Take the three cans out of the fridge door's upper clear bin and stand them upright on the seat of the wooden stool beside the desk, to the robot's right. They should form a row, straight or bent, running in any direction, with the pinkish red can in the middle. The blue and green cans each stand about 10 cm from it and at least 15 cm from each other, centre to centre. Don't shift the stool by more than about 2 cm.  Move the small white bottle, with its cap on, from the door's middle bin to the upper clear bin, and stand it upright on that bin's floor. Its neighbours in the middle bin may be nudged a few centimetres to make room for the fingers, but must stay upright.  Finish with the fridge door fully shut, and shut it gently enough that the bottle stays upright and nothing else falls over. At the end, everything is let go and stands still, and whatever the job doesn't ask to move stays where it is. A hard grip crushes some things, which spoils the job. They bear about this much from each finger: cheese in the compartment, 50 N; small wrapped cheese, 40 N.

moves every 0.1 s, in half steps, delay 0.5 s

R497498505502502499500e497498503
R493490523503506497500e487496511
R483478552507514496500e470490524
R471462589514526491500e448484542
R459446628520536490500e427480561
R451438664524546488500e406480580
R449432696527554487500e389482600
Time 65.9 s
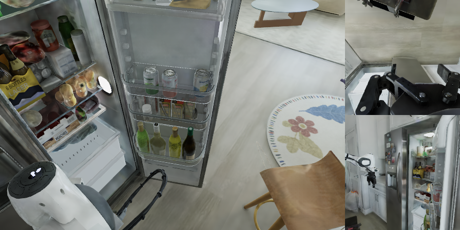C546 R442665288494600496440493420088e545579226

R449432726529562487500e376490619
R457432750533570485500e369500636
R468434770536576489500e367514651
R475454699525558492500e399516618
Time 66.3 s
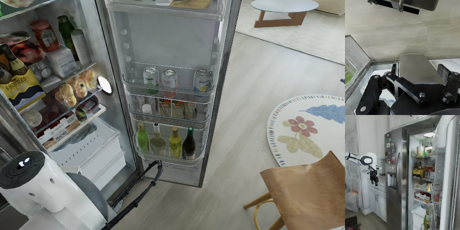C546 R438659301497600507430502429088e539577231

R486458708527560494500e400530622
R499456723536568495500e402542627
R518446756547580496500e402558640
R536450776551584501500e403574652
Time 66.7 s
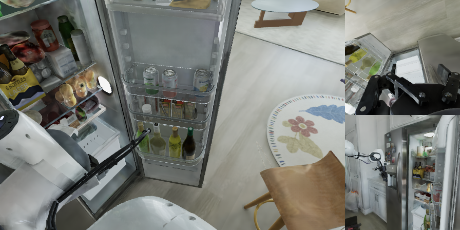C546 R433649335506597525412516456088e526576244

R526470702536562501500e427564620
R536476694537560503500e433574620
R551474687541564504500e440582615
R570466696548568506500e445592618
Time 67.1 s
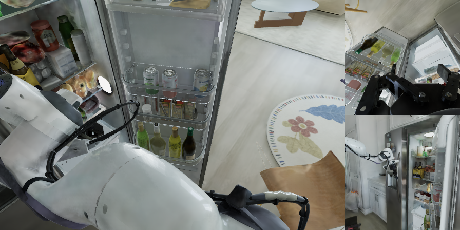C546 R434643366517591539403523490088e514580261

R582472692549566508500e451598616
R583480671547560508500e458598607
R574486640540552508500e464592593
R558488605533542506500e471580574
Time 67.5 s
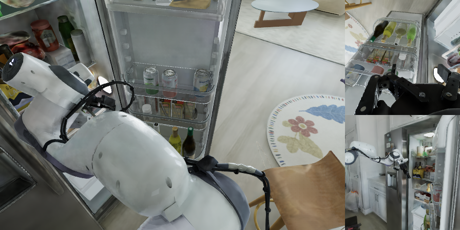C546 R442639397531581550405520526088e505588277

R537488570523530505500e477564553
R516488539514518504500e482544535
R504490520507510502500
R499490509504506501500
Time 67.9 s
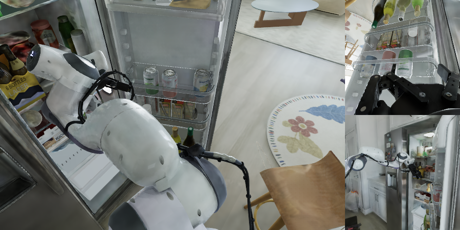C546 R456636423545569557417508556088e500598289

R500492506
R501494504
R502496506
R502498506
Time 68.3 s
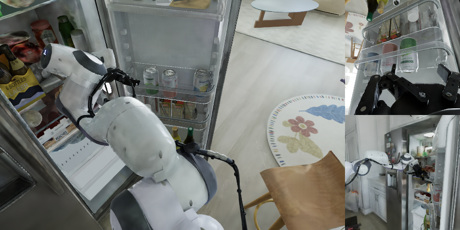C546 R460636431550565558424501565088e498604295

R499500504
hold
hold
hold
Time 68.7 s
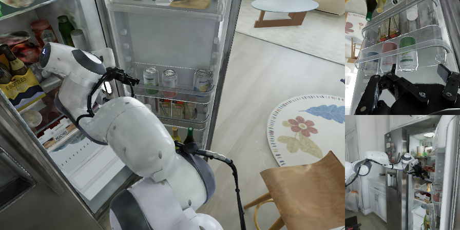C546 R460635431550564558424500565088e498605296

hold
hold
hold
hold
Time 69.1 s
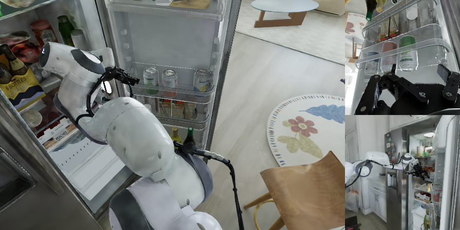C546 R460635431551564558425500566088e497606297

R524512516498502501500
R546524532498504501500
R545526530
R549534543
R544540553
R532534549
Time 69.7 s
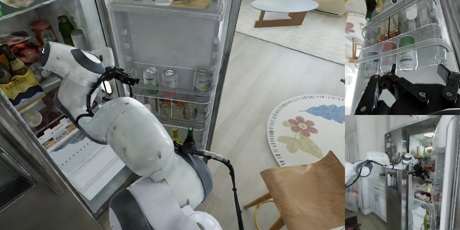C546 R460635432551564558425500566088e497607298

R533534552
R534534554
R531530553
R531526551
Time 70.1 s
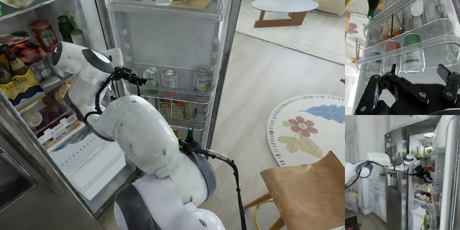C546 R469639436553565555428501569088e499608300

R523520545
R516514539499494498500
R506506527499494498500
R498500521499494498500
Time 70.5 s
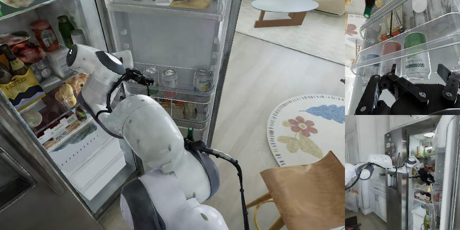C546 R475645442553565555428500570088e501611303

R494498514499494498500
R493496513499494498500
R495496510499494496500
R494496508499494496500
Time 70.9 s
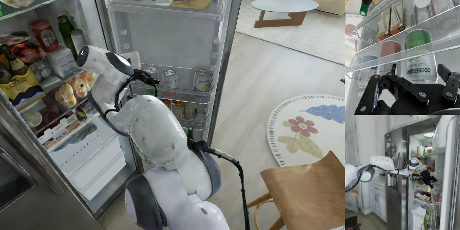C546 R479648447553565554429499570088e502614306

R494498506499494498460
R493500504500496500460
R494502502500496500460
R498502501500498500460
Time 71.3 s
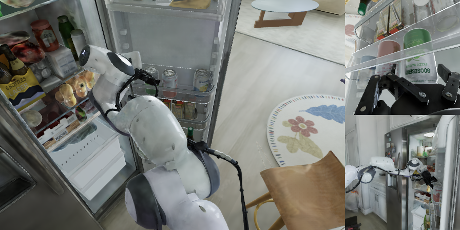C546 R480648448553565554429499570088e502616307

R502502499500500500460
R502502499500500500460
R502502499500500500460
hold
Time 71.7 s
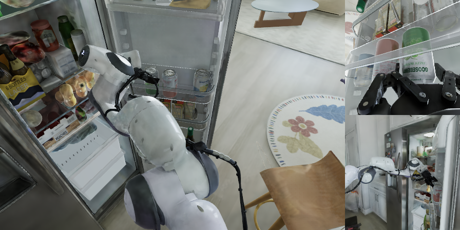C546 R479647449552564556427500568066e501616307

hold
hold
hold
R501470496
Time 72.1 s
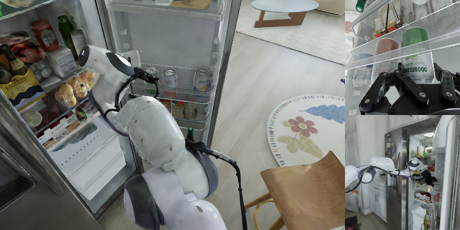C546 R479647449552564556427500568067e501616307

R500440492
R498406488500488500490
R499376484500480500490
R499364477500470500490
R500364473501462502490
R508400453500470500490
R516438438497482499490
R515468428497492499490
R509484430
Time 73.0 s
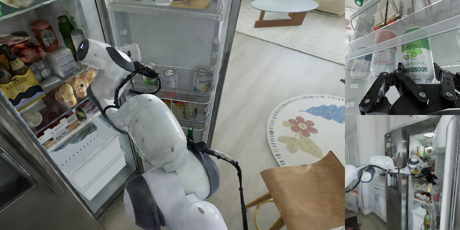C546 R477637449547564560421500562067e503612305

R507488435
R507486443
R509482449
R508480453
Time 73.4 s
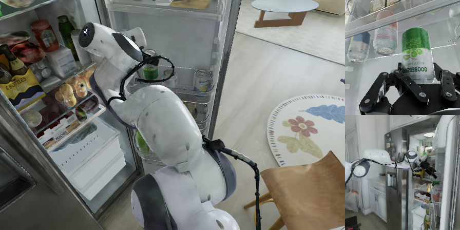C546 R479625446540565565415500552067e508603299

R507478456
R507478456
R504478461
R502478468
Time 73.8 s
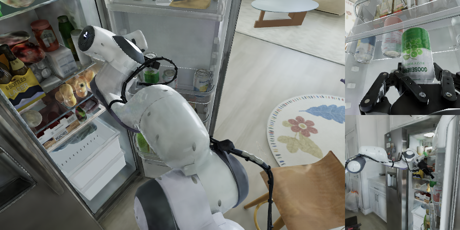C546 R480626441540565564414502551067e511597294

R500476475
R500478479
R498478482
R498478482505502503490
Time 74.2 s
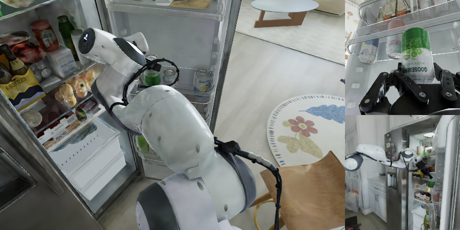C546 R481626437540566564414502551067e512594291

R499478484
R502482487
R505490494
R504496501
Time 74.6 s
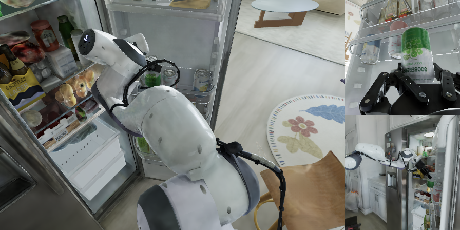C546 R481626436539566564414502551067e513592289

R504502505
R502504506
R499502504
R497500505
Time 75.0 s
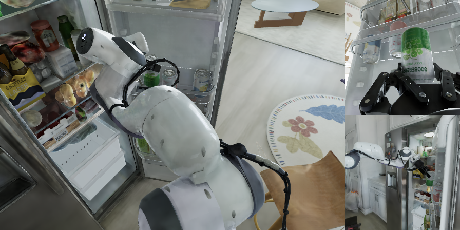C546 R480623434538565565414500551067e514591287

R497498505
R497500505
R510500478
R522502449500502500490
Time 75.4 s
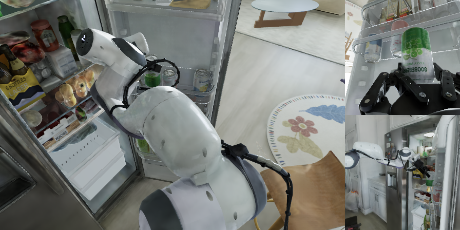C546 R481623434539565565414500552067e514590286

R534504422500504500490
R533500425
R546506420500506500490
R559516423500510500490
R573528420499512503490
R565526433498510501490
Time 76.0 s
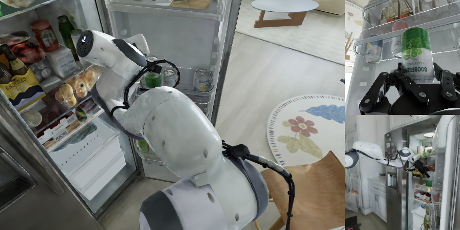C546 R482624431540565565415500552067e515589284

R572530442501512502490
R578534448501516502490
R586540452501518502490
R573532460501516502490
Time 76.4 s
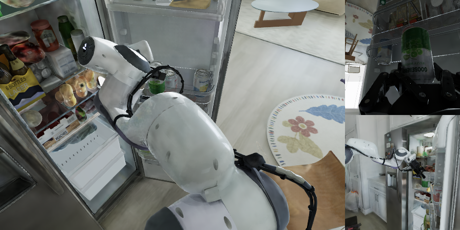C546 R489626422543565563417500556067e519584276

R574534462501516502490
R578534463501516502490
R584538461501518502490
R573530466501514502490
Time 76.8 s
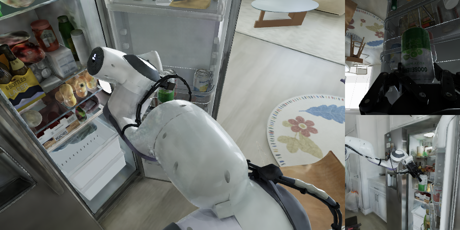C546 R498631415547566559422500562067e521581270

R573530466501514502490
R577532465501516502490
R583536463501518502490
R569530468501514502490
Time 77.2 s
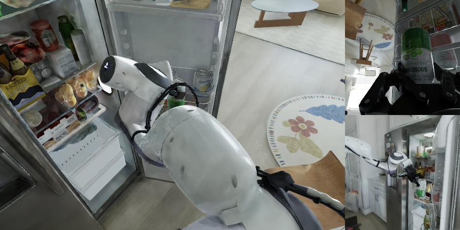C546 R509637411552566554427501569067e523580267

R571532467501514502490
R575532464501514502490
R582536462503516501490
R569528468503512501490
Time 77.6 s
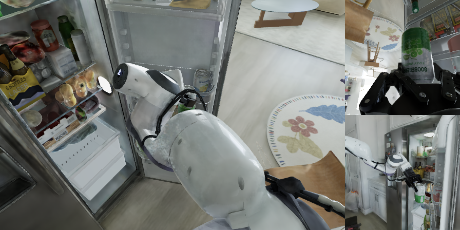C546 R518642408555567550432501574067e525579265

R571530465501512502490
R573532465501512502490
R580536462501514502490
R569530466501512502490
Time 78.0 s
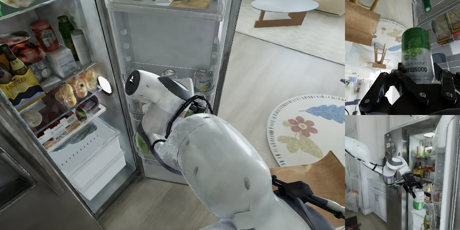C546 R528648405559567545438501579067e526579264

R571532465501512502490
R573532465503512501490
R578536463503514501490
R567528466503512501490
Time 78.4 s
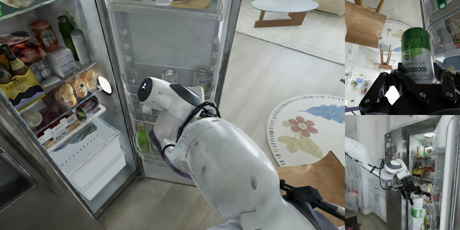C546 R539655401562567540445501583067e528578263

R569530466501512504490
R571532465501512504490
R577538465501512502490
R566530469503510501490
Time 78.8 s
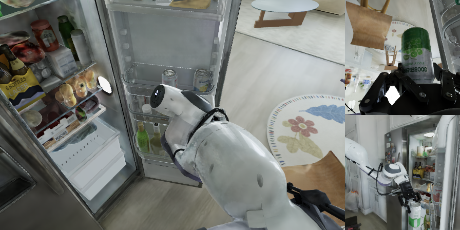C546 R549662397565567536450501587067e529578263

R566534469503510501490
R568536470503510501490
R576542468501512502490
R565536473501510502490
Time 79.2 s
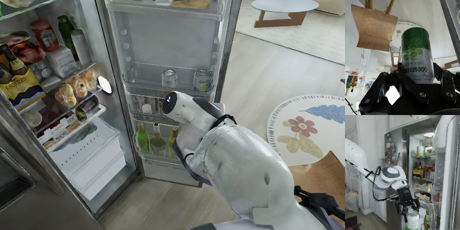C546 R559668393566568532455501590067e531578263

R567538475501510502490
R570542476501510502490
R578548473501510502490
R566540477501510502490
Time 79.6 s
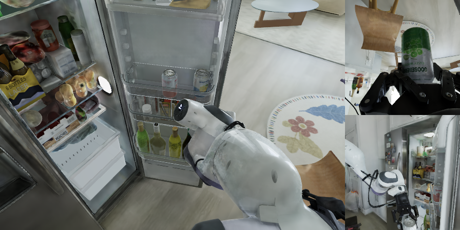C546 R569674389568567529460501592067e532578263

R568542476501510502490
R571542478503510501490
R576548476503510501490
R565540480501510502490
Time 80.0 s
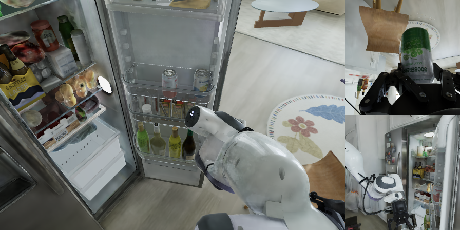C546 R579680385569568526464501593067e534579265

R568542476501510502490
R571542478501510502490
R578546475503512501490
R567538479500510500490
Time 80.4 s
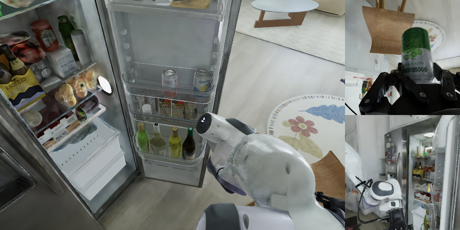C546 R588686382570568523468500595067e536580267

R569540478500510500490
R572542482502510499490
R580546481503512501490
R571536486502510499490
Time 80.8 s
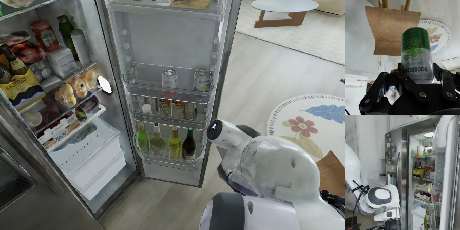C546 R598693378570569520472500596067e538581270

R576538489502510499490
R579538490502510499490
R586542488502512499490
R575534491502510499490
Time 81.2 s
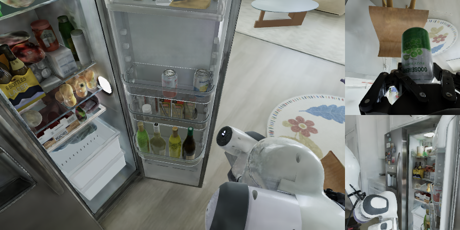C546 R605699374571569517476501597067e540583273

R579538490502510499490
R581540491502510499490
R588544487503510497490
R577536492501510497490
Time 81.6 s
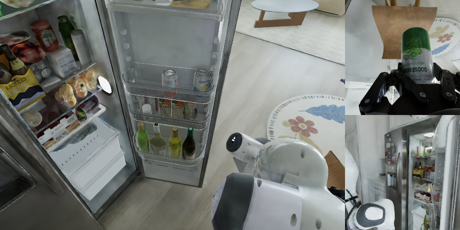C546 R616707370571569513481501598067e544585278

R581538489501510497490
R583540491502510499490
R591542488503510497490
R579534490503508497490
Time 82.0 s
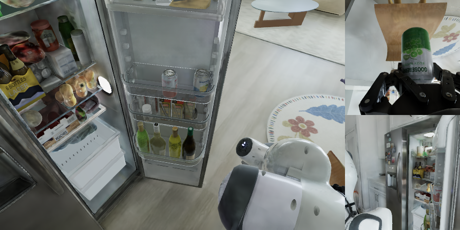C546 R626713366571570510486501599067e547589283

R582538489501510497490
R584540488501510497490
R591544488501510497490
R579536492503508497490
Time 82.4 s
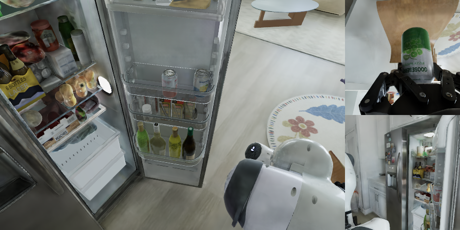C546 R635720363571570506491501600067e551593288

R583538491503508497490
R587540489503510497490
R594542485501510497490
R582534489501508497490
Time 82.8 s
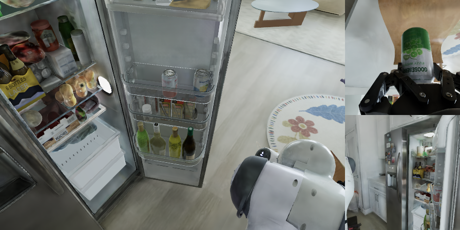C546 R644726359571570503495501600067e556598292

R584538488501510497490
R586540488501510497490
R592546486503512497490
R581538489504510499490
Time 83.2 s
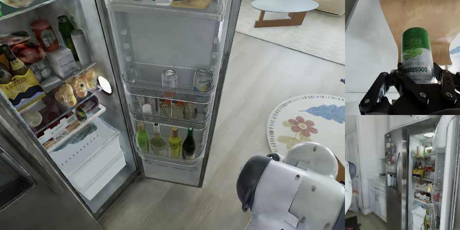C546 R654733356571570500499501600067e561604296

R581546489502510499490
R581550491501510497490
R585558490501510497490
R574548496501506497490
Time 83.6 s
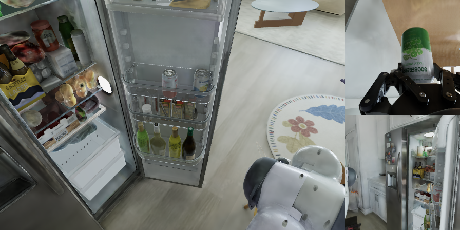C546 R664739352571570497503501600067e566610298

R570558497
R568564497501504497490
R569572499
R559562502
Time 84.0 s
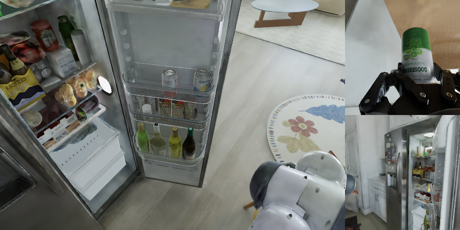C546 R672745349571570494508501600067e571617300

R552560505
R545554509501504497490
R539546511
R535540512
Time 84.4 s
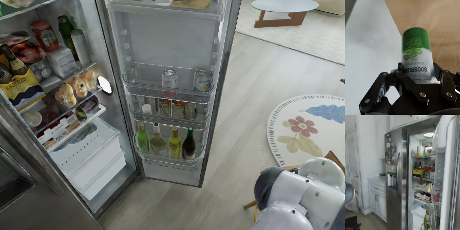C546 R680756347570570492510501599067e577627302

R532532509
R532524507
R529518506
R527516506
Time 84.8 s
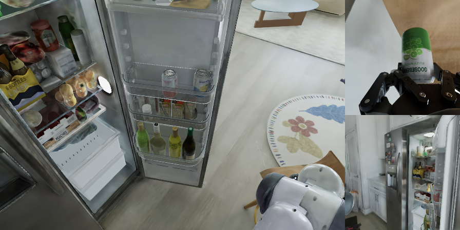C546 R684765346570571491512501599067e581636303

R523516505
R521518506
R518520503
R515520502
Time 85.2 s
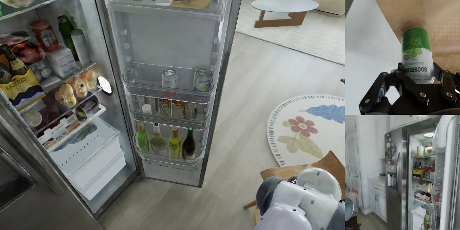C546 R686770346571570491512501599067e582641303

R513520500
R512520498
R510520497
R510520497
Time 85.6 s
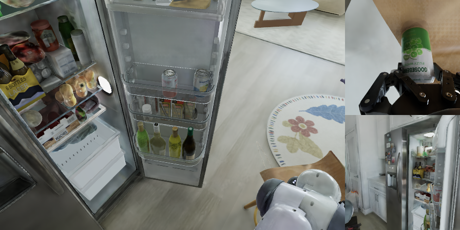C546 R687770347571570491511500599067e583643303

R507520496
R505520496
R503520495
R500520494
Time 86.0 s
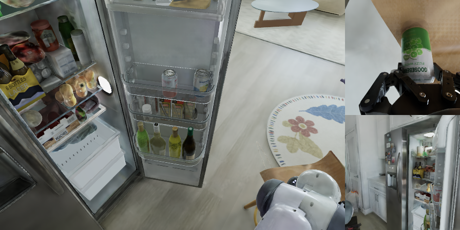C546 R688770347571569492512500599066e583644303

R500520494
R498520492
R498520492
R498520492
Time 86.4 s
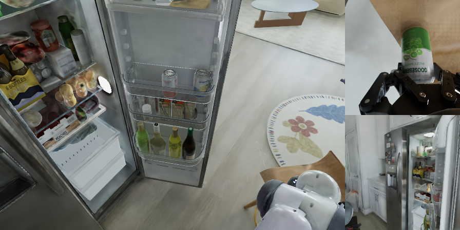C546 R689770348572569491512499599067e583644303

R498520492
R498520492499500503522
R496520493499500503522
R496520493499500503522
R498514494499500503514
R501500497500500500505
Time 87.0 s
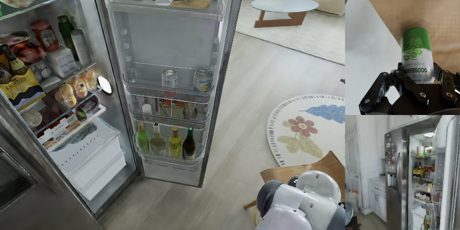C546 R690770348572569491512500599067e583645303

R505488503
R504484505
R501486504
R499488503
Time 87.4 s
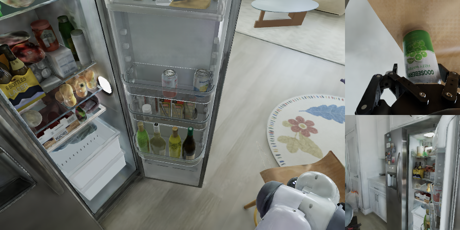C546 R689774346571570491513500599088e584646303

R497490499
R497490499
R497492497
R475460500
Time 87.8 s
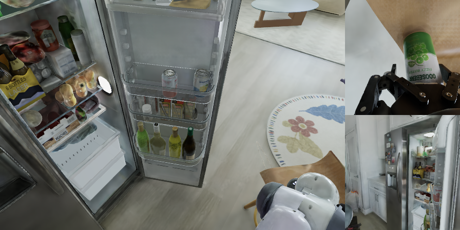C546 R689774347571570491513500599088e584647303

R450428501
R418398507499498503500
R395376512499496503500
R371376517497494503500
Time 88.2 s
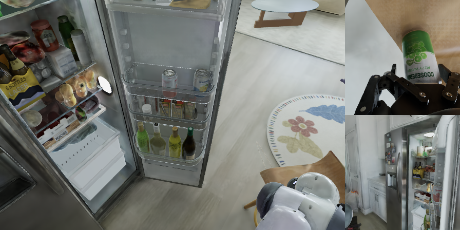C546 R690773347571570491513499599088e583646303

R357384518497492505500
R348396516495492506500
R350402516495490504500
R352404515495490504500
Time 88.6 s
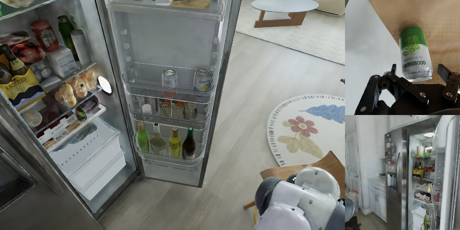C546 R684763351571570493510499599088e579637304

R355404518493490504500
R357402520493490504500
R360402521493490504500
R360402521495490504500
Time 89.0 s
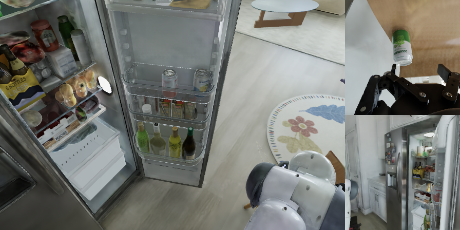C546 R664748359569572499504498600088e568619303

R361404519495490504500
R363404518495490506500
R364406520495490506500
R366406521493490504500
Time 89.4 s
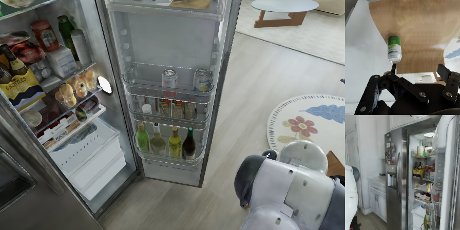C546 R646737366567574503496499600088e559606299

R368406521493490504500
R369408522495490504500
R369410522495490504500
R371410522494488502500
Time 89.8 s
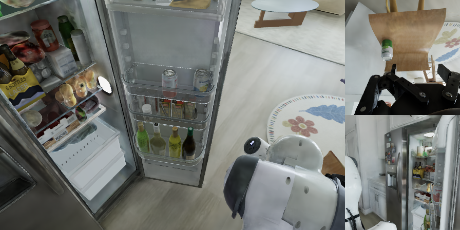C546 R626723373564576508488499599088e551595291

R373412523496488501500
R373412523496486499500
R374414525496486499500
R374414525496484499500
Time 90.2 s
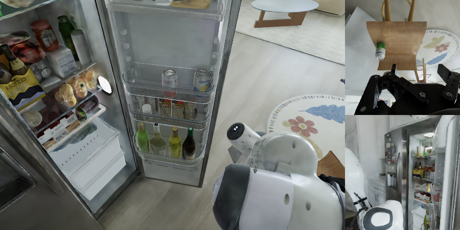C546 R605710381561578513480499598088e544588283

R375414529497484499500
R376412533499482498500
R377412537499482496500
R378412538499480496500
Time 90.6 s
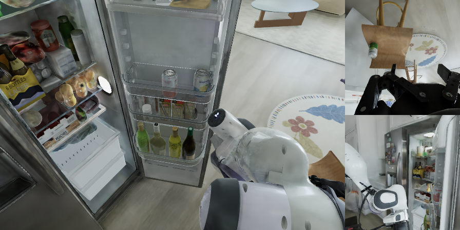C546 R583695389558579520470498595088e537583275

R377412541498480494500
R377414543500478494500
R378414545500478494500
R378416545502476493500
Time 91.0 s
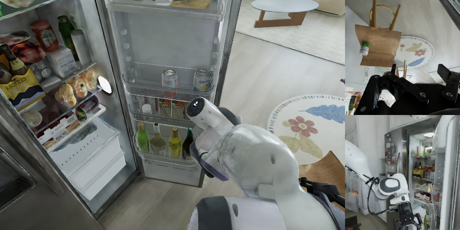C546 R562682395555579528458497591088e533581270

R378416545501476491500
R376416545501474491500
R374416546503474489500
R375418550503472489500
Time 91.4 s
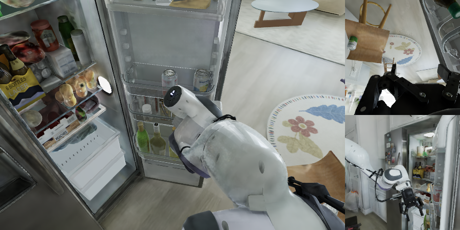C546 R543669402552577538445496584088e529580267

R376420552505472488500
R376422558506470486500
R375424562506470486500
R374426565506470486500
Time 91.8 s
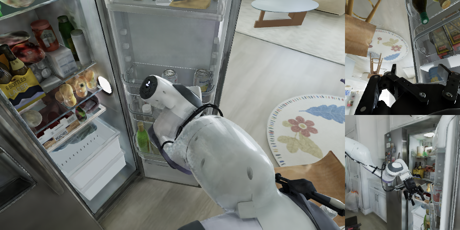C546 R523656408548573548432496573088e527579266

R372426567506470486500
R412452555503482489500
R450478541502492493500
R484498530
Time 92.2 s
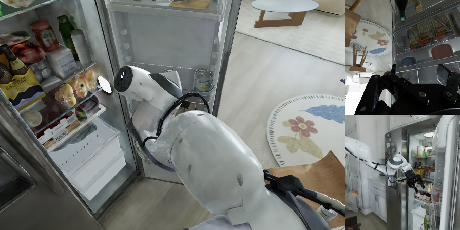C546 R503642414541569560420496559088e524580267

R499506523
R502508518
R501506516
R500506515
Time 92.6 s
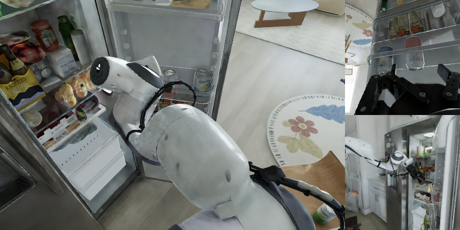C546 R487632419535565568412498547088e521581270

R499504511
R497502505
R496500499
R497498497
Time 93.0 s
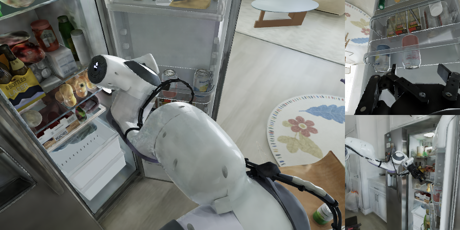C546 R487632421535564568412499547088e521582272

R499498496
R501498496
R501500496
R503500497
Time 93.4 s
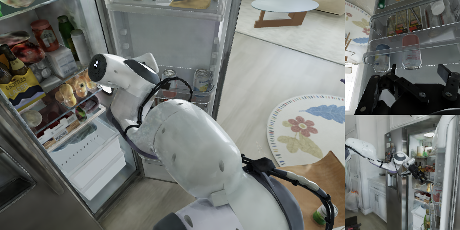C546 R487633423537565567412500548088e520583274

R503500497
R503500497
R503500497
R503500497
R503500497
R503500497
R501500496
R501500496
R503500495
R503500495
R514514519
R526530542
R527532546
R527542565
R526546582
R517540581
R517540589501494502500
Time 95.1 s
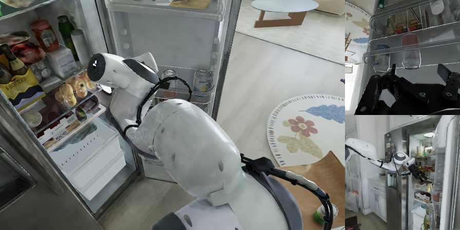C546 R488633423537564567413500549088e520583275

R519540593501494502500
R516536589502494499500
R514534586502492499500
R509528575501492497500
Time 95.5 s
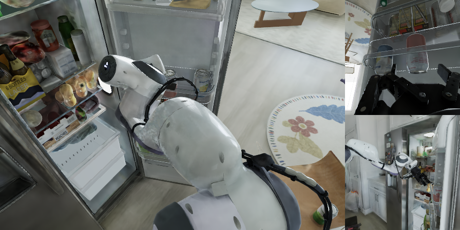C546 R494639429538565566413501550088e521585279

R504520566499492498500
R499512551499492498500
R496506541499492498500
R494504533499492498500
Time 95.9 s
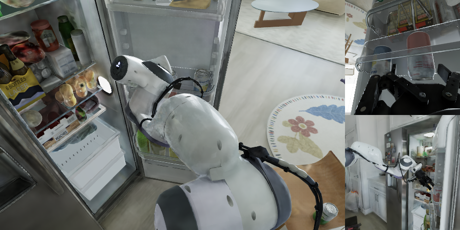C546 R499645437538565566414500551088e521589286

R493502530499492498500
R492502528499492498500
R491504526499492498500
R493506523500494500460
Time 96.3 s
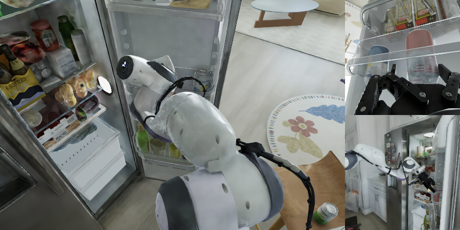C546 R500647442538565566414500550088e521591290

R495506516500496500460
R495504510500498500460
R496500501500500500460
R499500496498502501460
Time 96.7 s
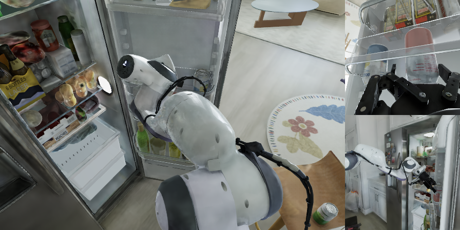C546 R500647443537565567413500549088e521592291

R498500494498502501460
R498500494498502501460
R498500494
R498500494
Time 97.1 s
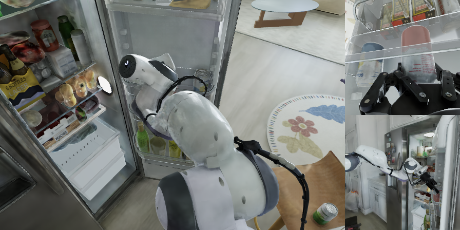C546 R499648446536564568412500547067e521594293

R498500494
R500500494
R500472494
R501444491
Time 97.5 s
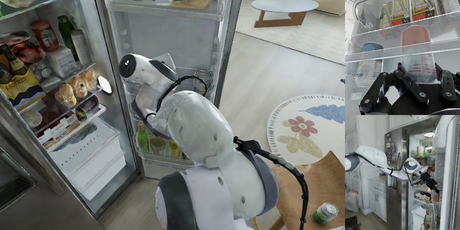C546 R499648446536565567412500547067e521594293

R500412487502496499490
R502382485504492499490
R504364478504486499490
R504358474503482497490
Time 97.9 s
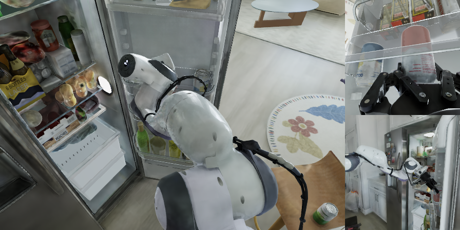C546 R499647446536565567412500548067e520594293

R509392476503486497490
R511430482501492497490
R512466486
R510484491
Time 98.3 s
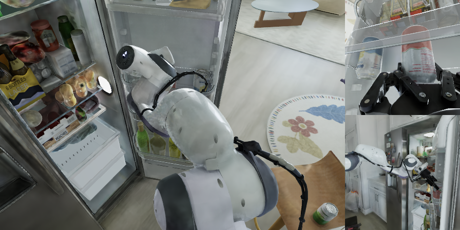C546 R497637445534566567411500545067e521592291

R508486493
R508486493
R509486495
R508486493
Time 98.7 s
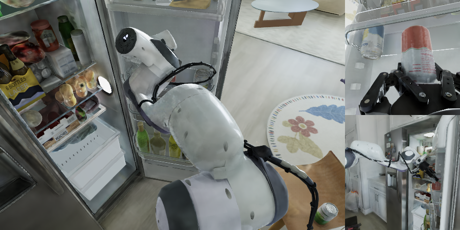C546 R497626443530566569408500540067e522590287

R506486494
R503492495
R501498496
R501502496
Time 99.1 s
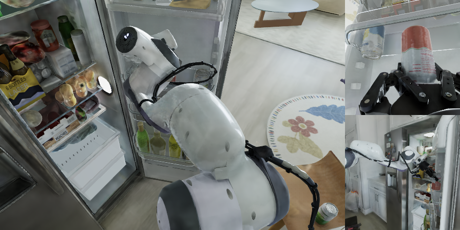C546 R498626443530566569408500540067e522589287

hold
hold
hold
hold
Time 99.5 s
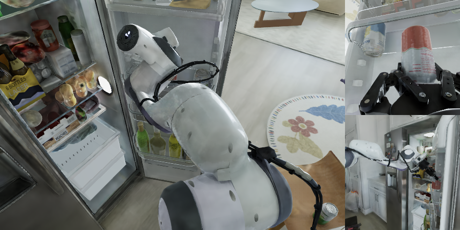C546 R498624442530565570408500539067e523589286

hold
R509498474
R516496445
R522494418
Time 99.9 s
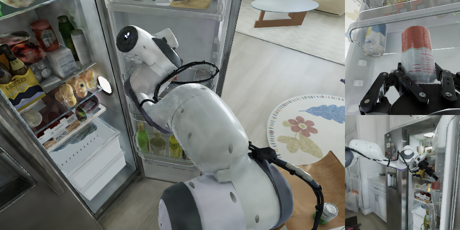C546 R498624442530565569408501539067e523588285

R520494424
R524498415503504503490
R529506411501506504490
R535512405501508504490
R532510421501508504490
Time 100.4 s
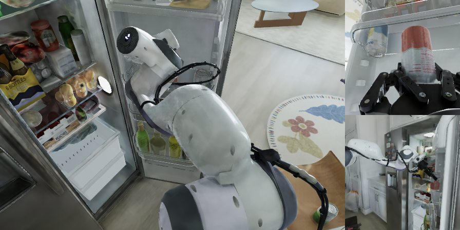C546 R500624438530565570408502539067e523586281

R541518424501512504490
R549526430501518504490
R559534429501522504490
R550528445503520503490
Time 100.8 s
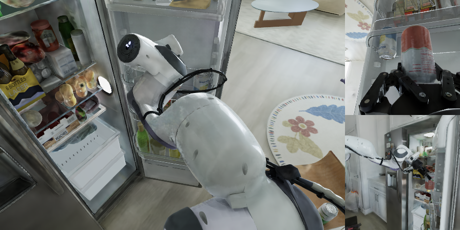C546 R503624426532565569409502540067e525581271

R556534453503524503490
R563540461501530504490
R573550465501534504490
R557538476501528502490
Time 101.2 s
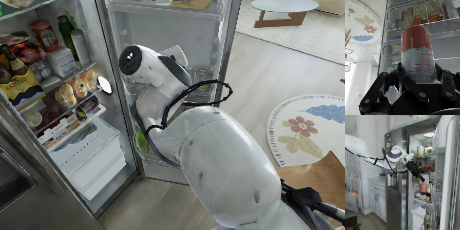C546 R509627416536566566411502546067e526578261

R559538479501528502490
R563540480501528502490
R571546478501530502490
R560538483503526501490
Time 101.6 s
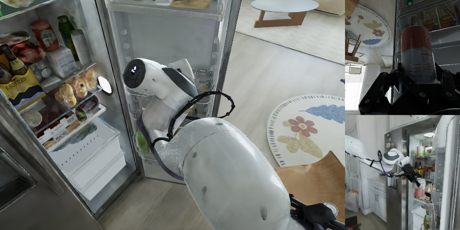C546 R517634409543566562418501557067e527577257

R562540485503524501490
R563542487503526501490
R570548484501526502490
R558540490501522502490
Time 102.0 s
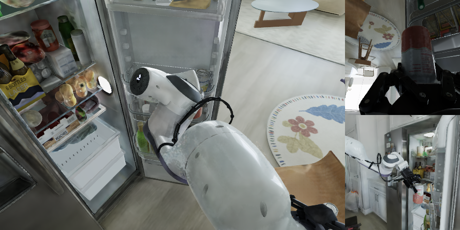C546 R525640406549566556424501565067e527577257

R561544493501522502490
R565546494501522502490
R573552492501522502490
R560542496501518502490
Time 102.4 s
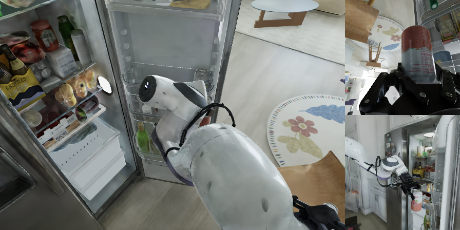C546 R536648402556567549433501575067e528577257

R561544495503518501490
R562546497503516501490
R570552497503518501490
R557544501503514501490
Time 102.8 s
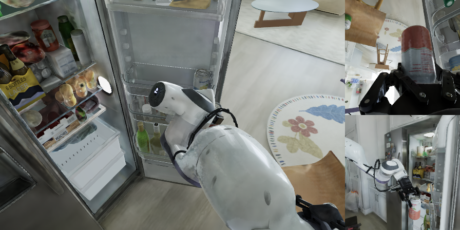C546 R545655399560567543441501581067e529577258

R560546504503512503490
R562548504503512503490
R570552503503512503490
R560544504503510503490
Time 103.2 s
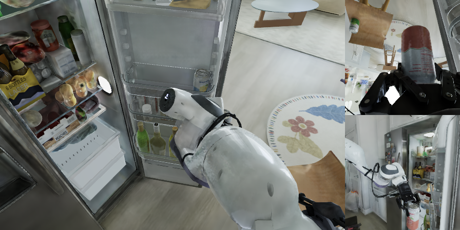C546 R555662395564567538448501585067e530578260

R562546504503510503490
R564546505503510501490
R572552502503510501490
R559544507503508501490
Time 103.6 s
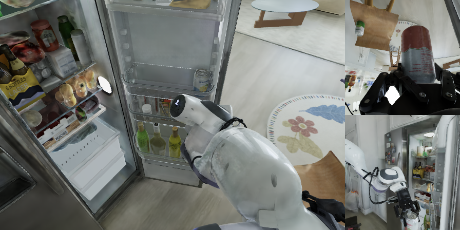C546 R565669393566568534453501588067e532578263

R563546505503508503490
R566548504503508503490
R575552504503508501490
R563542505503508501490
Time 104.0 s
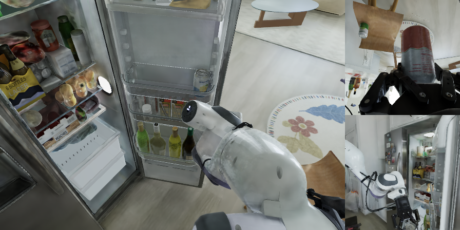C546 R574676391567568530457502590067e534579266

R564546505503508501490
R567546506504508501490
R576550508504508501490
R564542511504508501490
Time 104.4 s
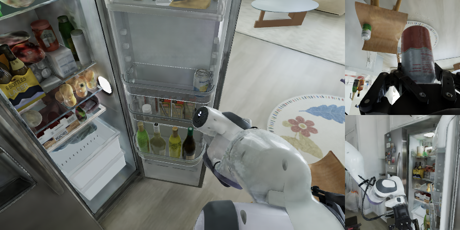C546 R584683389568568528461502592067e536580269

R569546512503508501490
R572546515504508501490
R581550517504508501490
R571540518504508501490
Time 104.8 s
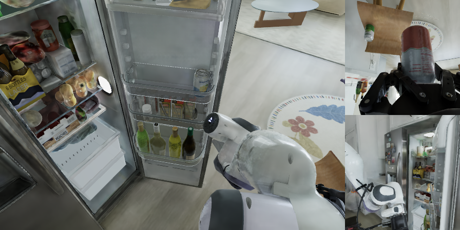C546 R593690387568568525464502593067e538582272

R575544518504508499490
R577544518504508499490
R583550518504508499490
R571542520504508499490
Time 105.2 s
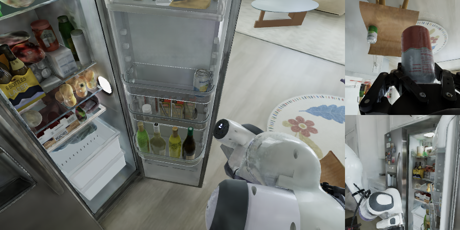C546 R603697384569569523467502594067e541584276

R576546520504508499490
R579548519504508499490
R588552519504508499490
R575544518504506499490
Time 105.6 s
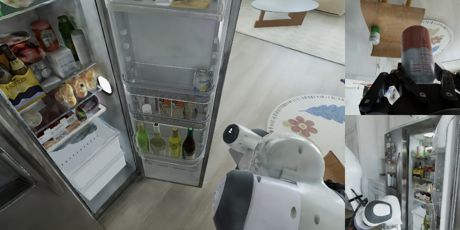C546 R612703382569569520471502596067e545587281

R579546517504506499490
R581548518506508498490
R589552516506508498490
R577546518506506498490
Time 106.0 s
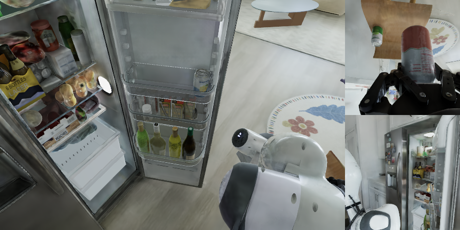C546 R622710380570570517475502597067e548590285

R579548517504506499490
R583550518503506497490
R591554515503508497490
R577546520503506497490
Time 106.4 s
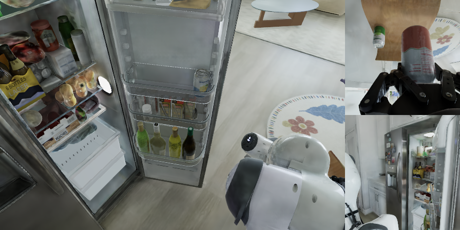C546 R631716378570570514478501598067e553595290

R581550518503506497490
R583552518505506496490
R591556515506508498490
R578548515506506498490
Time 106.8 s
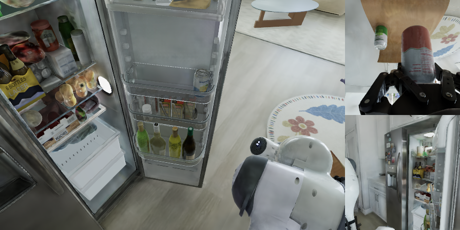C546 R641723376570570512482502598067e557600294

R582552514504506499490
R585554515503506497490
R591558515503508497490
R577552518504506499490
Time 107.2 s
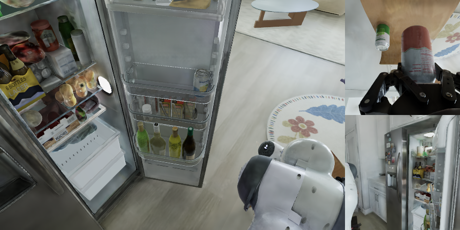C546 R651730375570570509485502599067e562607298

R575560518504506499490
R577566518
R581572517501504497490
R571562518
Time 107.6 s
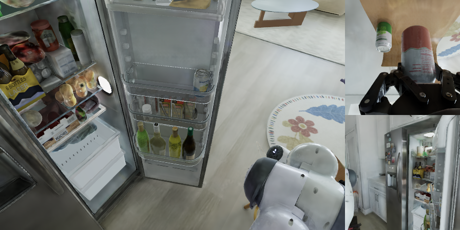C546 R661736373571570507489501599067e568614300

R567572519499502498490
R562578523
R562586523
R553576523502498499490
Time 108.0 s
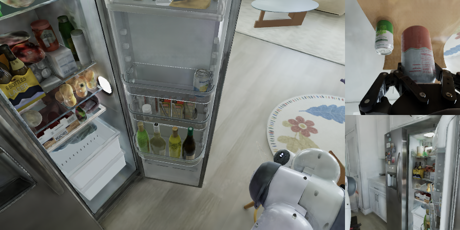C546 R670744371571570505493500600067e573622302

R546574525
R538566526
R532560528
R527554527
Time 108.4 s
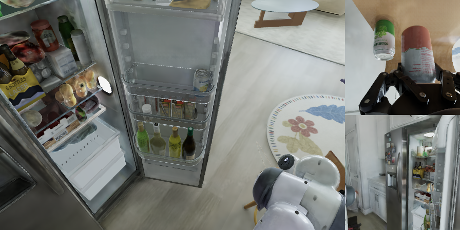C546 R678753370571570503495501600067e578632303

R523548526
R520542525
R520536523
R517532522
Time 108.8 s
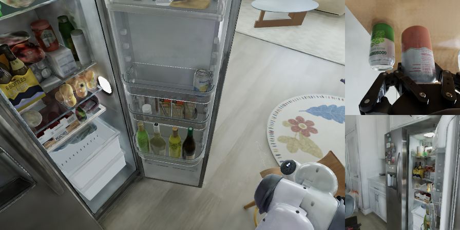C546 R682762370571570503496500600067e581641304

R515532520
R513532521
R509530520
R509526520
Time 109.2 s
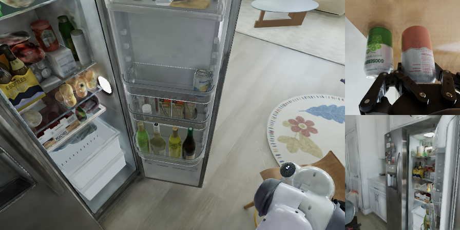C546 R684766371571570503496500600067e583647304

R506520519
R506516519
R505514517
R505514517
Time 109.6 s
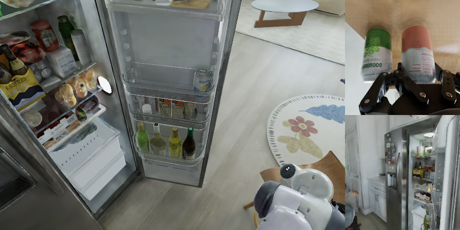C546 R685769371572570503496500600067e583650304

R507514515
R506510511
R504506507
R503500503
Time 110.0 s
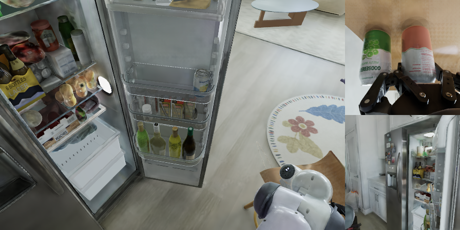C546 R685770372572570503495500600067e583651304

hold
hold
hold
hold
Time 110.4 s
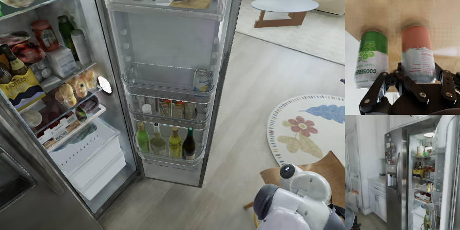C546 R686772373571570504494500600067e584654304

R497498499498502501521
R497498499498502501521
R497498499498502501521
R496500495498502501514
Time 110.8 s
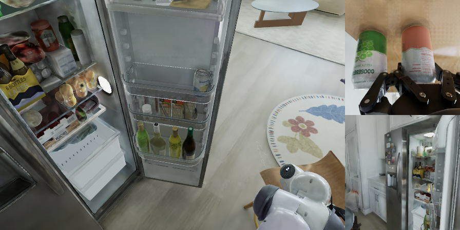C546 R686772374571570505494500600067e584655304

R495504491
R495504491
R495504491
R495504491
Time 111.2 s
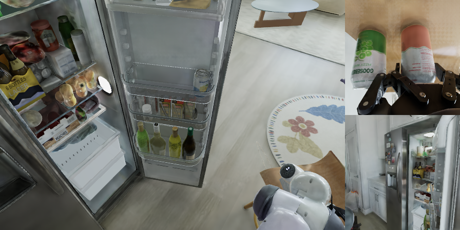C546 R686771374571570505494499600079e584655304

R496504493
R496502495
R497500497
hold
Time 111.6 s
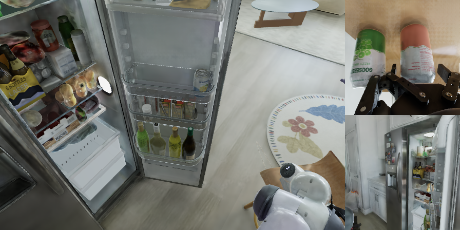C546 R687771374571570504494500600088e584655304

R479466498
R457432497
R429398499500498500489
R406372500500498500489
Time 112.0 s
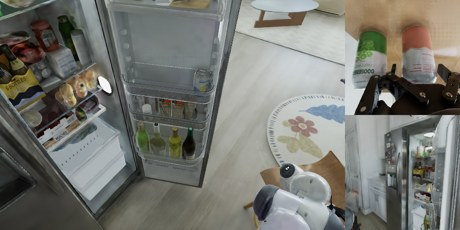C546 R686772373571570504495500600088e584654304

R386366498501498502492
R376368491501498502500
R372376486499498504500
R371382482499498504500
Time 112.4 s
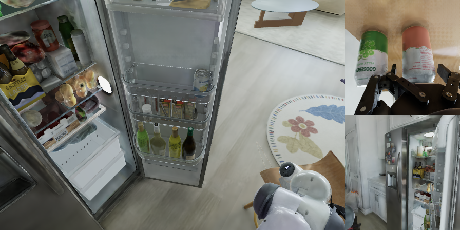C546 R683767374570571504494501600086e582648305

R371386484499498504500
R370388486500498506500
R371388490500498506500
R374388492500498506500
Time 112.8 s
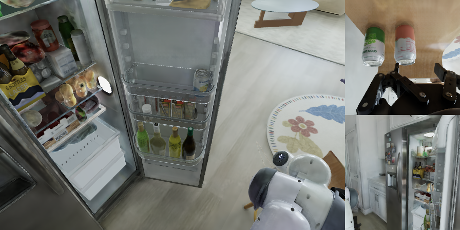C546 R667750379569572506490501600078e573628305

R378388492498498507500
R379388494498496507500
R381388495498496507500
R384388497500496506500
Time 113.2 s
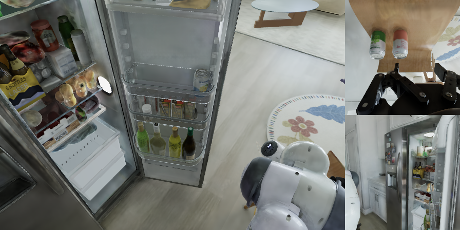C546 R647735380566574508487501599078e564611300

R386388498500496506500
R387388500500496506500
R387388502500496506500
R388388504499496504500
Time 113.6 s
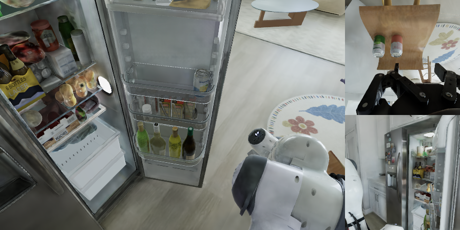C546 R628720383563577509484501599078e555598292

R391388507501496504500
R392390511501494504500
R393390515503494503500
R397390518503494503500
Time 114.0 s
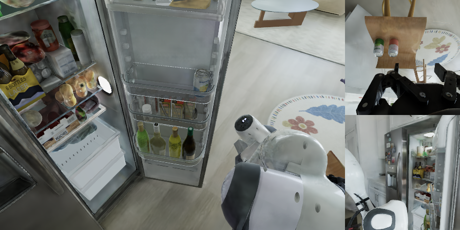C546 R609705385559580511480501598078e547589283

R398390524503494503500
R400390529503494501500
R401388538504492501500
R401386546506492500500
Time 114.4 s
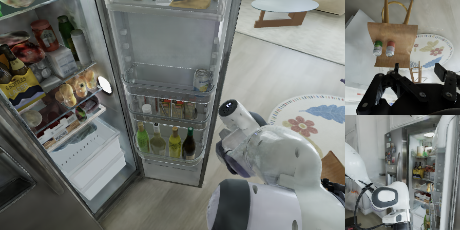C546 R591689387557581513475502597078e540583274

R404386553506492498500
R405384559506492498500
R407386565507490496500
R407386571507488496500
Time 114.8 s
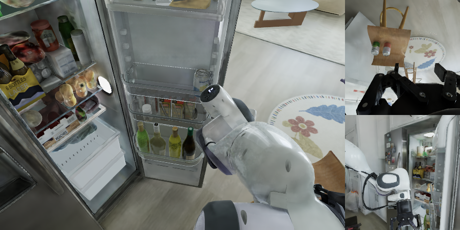C546 R573675389555582516470502595078e534580267

R411388576508488493500
R411388583510486493500
R413394597512484490500
R414400607510484486500
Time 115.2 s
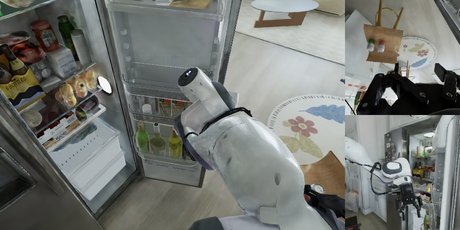C546 R556659395555581521463501593078e531579264

R424428610512484484500
R430456610512486486500
R441476605510486486500
R461486590509492489500
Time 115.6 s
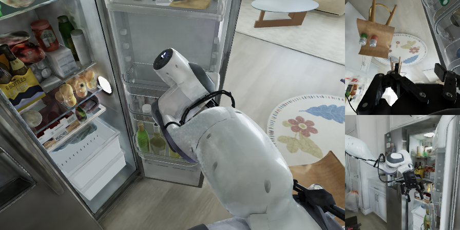C546 R541645400555578528455500589078e528579265

R467488582510494491500
R473486574510496493500
R473486567510496493500
R476486562508496493500
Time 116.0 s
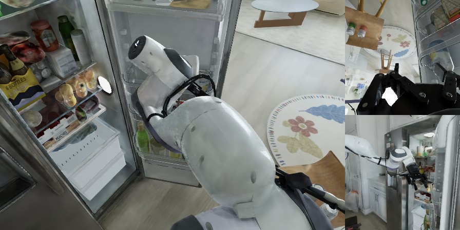C546 R527635410557573538445500583078e526581270

R481488559509498495500
R487488552509500495500
R490488549509500495500
R492488549507500496500
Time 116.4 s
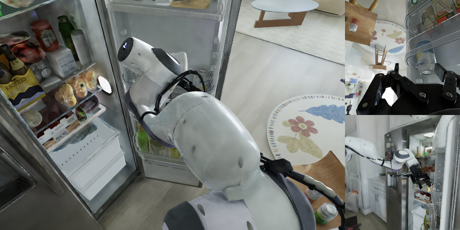C546 R520635418558569543439501579078e524584277

R492488547508500498500
R492488547508500498500
R497488543508502498500
R500490540508502498500
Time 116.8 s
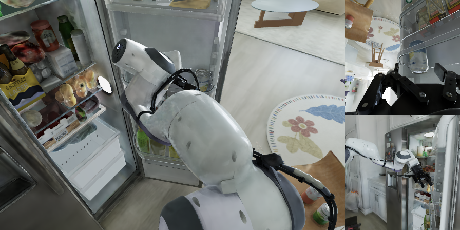C546 R516635421558568546437502577078e523585280

R503490537508502498500
R506490534508504498500
R506490532506504498500
R506490532506504498500
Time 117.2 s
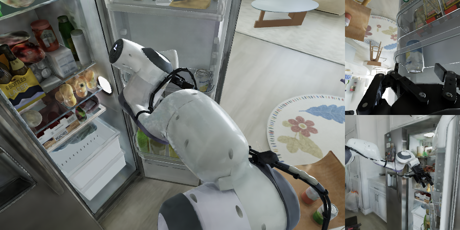C546 R514634423557567547435502576078e522586281

R505490530506504500500
R503492522506504500500
R502492514
R502494506
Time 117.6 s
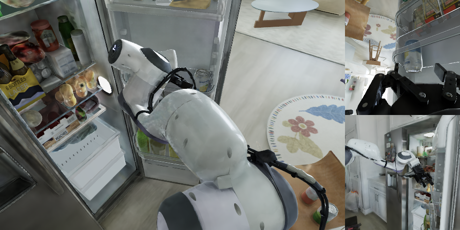C546 R513634424558566548435502576078e522586282

R500496500
R501496496
R501498496
R503500495
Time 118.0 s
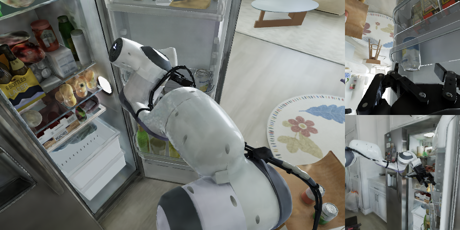C546 R514634428559565548436501576078e522588285

R503500495
R503500495
R503500495
R501500496
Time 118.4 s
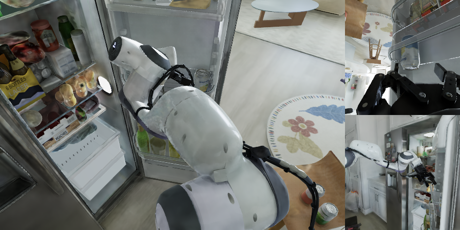C546 R514633428559565549436500577078e521588285

R501500496
R501500496
R501500496
R501500496
R501500496
R501500496
R501500496
R501500496
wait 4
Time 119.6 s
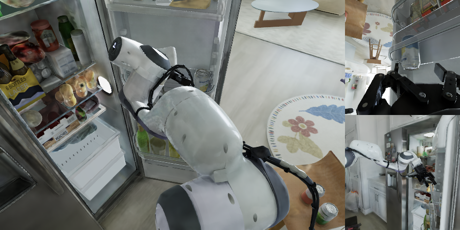C546 R514633428559565548437500577078e521588285

hold
R521516519
R541530535
R539530538
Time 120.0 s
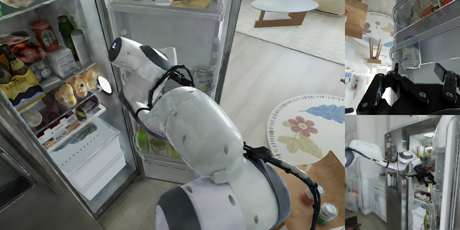C546 R514633427559564548436500577078e522588285

R548540552
R548548560
R539542557
R540544561
R541540565
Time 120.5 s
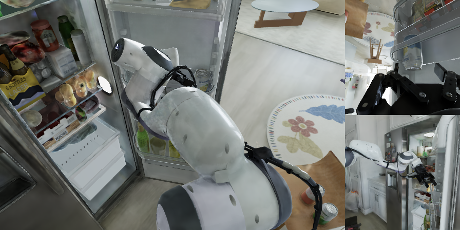C546 R518635429560564548437500578078e522588285

R539536565
R537532566
R527526559
R523522552
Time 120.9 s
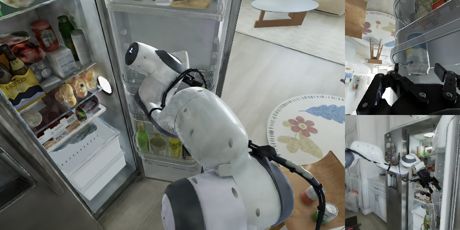C546 R526641433560564548437501578078e524590289

R516516543
R509510535
R505506530
R504504526
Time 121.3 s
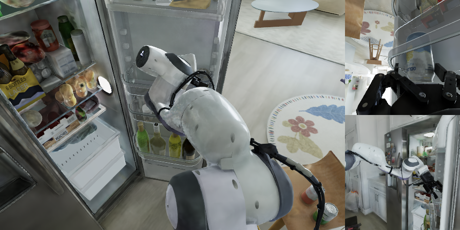C546 R532646439560564548438499578078e526593292

R502504527
R502504527
R501504525497496499460
R500500519498496501460
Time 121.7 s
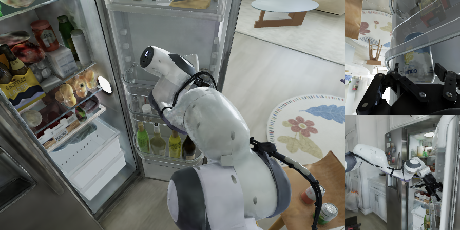C546 R533647441560564548438499578078e526594294

R497498511500498500460
R497498505501500502460
R497498499501500502460
R497498497501500502460
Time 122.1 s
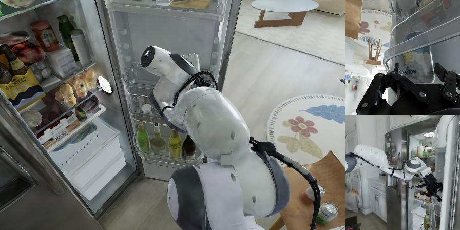C546 R534648443560564548437500578075e526595295

R497498497
R497498497
R497498497
R497498497
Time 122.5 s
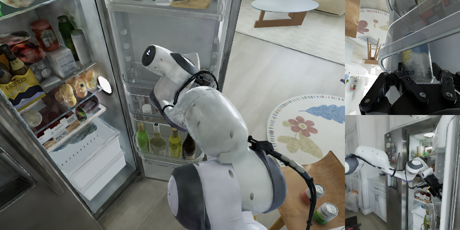C546 R534648444559564549436500577066e526597297

R492492494
R487488493
R485474492
R487458492
R490418488500492500490
R497382482499484498490
R500362475499470496490
R501356470499460498490
R505396469499470498490
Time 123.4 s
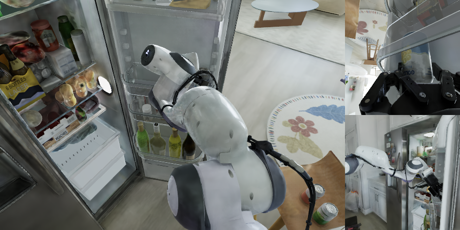C546 R532647445558565549436499577066e526596296

R507442468499482496490
R504482472499492496490
R497504478
R498506480
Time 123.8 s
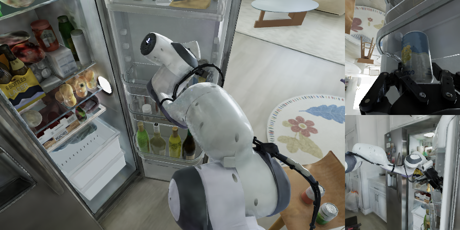C546 R530631445551565556427499568066e527593293

R500500481
R503492482
R504488486
R503490491
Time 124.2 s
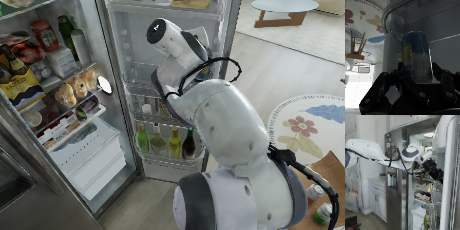C546 R531624444547565560422499563066e529590288

R503496495
hold
R499504504
R500504506
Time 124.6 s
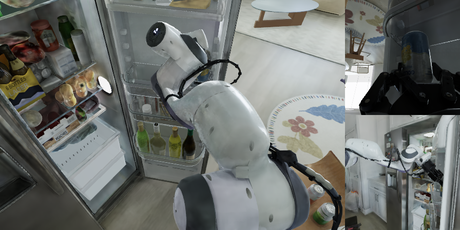C546 R531625442547565560421500562066e529589287

R500502506
R500502506
R500502506
R501500477
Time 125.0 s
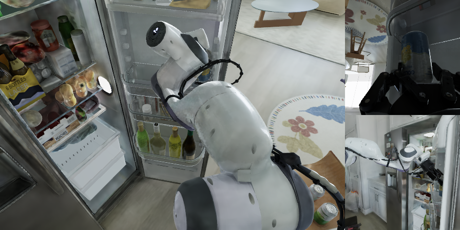C546 R531624440547565560421500562066e529588285

R504498446
R507496416
R510492419
R512492404
R514496397
R516502386501506502490
R516502403501506502490
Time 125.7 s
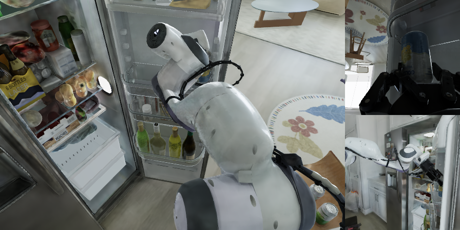C546 R531624439547565560421500561066e529587283

R524512402501510502490
R530520402503512501490
R537530398503514501490
R532524416503512501490
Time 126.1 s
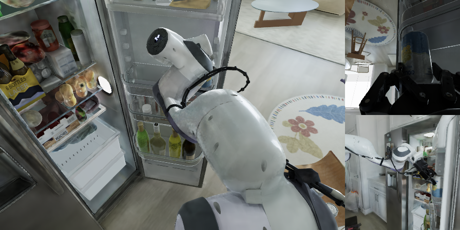C546 R532623427547565560421501561066e529581272

R541536430503516501490
R548548445503522501490
R556562451503526501490
R549548464504522499490
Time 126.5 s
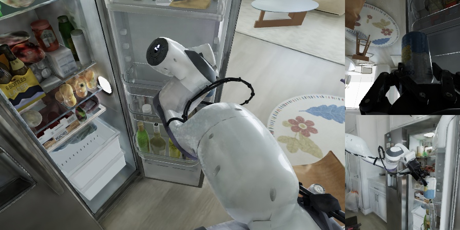C546 R535626415549566558423501564066e528578262

R556548470504520499490
R561548473504522499490
R567554475504522499490
R557542480503518497490
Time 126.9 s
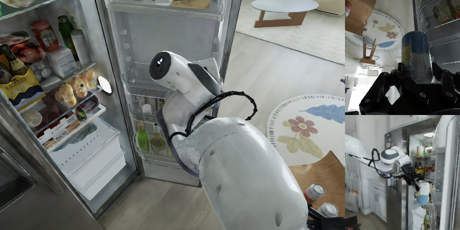C546 R540634407552567553428501569066e528577256

R557546486503518497490
R560550492504516499490
R567558494504518499490
R558546497504514499490
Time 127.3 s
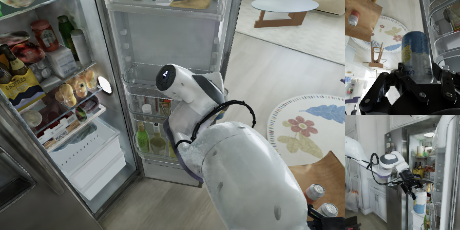C546 R547643402556568547435500576066e529577256

R560548498506514498490
R563550499505514496490
R569556499505514496490
R557544501504512499490
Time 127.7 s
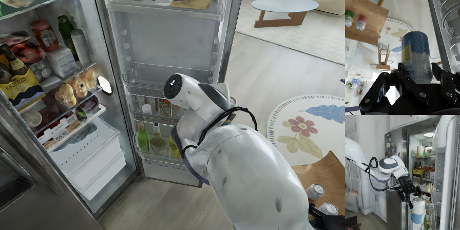C546 R555651399559569542441501581066e530577257

R559546502504510499490
R564548505504510499490
R572554502505512496490
R560544504503510497490
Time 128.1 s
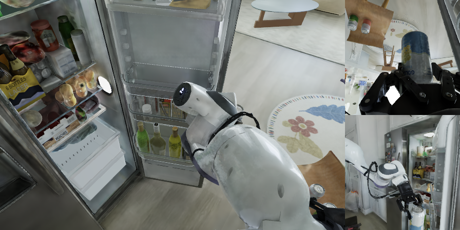C546 R563660398562569539446501584066e531578261

R563546505503510497490
R565546507504508499490
R574550508505508496490
R564540509505508496490
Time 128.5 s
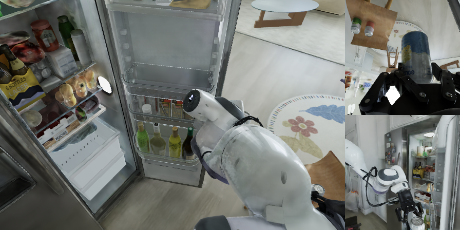C546 R572668397563569535450501587066e533579265

R566542511505508496490
R567544514505508496490
R577548518505508496490
R565536519505506496490
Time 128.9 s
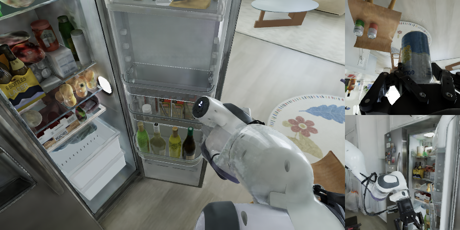C546 R580676396564570533454501589066e536580269

R569540520503506497490
R572542521505508496490
R579548523505508496490
R566538523505506496490
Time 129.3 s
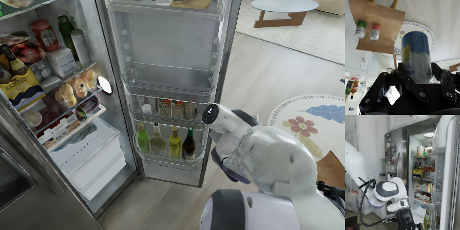C546 R589684395565570530457501590066e539582273

R570542522505506496490
R574544523505506496490
R581550523505506496490
R570540522505506494490
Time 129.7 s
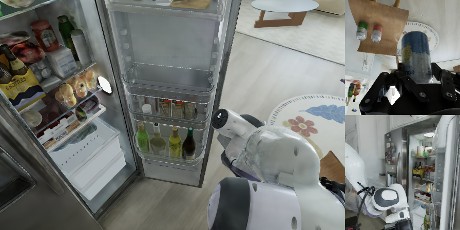C546 R598691395566570528460501591066e542585278

R572544521503506495490
R574546523505506494490
R581550525505506496490
R568540523505506496490
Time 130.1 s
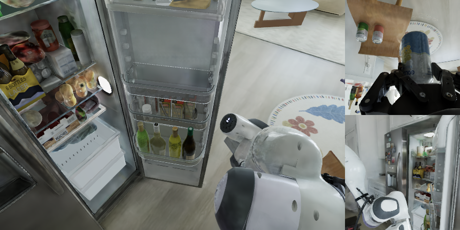C546 R607699395566570526462501593066e546589283

R572544523505506494490
R576546522505506494490
R583552524505506494490
R570542522505504494490
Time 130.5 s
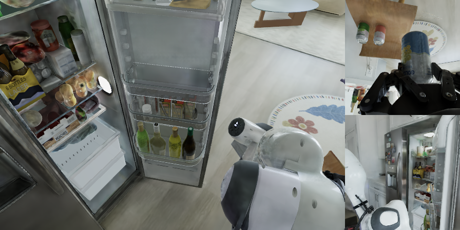C546 R615706395566571524465501594066e550592288

R574546523505504494490
R576548522505504494490
R582554522505506494490
R570544522503504495490
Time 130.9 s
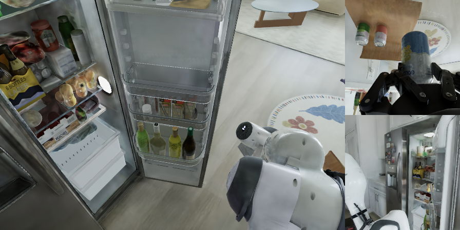C546 R625714395567571522468501595066e554598293

R574546523503504495490
R577550524503504495490
R585554524503506495490
R572546521503504495490
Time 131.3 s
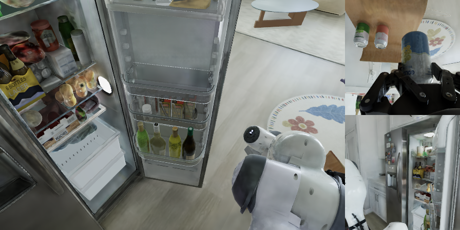C546 R635721395567571520471501596066e559605298

R574550521503504495490
R576552520503504495490
R582558522503506495490
R570548522501504496490
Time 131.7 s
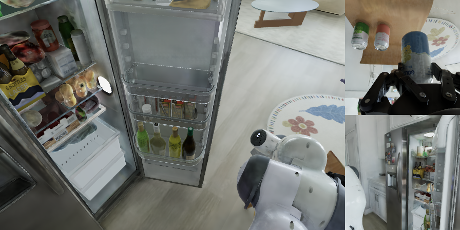C546 R644729395568571518473501596066e564612301

R568556523
R568562523501502496490
R572570523
R562558523
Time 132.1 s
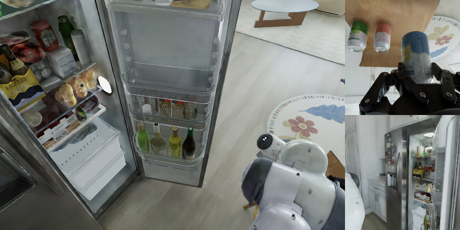C546 R653736395569571517477500597066e569620304

R558566524499500496490
R556572524
R555576527
R546568525
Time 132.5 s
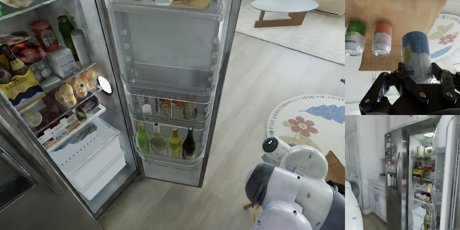C546 R661744395569571515480499598066e573630306

R539564525
R533558525
R527550525
R524544524
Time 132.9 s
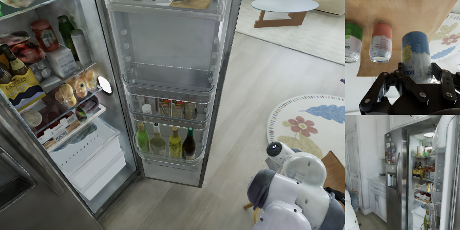C546 R668754396569571514481500598066e577641307

R520536523
R519530521
R516524518
R514522517
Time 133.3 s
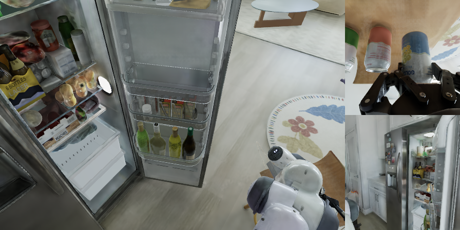C546 R672762396569571513481500598066e579650307

R511522515
R511524513
R508520512
R507516510
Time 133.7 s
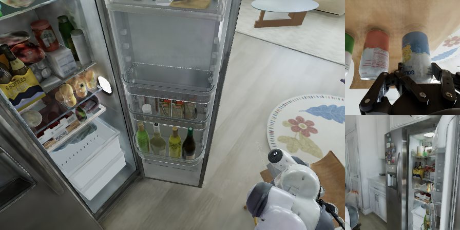C546 R674767397569571514481499598066e580658307

R507510510
R506504511
R505506509
R505504509
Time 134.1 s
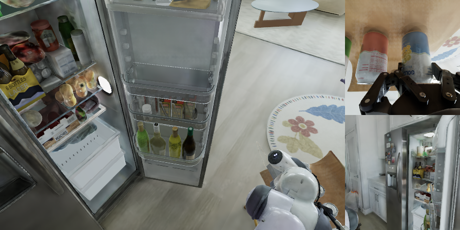C546 R675770398569571515480499598066e581661306

R504506507
R503506503
R500506500
R497506499
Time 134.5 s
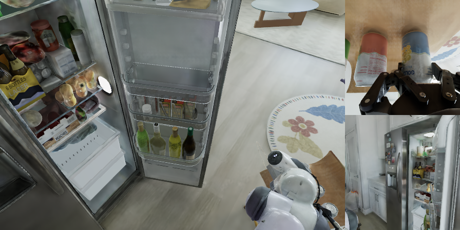C546 R675770398569571515480499598066e581663306

R497506497
R497506497
R496506495
R496506495
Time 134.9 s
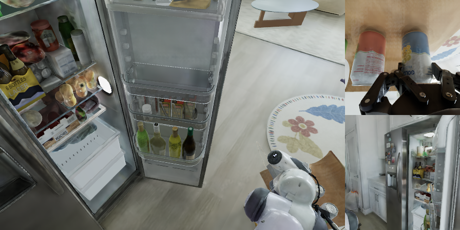C546 R676770399570570515479500598066e581665306

R496506495498502501522
R496506495498502501522
R496506495498502501522
R496502499500500500515
R499496503500500500505
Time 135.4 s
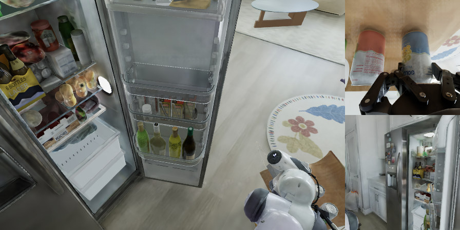C546 R676770400570570515480500598066e581666306

R499492504
R501492504
R501492502
R500494500
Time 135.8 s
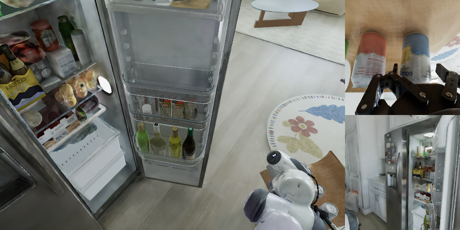C546 R676772399570570514480501598088e581666306

R500496500
R499496498
R501496497
R479462494
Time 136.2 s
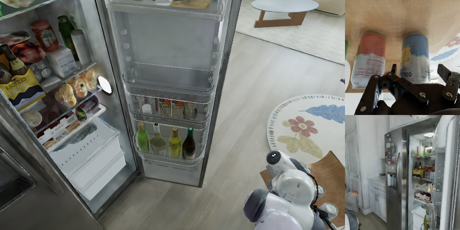C546 R676772399570570514480500598088e580666306

R457430490
R426398485500500500478
R401376479501500502478
R376374474499498504480
R361380466500498506491
R393420458500500506500
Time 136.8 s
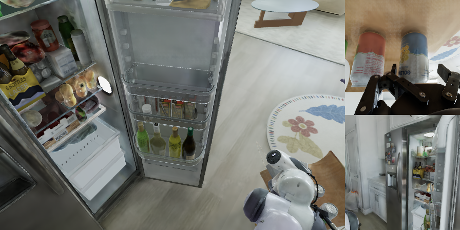C546 R674769400570570514480500598088e579661307

R389428455498500507500
R388428456497498505500
R373418462497496505500
R361404470499496504500
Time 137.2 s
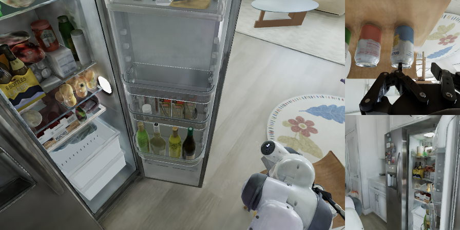C546 R661752404570570517477500597065e574643310

R356398474499496504500
R353396473500496506500
R355398472500498506500
R359402471500498508500
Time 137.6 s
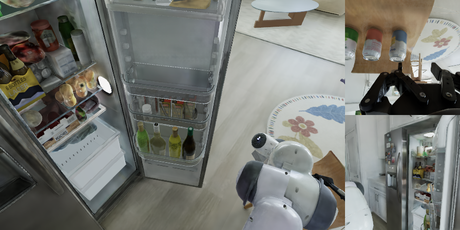C546 R645742403567572518474501596065e565625308

R359404471498496507500
R361406472496494508500
R363408476495492506500
R361408479497490505500
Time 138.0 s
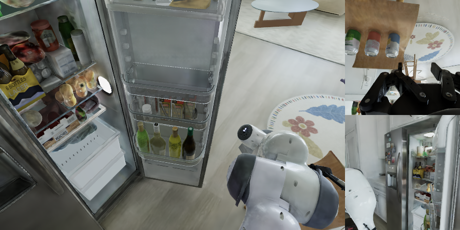C546 R624727405565573520470501595065e557611304

R378422480499490503500
R395434479499490503500
R410446480499490503500
R438462482499494503500
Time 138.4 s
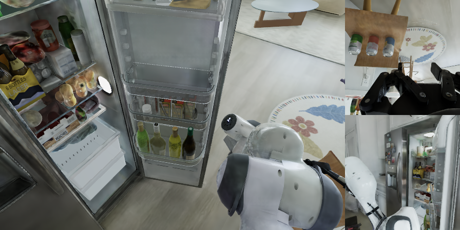C546 R603713406562575522467500594065e548599296

R439464486499494503500
R433464487498492501500
R422460491500490500500
R434464491500492500500
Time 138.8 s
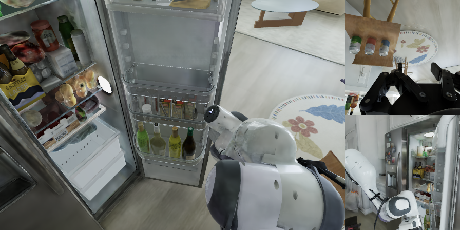C546 R585702406560576526461500592065e542592290

R432464490500492500500
R431464493500492500500
R423462495501490502500
R435468493501492502500
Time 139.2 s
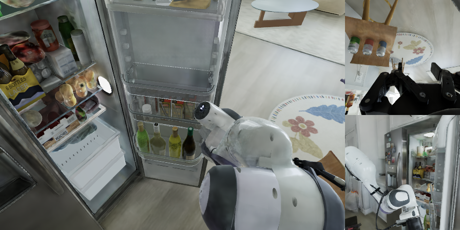C546 R574698407558576528457500590065e539589287

R433468494500490500500
R429468495502488499500
R421468496502486499500
R436472495502490499500
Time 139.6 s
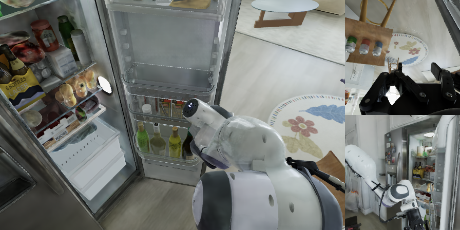C546 R563693408557576531452500588065e536587284

R433472494502490499500
R430474497502488499500
R420472500502486499500
R434476498502488499500
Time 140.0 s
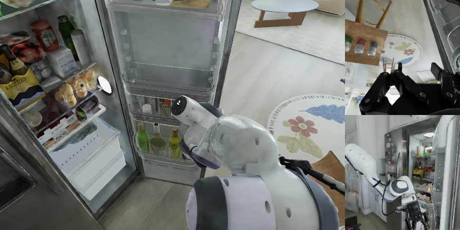C546 R553689409555576535447499585065e534586282

R433478500501488497500
R430478503501486497500
R420478506501484497500
R433478508504486499500
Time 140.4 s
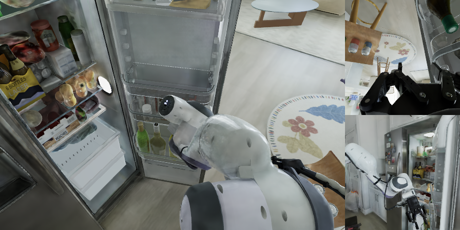C546 R539686410552576540440499580065e531585280

R432478511504484499500
R430478516505482496500
R420478519505480496500
R433480519505484496500
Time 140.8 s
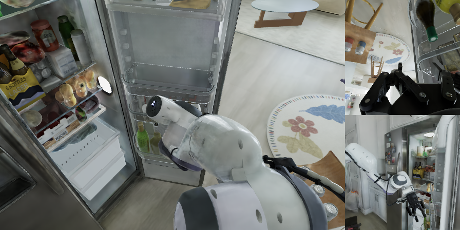C546 R529684410549575543435499576065e529585279

R428484523507482496500
R425488528507480496500
R415490531507476496500
R428496531506480498500
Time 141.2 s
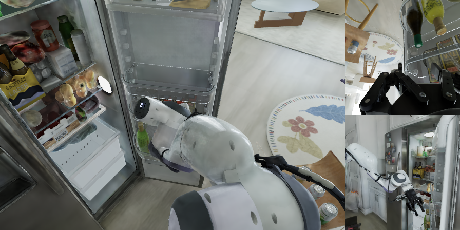C546 R515682410545575548428499570065e526584279

R424498532506480498500
R419500536508478498500
R408500540508474498500
R421502535506478500500
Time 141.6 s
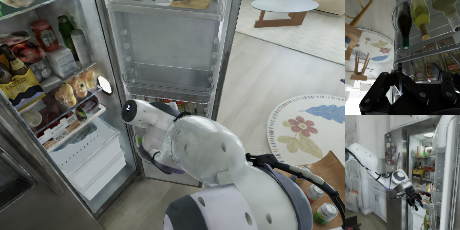C546 R504679411542573553422499562065e524585279

R417502537506478500500
R413500538506478500500
R406498540508476500500
R417500537506478500500
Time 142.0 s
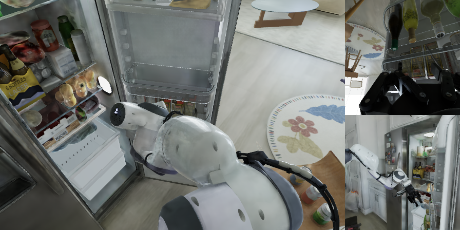C546 R492679412538572559416500554065e522585280

R425502534506480500500
R436502535504482501500
R441502533504484501500
R447502531504484501500
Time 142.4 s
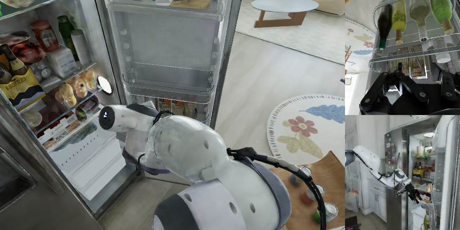C546 R480678414533570563411501546065e520587283

R453502530505486503500
R461502529505488503500
R465502528505490503500
R469502527504490501500
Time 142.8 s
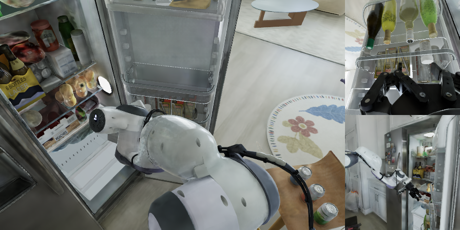C546 R472678415529569566408501540065e518588285

R468502525504490501500
R468504525505490503500
R472504524505492503500
R477504522503494503500
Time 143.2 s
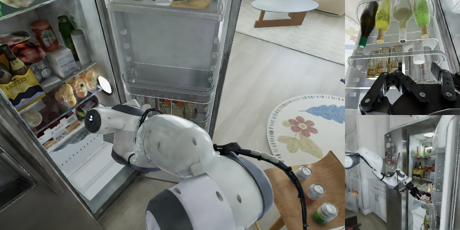C546 R466678416526569568406501535065e517590286

R484502522503496503500
R486502521503496503500
R488502521
R489504518
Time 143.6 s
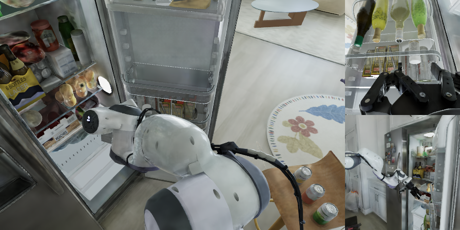C546 R463678417525568569405502532065e516590287

R490504516
R493504513
R499502509
R501500504
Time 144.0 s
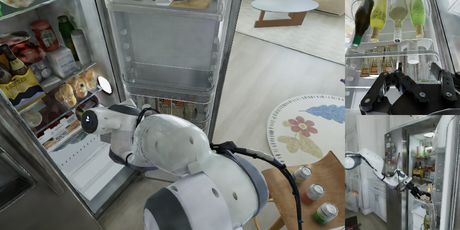C546 R462678418524568569405501532065e516591288

hold
R504498499
R504498499
R503498497
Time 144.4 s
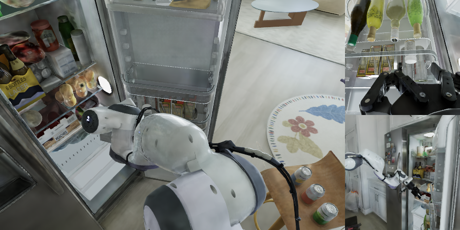C546 R461678420523568570405501530065e516592289

R503498497
R501498497
R501498497
R501498497
R501498497
R501498497
R501498497
R501498497
R501498497
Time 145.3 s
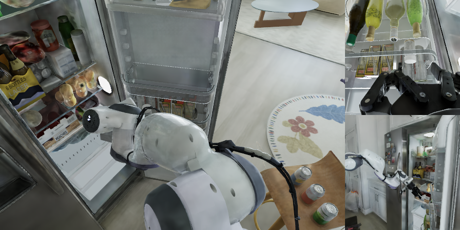C546 R461678420522568570405500530065e516592289

R501498497
R501498497
R501498497
R512514519500492500500
R524530543500484500500
R528536548500482500500
R531550564497484499500
R523558574495488497500
R509550568497490497500
R498544574497492497500
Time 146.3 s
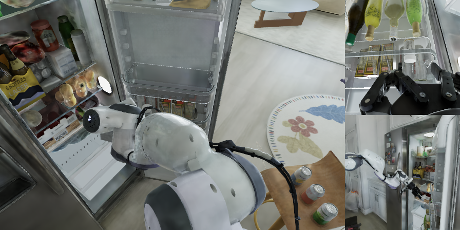C546 R461678421521567571404499529065e516592290

R495542577497494499500
R497540578497494499500
R500540580499494498500
R499540571499494498500
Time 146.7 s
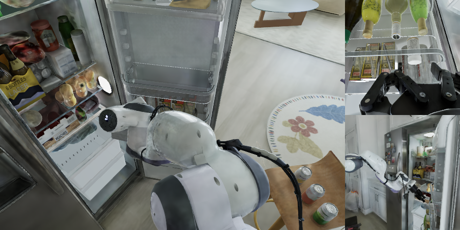C546 R467683428517567572403499524065e518595294

R499538563
R496534554
R494530548
R493524538
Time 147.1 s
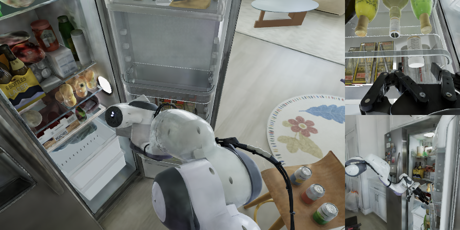C546 R469688437516567572403499523065e518601300

R493518530
R495514523
R493512519
R495512518
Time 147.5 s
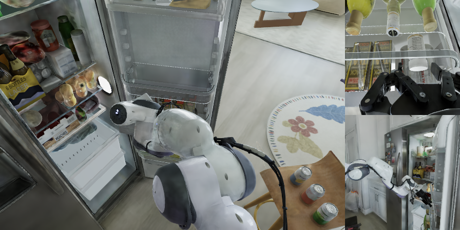C546 R470692442516567573403499523065e518606305

R495512516
R495510512497498499460
R497506505498500501460
R496502501498500501460
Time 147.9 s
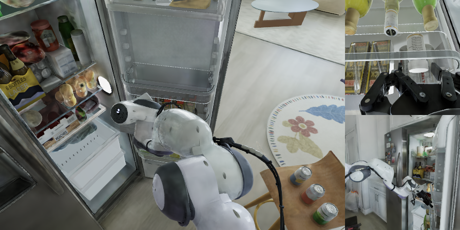C546 R469692444516567573402499522065e518608306

R497498497498500501460
R498498494498502501460
R498498494498502501460
R498498494498502501460
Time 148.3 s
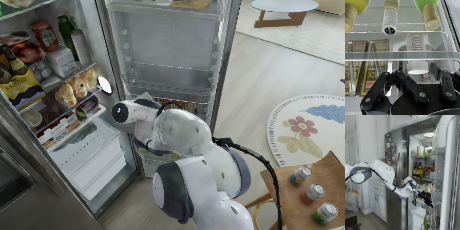C546 R469694446515567573402500520052e517610308

R501498496
R501498496
R501498496
R501498496
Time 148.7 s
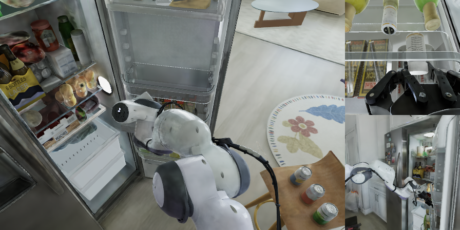C546 R469694447515567573402500520043e517611308

R501478496502500499490
R501456497506500498490
R503438497511500496490
R507426496517502495490
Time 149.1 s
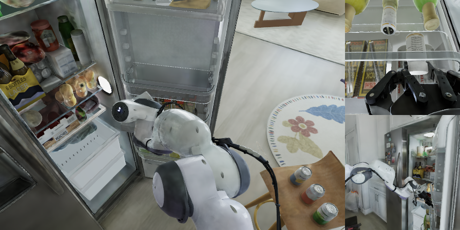C546 R469694447515567572402500521043e517610308

R510430493521502493490
R514442485525502494490
R517456480525504494490
R520466477525504494490
R521470474526504496490
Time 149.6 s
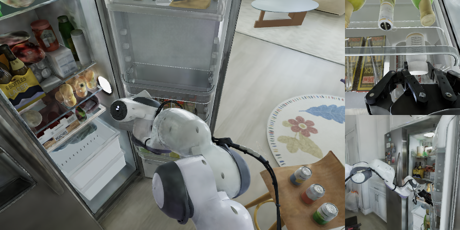C546 R467688447514565574402499519043e517609307

R521472474528504495490
R521472473528504495490
R520474471528504495490
R518476471527504498490
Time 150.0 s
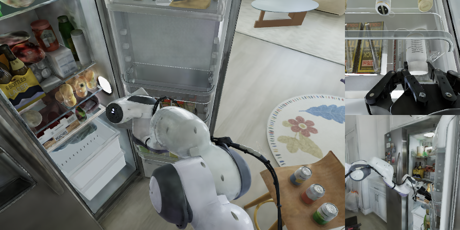C546 R466682447516557581402500519043e516606304

R518476469527502498490
R518478471527502498490
R518480471527500498490
R516482472527500498490
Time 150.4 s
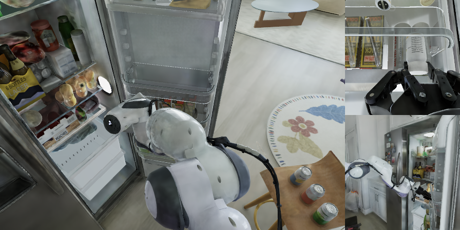C546 R466679445518546587402501520043e514604302

R516482472527500498490
R514484471527500498490
R514484471527498498490
R513484469527498498490
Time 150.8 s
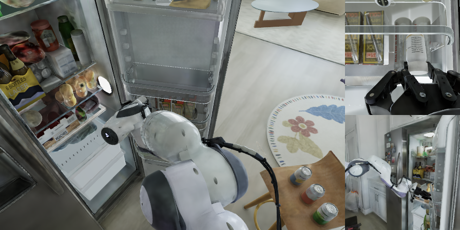C546 R466677443520535592402501521043e512602300

R513484469529496497490
R511478461529496497490
R508472453529496499490
R505458442521496500490
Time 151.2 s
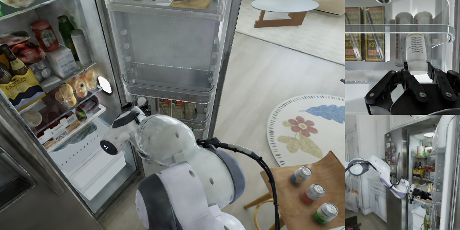C546 R465677441521524595402501522043e510601298

R502446434513494502490
R502432428503494503490
R506424427495494506490
R513442441495496506490
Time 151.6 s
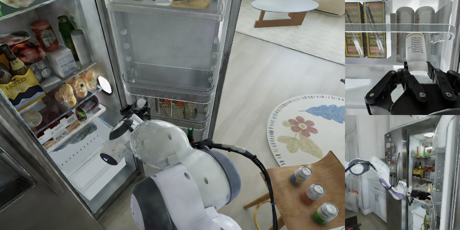C546 R465675437523511597403501523043e508600296

R513466456494496502490
R516488470494496500490
R515504481494496500490
R512508486494496500490
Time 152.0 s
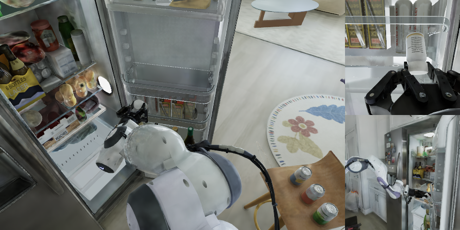C546 R463668430522506597402500522043e508596291

R511504488
R512500492
R511496494
R508494498
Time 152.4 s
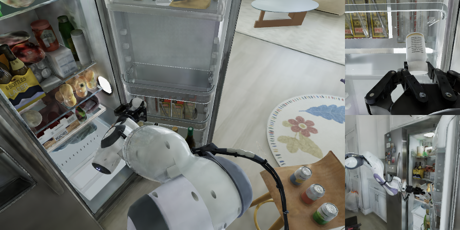C546 R463663426522507597402499522043e510592286

R504496499
hold
R497502503
R497502503
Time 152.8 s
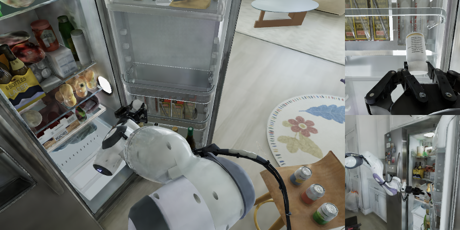C546 R464665425521510597402499521043e510591285

R495502504
R495502504
R507470489489502504490
R517440476475502508490
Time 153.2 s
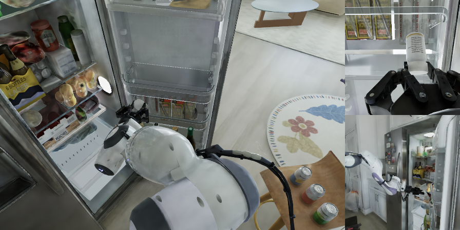C546 R465664424520510597402499521043e511590284

R533398466462506512490
R543360463454506513490
R549338474454506513490
R548336487454506513490
R551348509456506512490
R551364528455506510490
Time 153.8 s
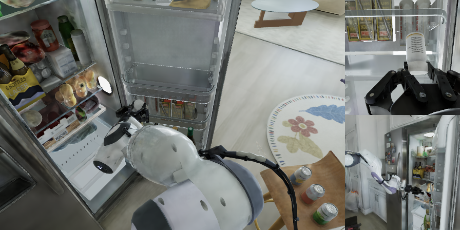C546 R467661422521521596402499522043e514587280

R548408554463504508490
R546446574470504505490
R546478586473506502490
R530504575479506500490
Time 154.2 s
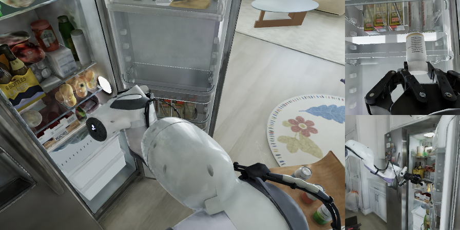C546 R474638419523542588404497527043e520581269

R526518584482506502490
R526524590484508501490
R533526599484508501490
R526522584486506502490
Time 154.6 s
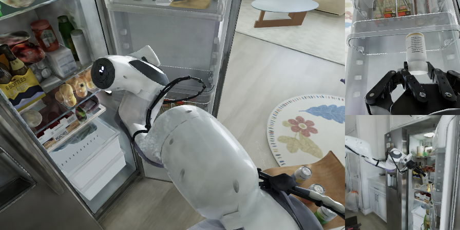C546 R484619424522557579404497529043e522580268

R522546577486506502490
R517568568486506502490
R515582560486506502490
R509598548488504502490
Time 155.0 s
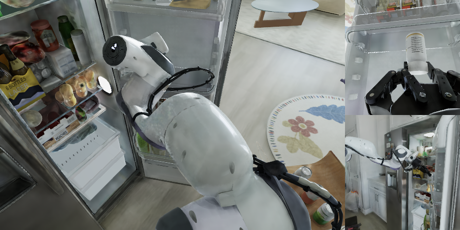C546 R489619434524562575405499532043e522584277

R502606533492504500490
R496606522494502502490
R494600514
R496598508
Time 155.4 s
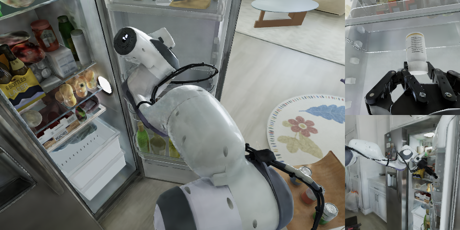C546 R494625443525564572406499533043e521588285

R497580503
R499566503
R498544501
R496530501
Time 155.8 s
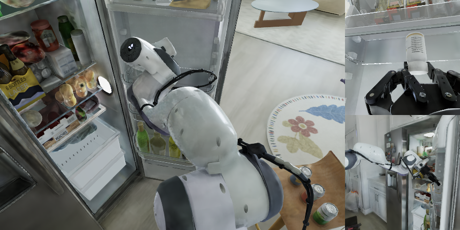C546 R494638447525567570406501533043e521592290

R496522501
R496520501
R496520501499506503522
R496520501499506503522
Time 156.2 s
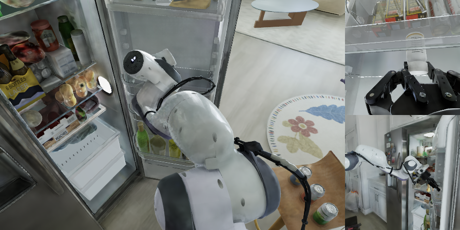C546 R495647447525567570405501533043e521593292

R498518501498504501522
R499514503500504500515
R501510502500502500505
R503504501
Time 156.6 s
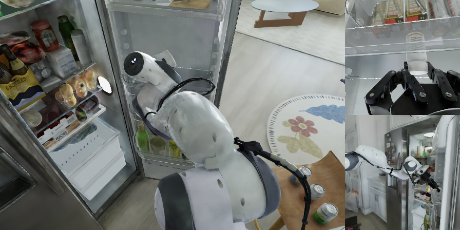C546 R494647447525567570406500533043e520593292

hold
hold
hold
hold
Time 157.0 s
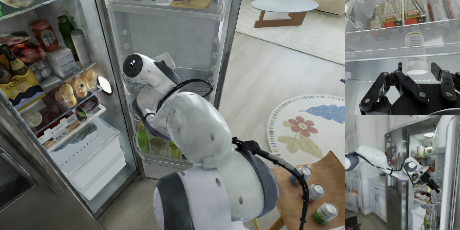C546 R494649447525567570406500534065e520594292

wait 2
R500462485
R501430468497498499500
R515420453491486499523
R529424440483472499523
R546456439477460499520
R559488442474454498510
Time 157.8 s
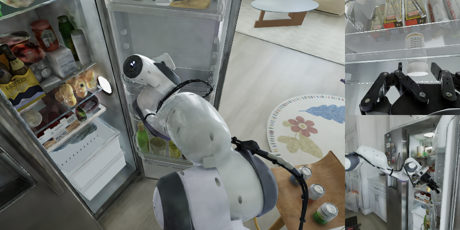C546 R494649447525567570406499535065e520593292

R559508448474450498500
R552518452475448500500
R546518454477448499500
R544514455477448501500
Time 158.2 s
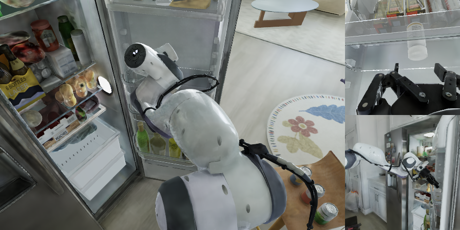C546 R497637443520570569404501527087e523590288

R541510456479450500500
R537508457480456498500
R529506459483460499500
R513502469487472500500
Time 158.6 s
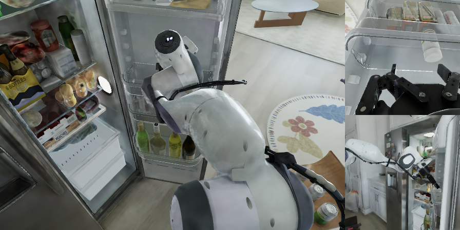C546 R506638439507578563400503508088e528587283

R507498475490476501500
R504496478492478500500
R504496480492478500500
R509494482492478502500
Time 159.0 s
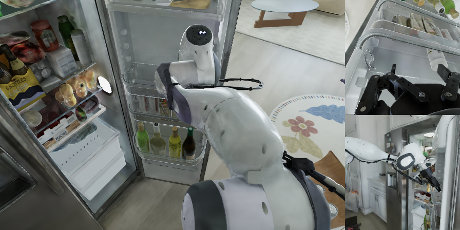C546 R515640435494584554401502484088e532586282

R512494484492480502500
R512494486492480502500
R507494489492484502500
R500494494495486504500
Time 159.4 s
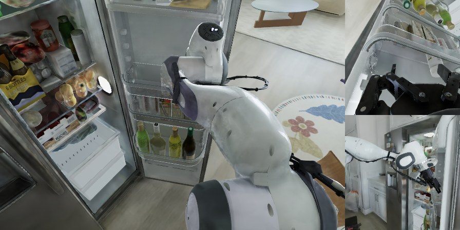C546 R517641433490587549403502475088e534586281

R493496498497490505500
R490498501499492504500
R490498501499492504500
R490498501499492504500
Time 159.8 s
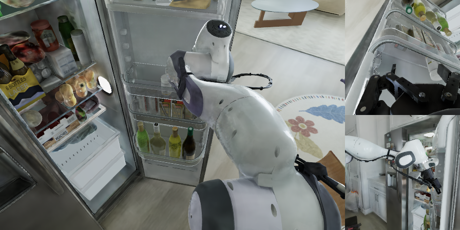C546 R520641431487588545405502469088e535586281

R494498502499494504500
hold
hold
hold
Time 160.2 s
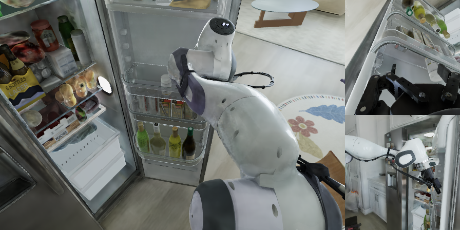C546 R520641430486589544405502467088e535586281

hold
hold
hold
hold
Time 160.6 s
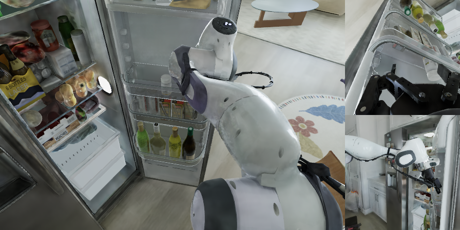C546 R519640430483589543406500465088e536586282

hold
R503530495500496500500
R505560494500490500500
R506570492500488500500
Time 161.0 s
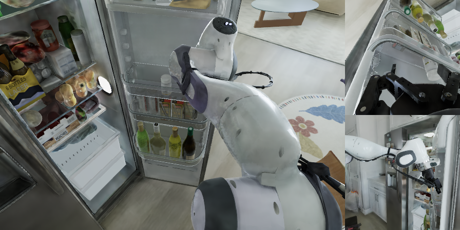C546 R519641431483588543407499464088e536586282

R507580489502488499500
R506580486504486499500
R503558476506490498500
R501534468505494496500
R496512466
R494500460505502496500
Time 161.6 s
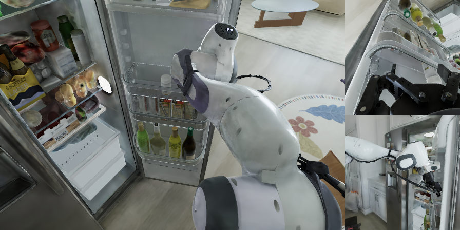C546 R519648430480589541409498459088e537587283

R493494458505504496500
R494496456505506496500
R494498456503506497500
R494500456503508497500
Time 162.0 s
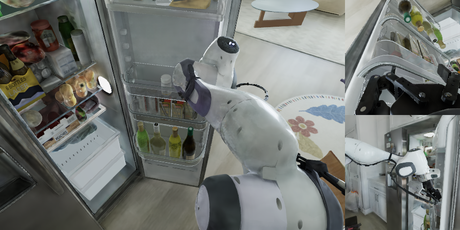C546 R519656428478589540411498455088e537587283

R487502445504508499500
R478502431502510499500
R462502407502512499500
R448502388499514498500
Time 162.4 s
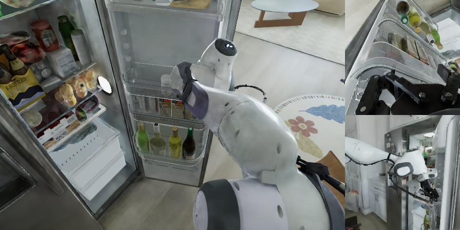C546 R517655426478589541411499455088e536585280

R450502394499514498500
R439502387497516499500
R432502385500518500500
R428504384502518499500
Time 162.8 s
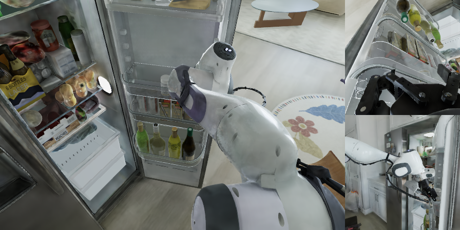C546 R516655424478587543410499456088e535584278

R422504384502520499500
R417504383503520501500
R411504385503520501500
R430506405502516499500
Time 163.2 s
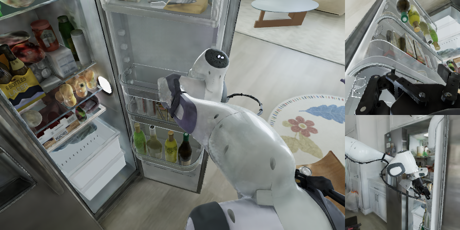C546 R509655415480587544409500459088e531580269

R429506409502516499500
R427506414504516499500
R425506417506518498500
R442506430506514498500
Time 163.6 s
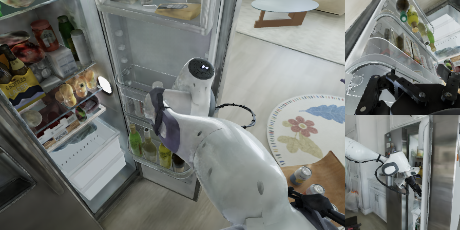C546 R500655406482587546407499464088e527578260

R436506430506514498500
R430506430506516498500
R421506430506518498500
R437504440506516498500
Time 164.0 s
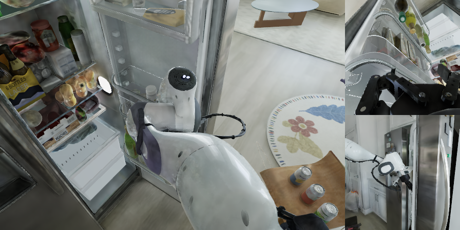C546 R488655396483587547405499469088e524577252

R428504439506514500500
R423504441506516500500
R416504440508516500500
R434504450506514498500
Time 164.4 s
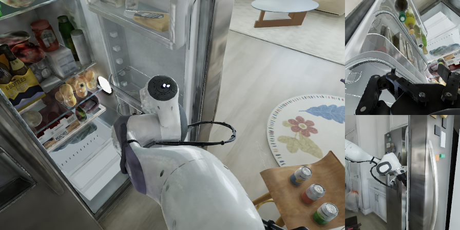C546 R479655390485586549404499473088e521576247

R428504451506514500500
R422504453506516500500
R417504455506518498500
R434504462506516498500
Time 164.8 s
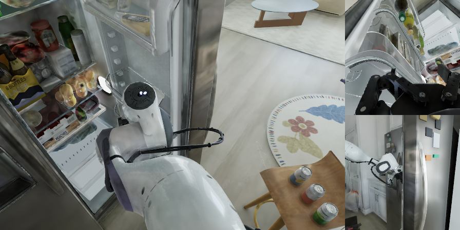C546 R468655384487586550403499477088e519577245

R423504463504516501500
R414506466503516501500
R402506470503516501500
R418506473501514502500
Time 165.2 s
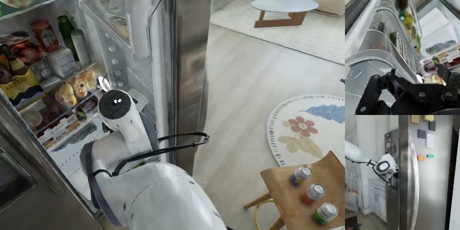C546 R457655381489584553402500481088e517577244

R409506476501512504500
R399506477501514504500
R406506481501512504500
R402504483500510508500
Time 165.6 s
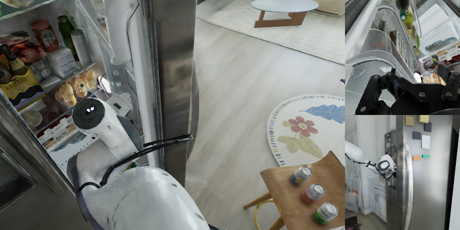C546 R448655378494583555401502486088e515577246

R398504484499508511500
R431502488499506511500
R463502491497504511500
R480486490499500509500
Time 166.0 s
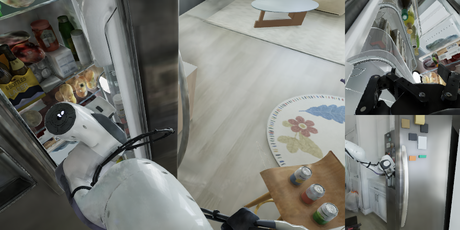C546 R439655377498582557401504491088e515578251

R494472489
R493430483
R486394475
R488406476507500496500
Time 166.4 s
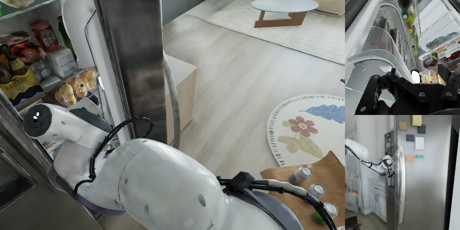C546 R430655377499582557400502495088e519579262

R497436478510502493500
R507474483508502491500
R513498488506502492500
R514506491504500492500
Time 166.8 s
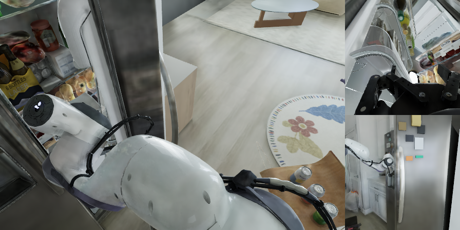C546 R428648376494584553400496495088e519579261

R515508493502500493500
R513508494503502495500
R511504496503502495500
R507502496
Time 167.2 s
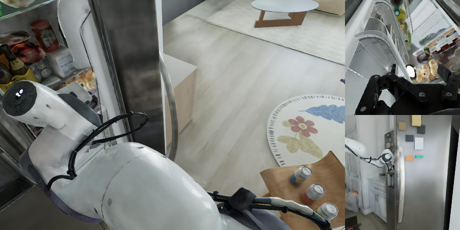C546 R426639374495583556400497495088e516578256

hold
hold
hold
hold
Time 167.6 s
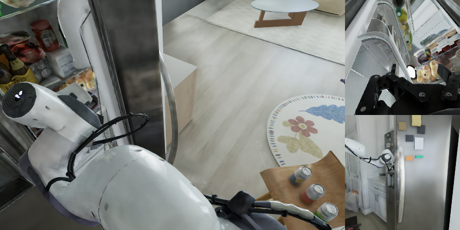C546 R428641374497583556400499495088e515578254

R497500503
R496502501
R496502501
R494502502
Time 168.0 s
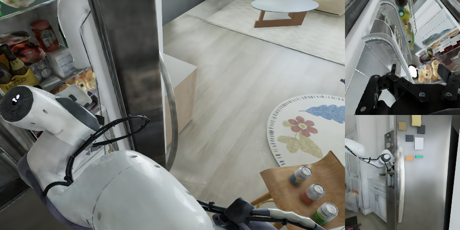C546 R428640373498582557400501496088e515578253

R494502502
R494502502
R496500501
R496500501
R496500501
R496498501
R496498501
R499496503
R499496503
R499496503
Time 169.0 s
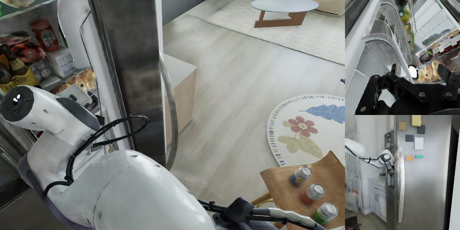C546 R428641373498583556400501496088e515578253

R501496502
hold
hold
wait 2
R504498472498498501460
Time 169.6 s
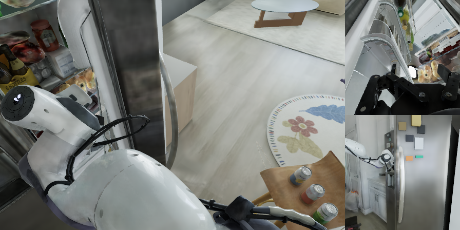C546 R428641373497583556400500495088e515578253

R507494441494498502460
R513492414492496502460
R520488424499498498460
R531486419501500497460
R539490412499500498460
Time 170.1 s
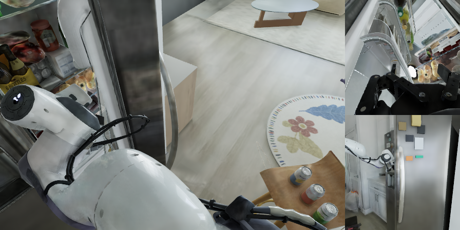C546 R427641373497583556400499495085e514578251

R545494404496498499460
R543498424497500497466
R556498424495500497476
R565500421491498499487
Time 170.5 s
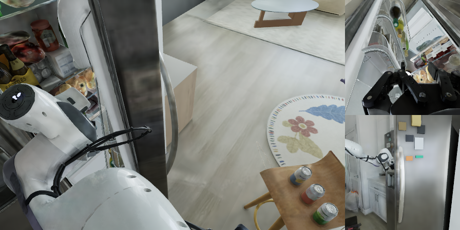C546 R426640364492586551400495492049e513578244

R576500415487496500500
R566500431491498499500
R576500442491496499500
R589504449489496499500
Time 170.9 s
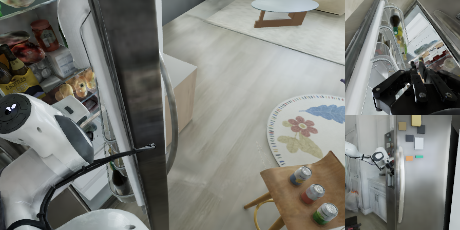C546 R428637352490587549401493491004e514578229

R603506453487494500500
R585506463490496501500
R586506473492496500500
R590508480492496500500
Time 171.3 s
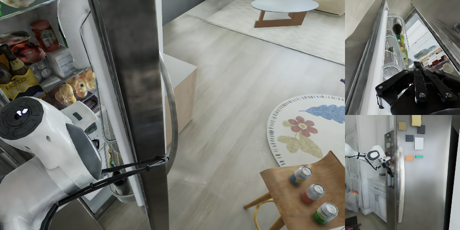C546 R436635343488589544401492489000e519580220

R600508485490494501500
R581508485492496500500
R582508489492494500500
R583508491490494501500
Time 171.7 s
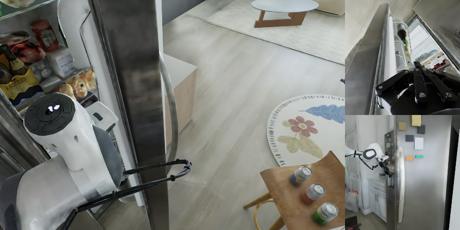C546 R448634340486591540401490487000e524581214

R592506494490494501500
R575506491490494501500
R573506494492494502500
R576506495492494502500
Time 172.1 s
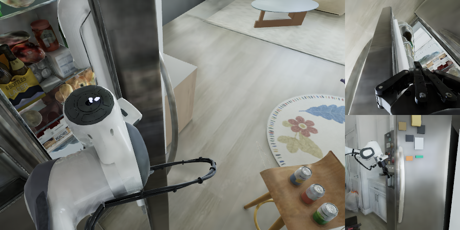C546 R460634341485592537402489486000e528582211

R585506498491492505500
R570506495493494504500
R569506499494492506500
R570504503494490508500
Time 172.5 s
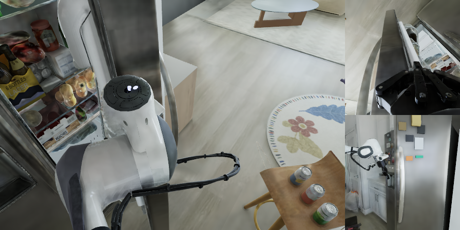C546 R472633343484593533402488484000e530582210

R578504509495490510500
R563504505494492508500
R561504512495490512500
R557502520498488513500
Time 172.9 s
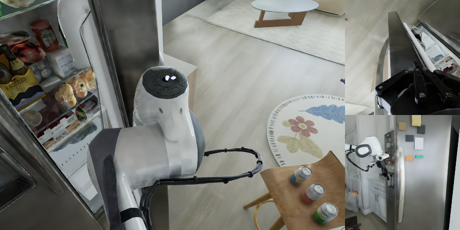C546 R484632346481593531403486483000e533582211

R564500530499486517500
R548502527498488513500
R547498537499488517500
R544494547502486520500
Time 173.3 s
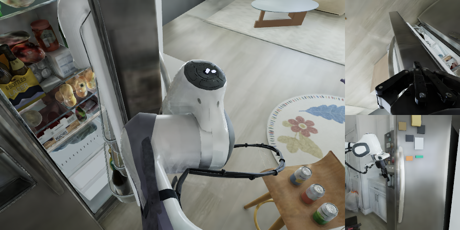C546 R496632349477593530404482480000e536582212

R552490559503484524500
R541492550504488520500
R538492559505486522500
R532490568506484525500
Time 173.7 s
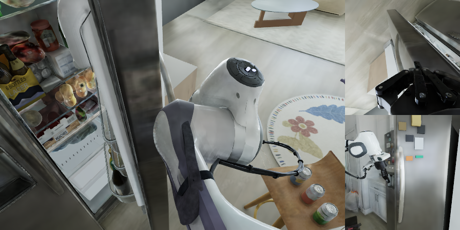C546 R506632353469591529406476475000e539581214

R535488577507482529500
R528488590506482532500
R516488598506480532500
R503488602505480530500
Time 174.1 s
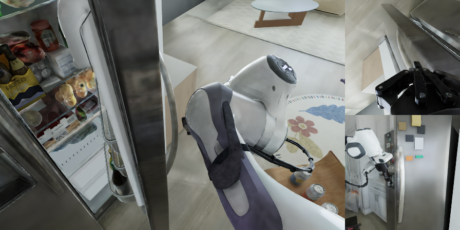C546 R515631360458586530411467469000e542580220

R480488603502480527500
R463488604501482525500
R453488603501482523500
R461492582500486515500
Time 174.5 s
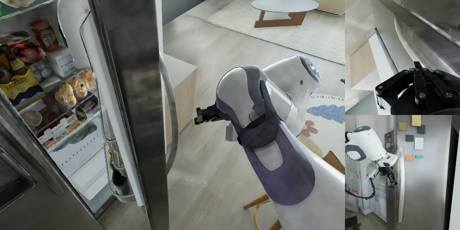C546 R520629370443576530419455461000e544578231

R457494576498486513500
R448492573498488513500
R438490576499486517500
R450494562500490513500
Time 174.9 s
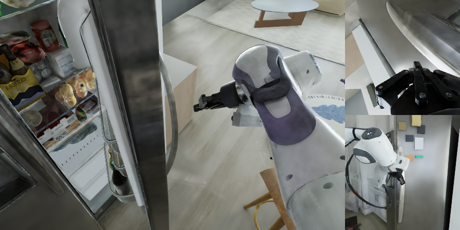C546 R517627383430566527430445455000e542577246

R446498561497490511500
R442496556497490511500
R439492553497490511500
R445494547499492509500
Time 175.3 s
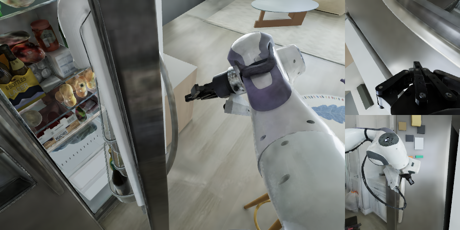C546 R510626393424561523437439451000e537578260

R450498535500494506500
R454498521499496504500
R459496511
R464494507
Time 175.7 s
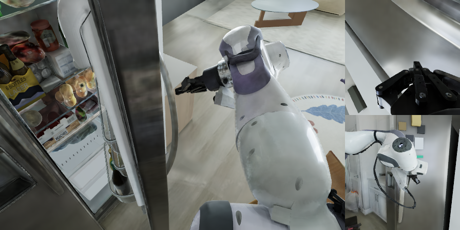C546 R501626401419556520443435450000e533580269

R471494507
R473496508499500504500
R474496510
R474498510
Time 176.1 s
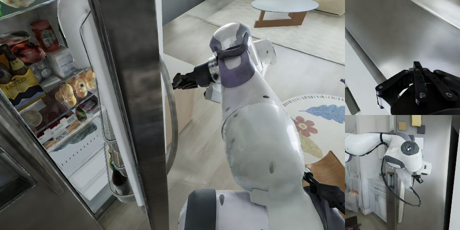C546 R495626404418555517445435448000e530582274

R476498512
R483500512
R487500512
R491500511
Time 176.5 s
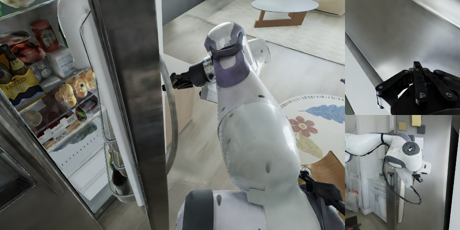C546 R491626403417554516447434447000e530582274

R493500511
R493500511
R493500511
R494500508
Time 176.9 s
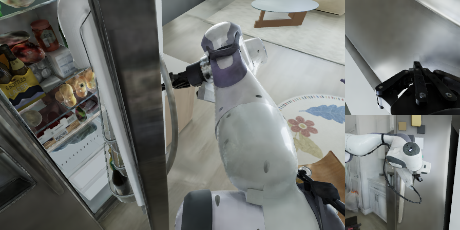C546 R489625403417554516447434446000e529582274

R496500508
R499500504
hold
R504498501
R503498501
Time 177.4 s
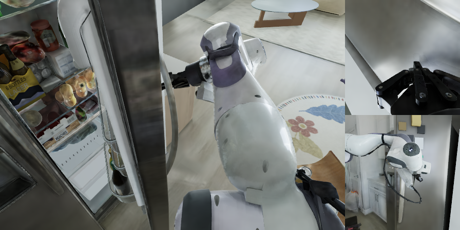C546 R488625404417553516447434447000e529582274

hold
hold
R491500497
R484500497
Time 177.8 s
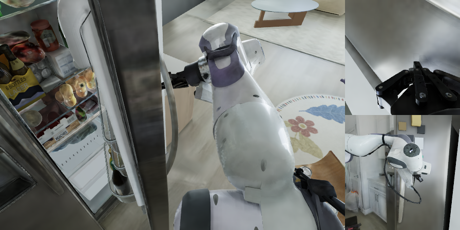C546 R488626405417553517447433448000e529582274

R481500491
R480500490
R479500486500502500500
R479500481
R478500476
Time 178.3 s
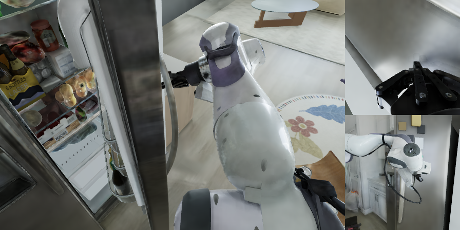C546 R488625405417553517447433448000e529582274

R476500470
R459500456501502502500
R441500447499504503500
R414500433
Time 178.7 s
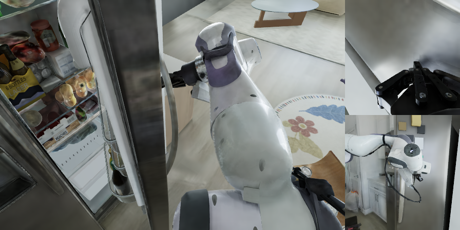C546 R485625405417553517447433448000e529582274

R389500420499500503500
R375500416
R383500421497494505500
R368500422495494506500
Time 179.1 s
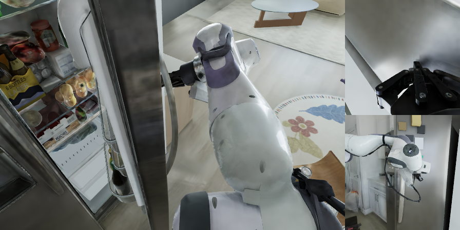C546 R484625406418553520445434449000e529581272

R360500422495494506500
R355500424497496505500
R372500433497496505500
R369500438499498504500
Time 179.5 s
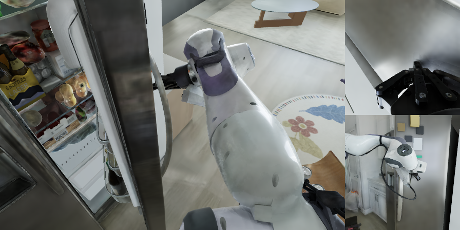C546 R479625402419554524442435451000e530579266

R367498443500498506500
R366498448500500506500
R385498454500500506500
R383498461
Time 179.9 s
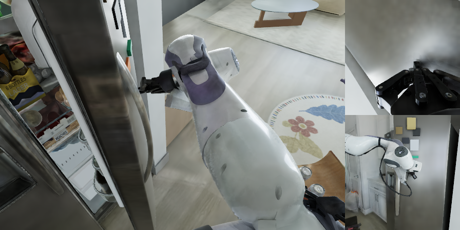C546 R466625397419553524442434452000e529578262

R382498466500500506500
R377498469499500504500
R395498472
R388498477499500504500
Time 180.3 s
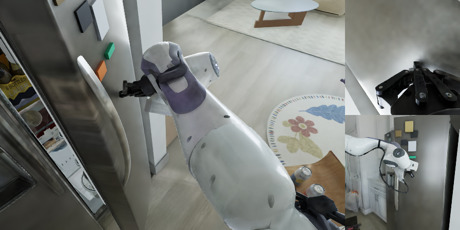C546 R452626394419552526442433453000e528578261

R379498483
R384498490499500504500
R377498495
R370498501499498504500
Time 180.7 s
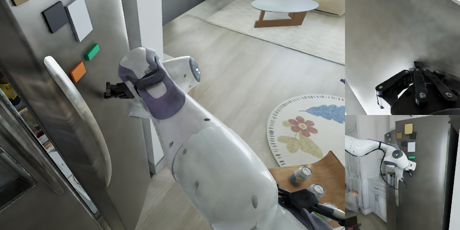C546 R440626392419551528442433454000e525578261

R392498498
R399498498501498504500
R408498500
R423498503
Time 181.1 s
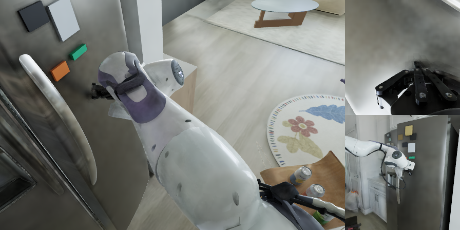C546 R430626392419551530441432456000e522579263

R434500504
R445500505
R451500505502500499500
R453500504
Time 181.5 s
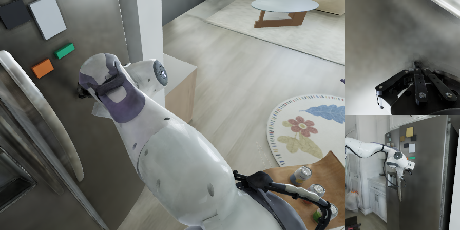C546 R419625393419550530442431457000e517580266

R453500504
R453500504
R451500505
R457500503
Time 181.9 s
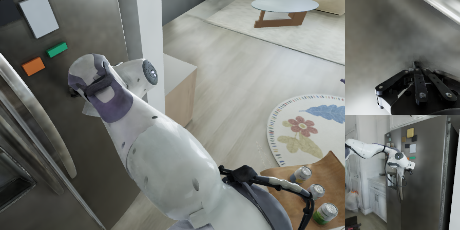C546 R414625394418549530442431457000e515582268

R455500504504500499500
R500500500500500500500
hold
R501500497
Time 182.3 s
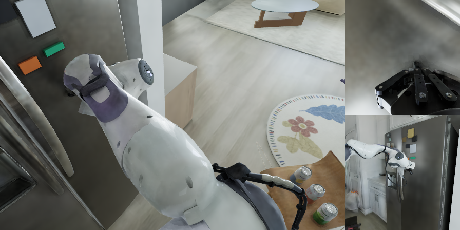C546 R411625395418549530442430457000e513582269

hold
R503500495
R505500494
R506500492
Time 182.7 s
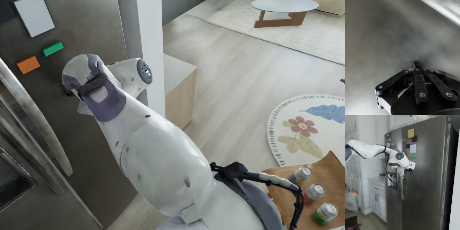C546 R411625395418549530442430458000e513582270

R507500489
R509500489
R509500489
R517500482
R528500475
R558474450502500499540
R586450427502498499540
R610428404501498497540
R593444410499496496540
R598448400499494496540
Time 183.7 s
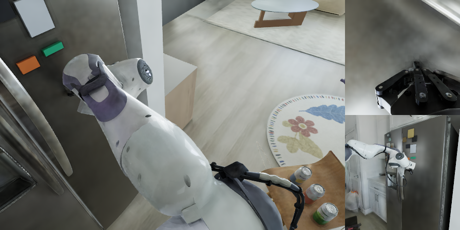C546 R411625396418549531442430458000e514582269

R571478419496494495540
R550502438496496495540
R532518454496496495537
R521526466498496494527
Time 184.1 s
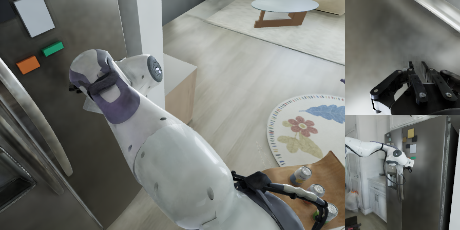C546 R421615391418547533443429458032e520579263

R516526472498496492518
R515522474498496494508
R514514477499496496500
R510506480
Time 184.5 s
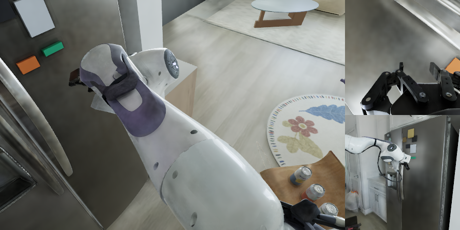C546 R428609385418546533443429458066e527577255

R507500487
R502498493
hold
R497500503
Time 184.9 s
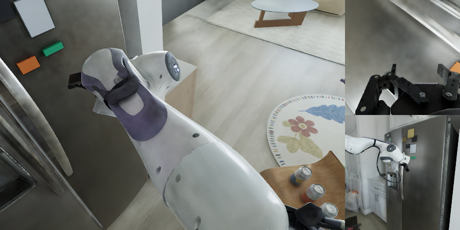C546 R429612382418549531442430459088e528577253

R495502506
R497502505
R498502507
R498500507
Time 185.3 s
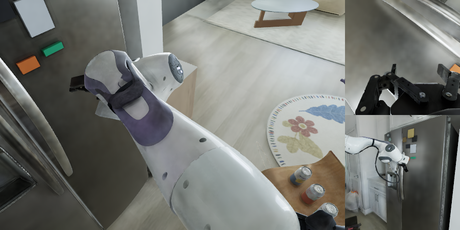C546 R431612380418549530442430458088e529576252

R498500507
R497500505
R497500505
R497500505
R497500505
R497498505
R497498505
R497496505
R497496505
R499498504
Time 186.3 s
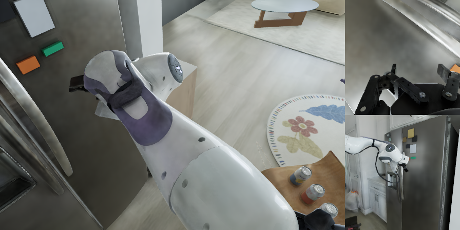C546 R430612381418549530442430458088e529576252

done
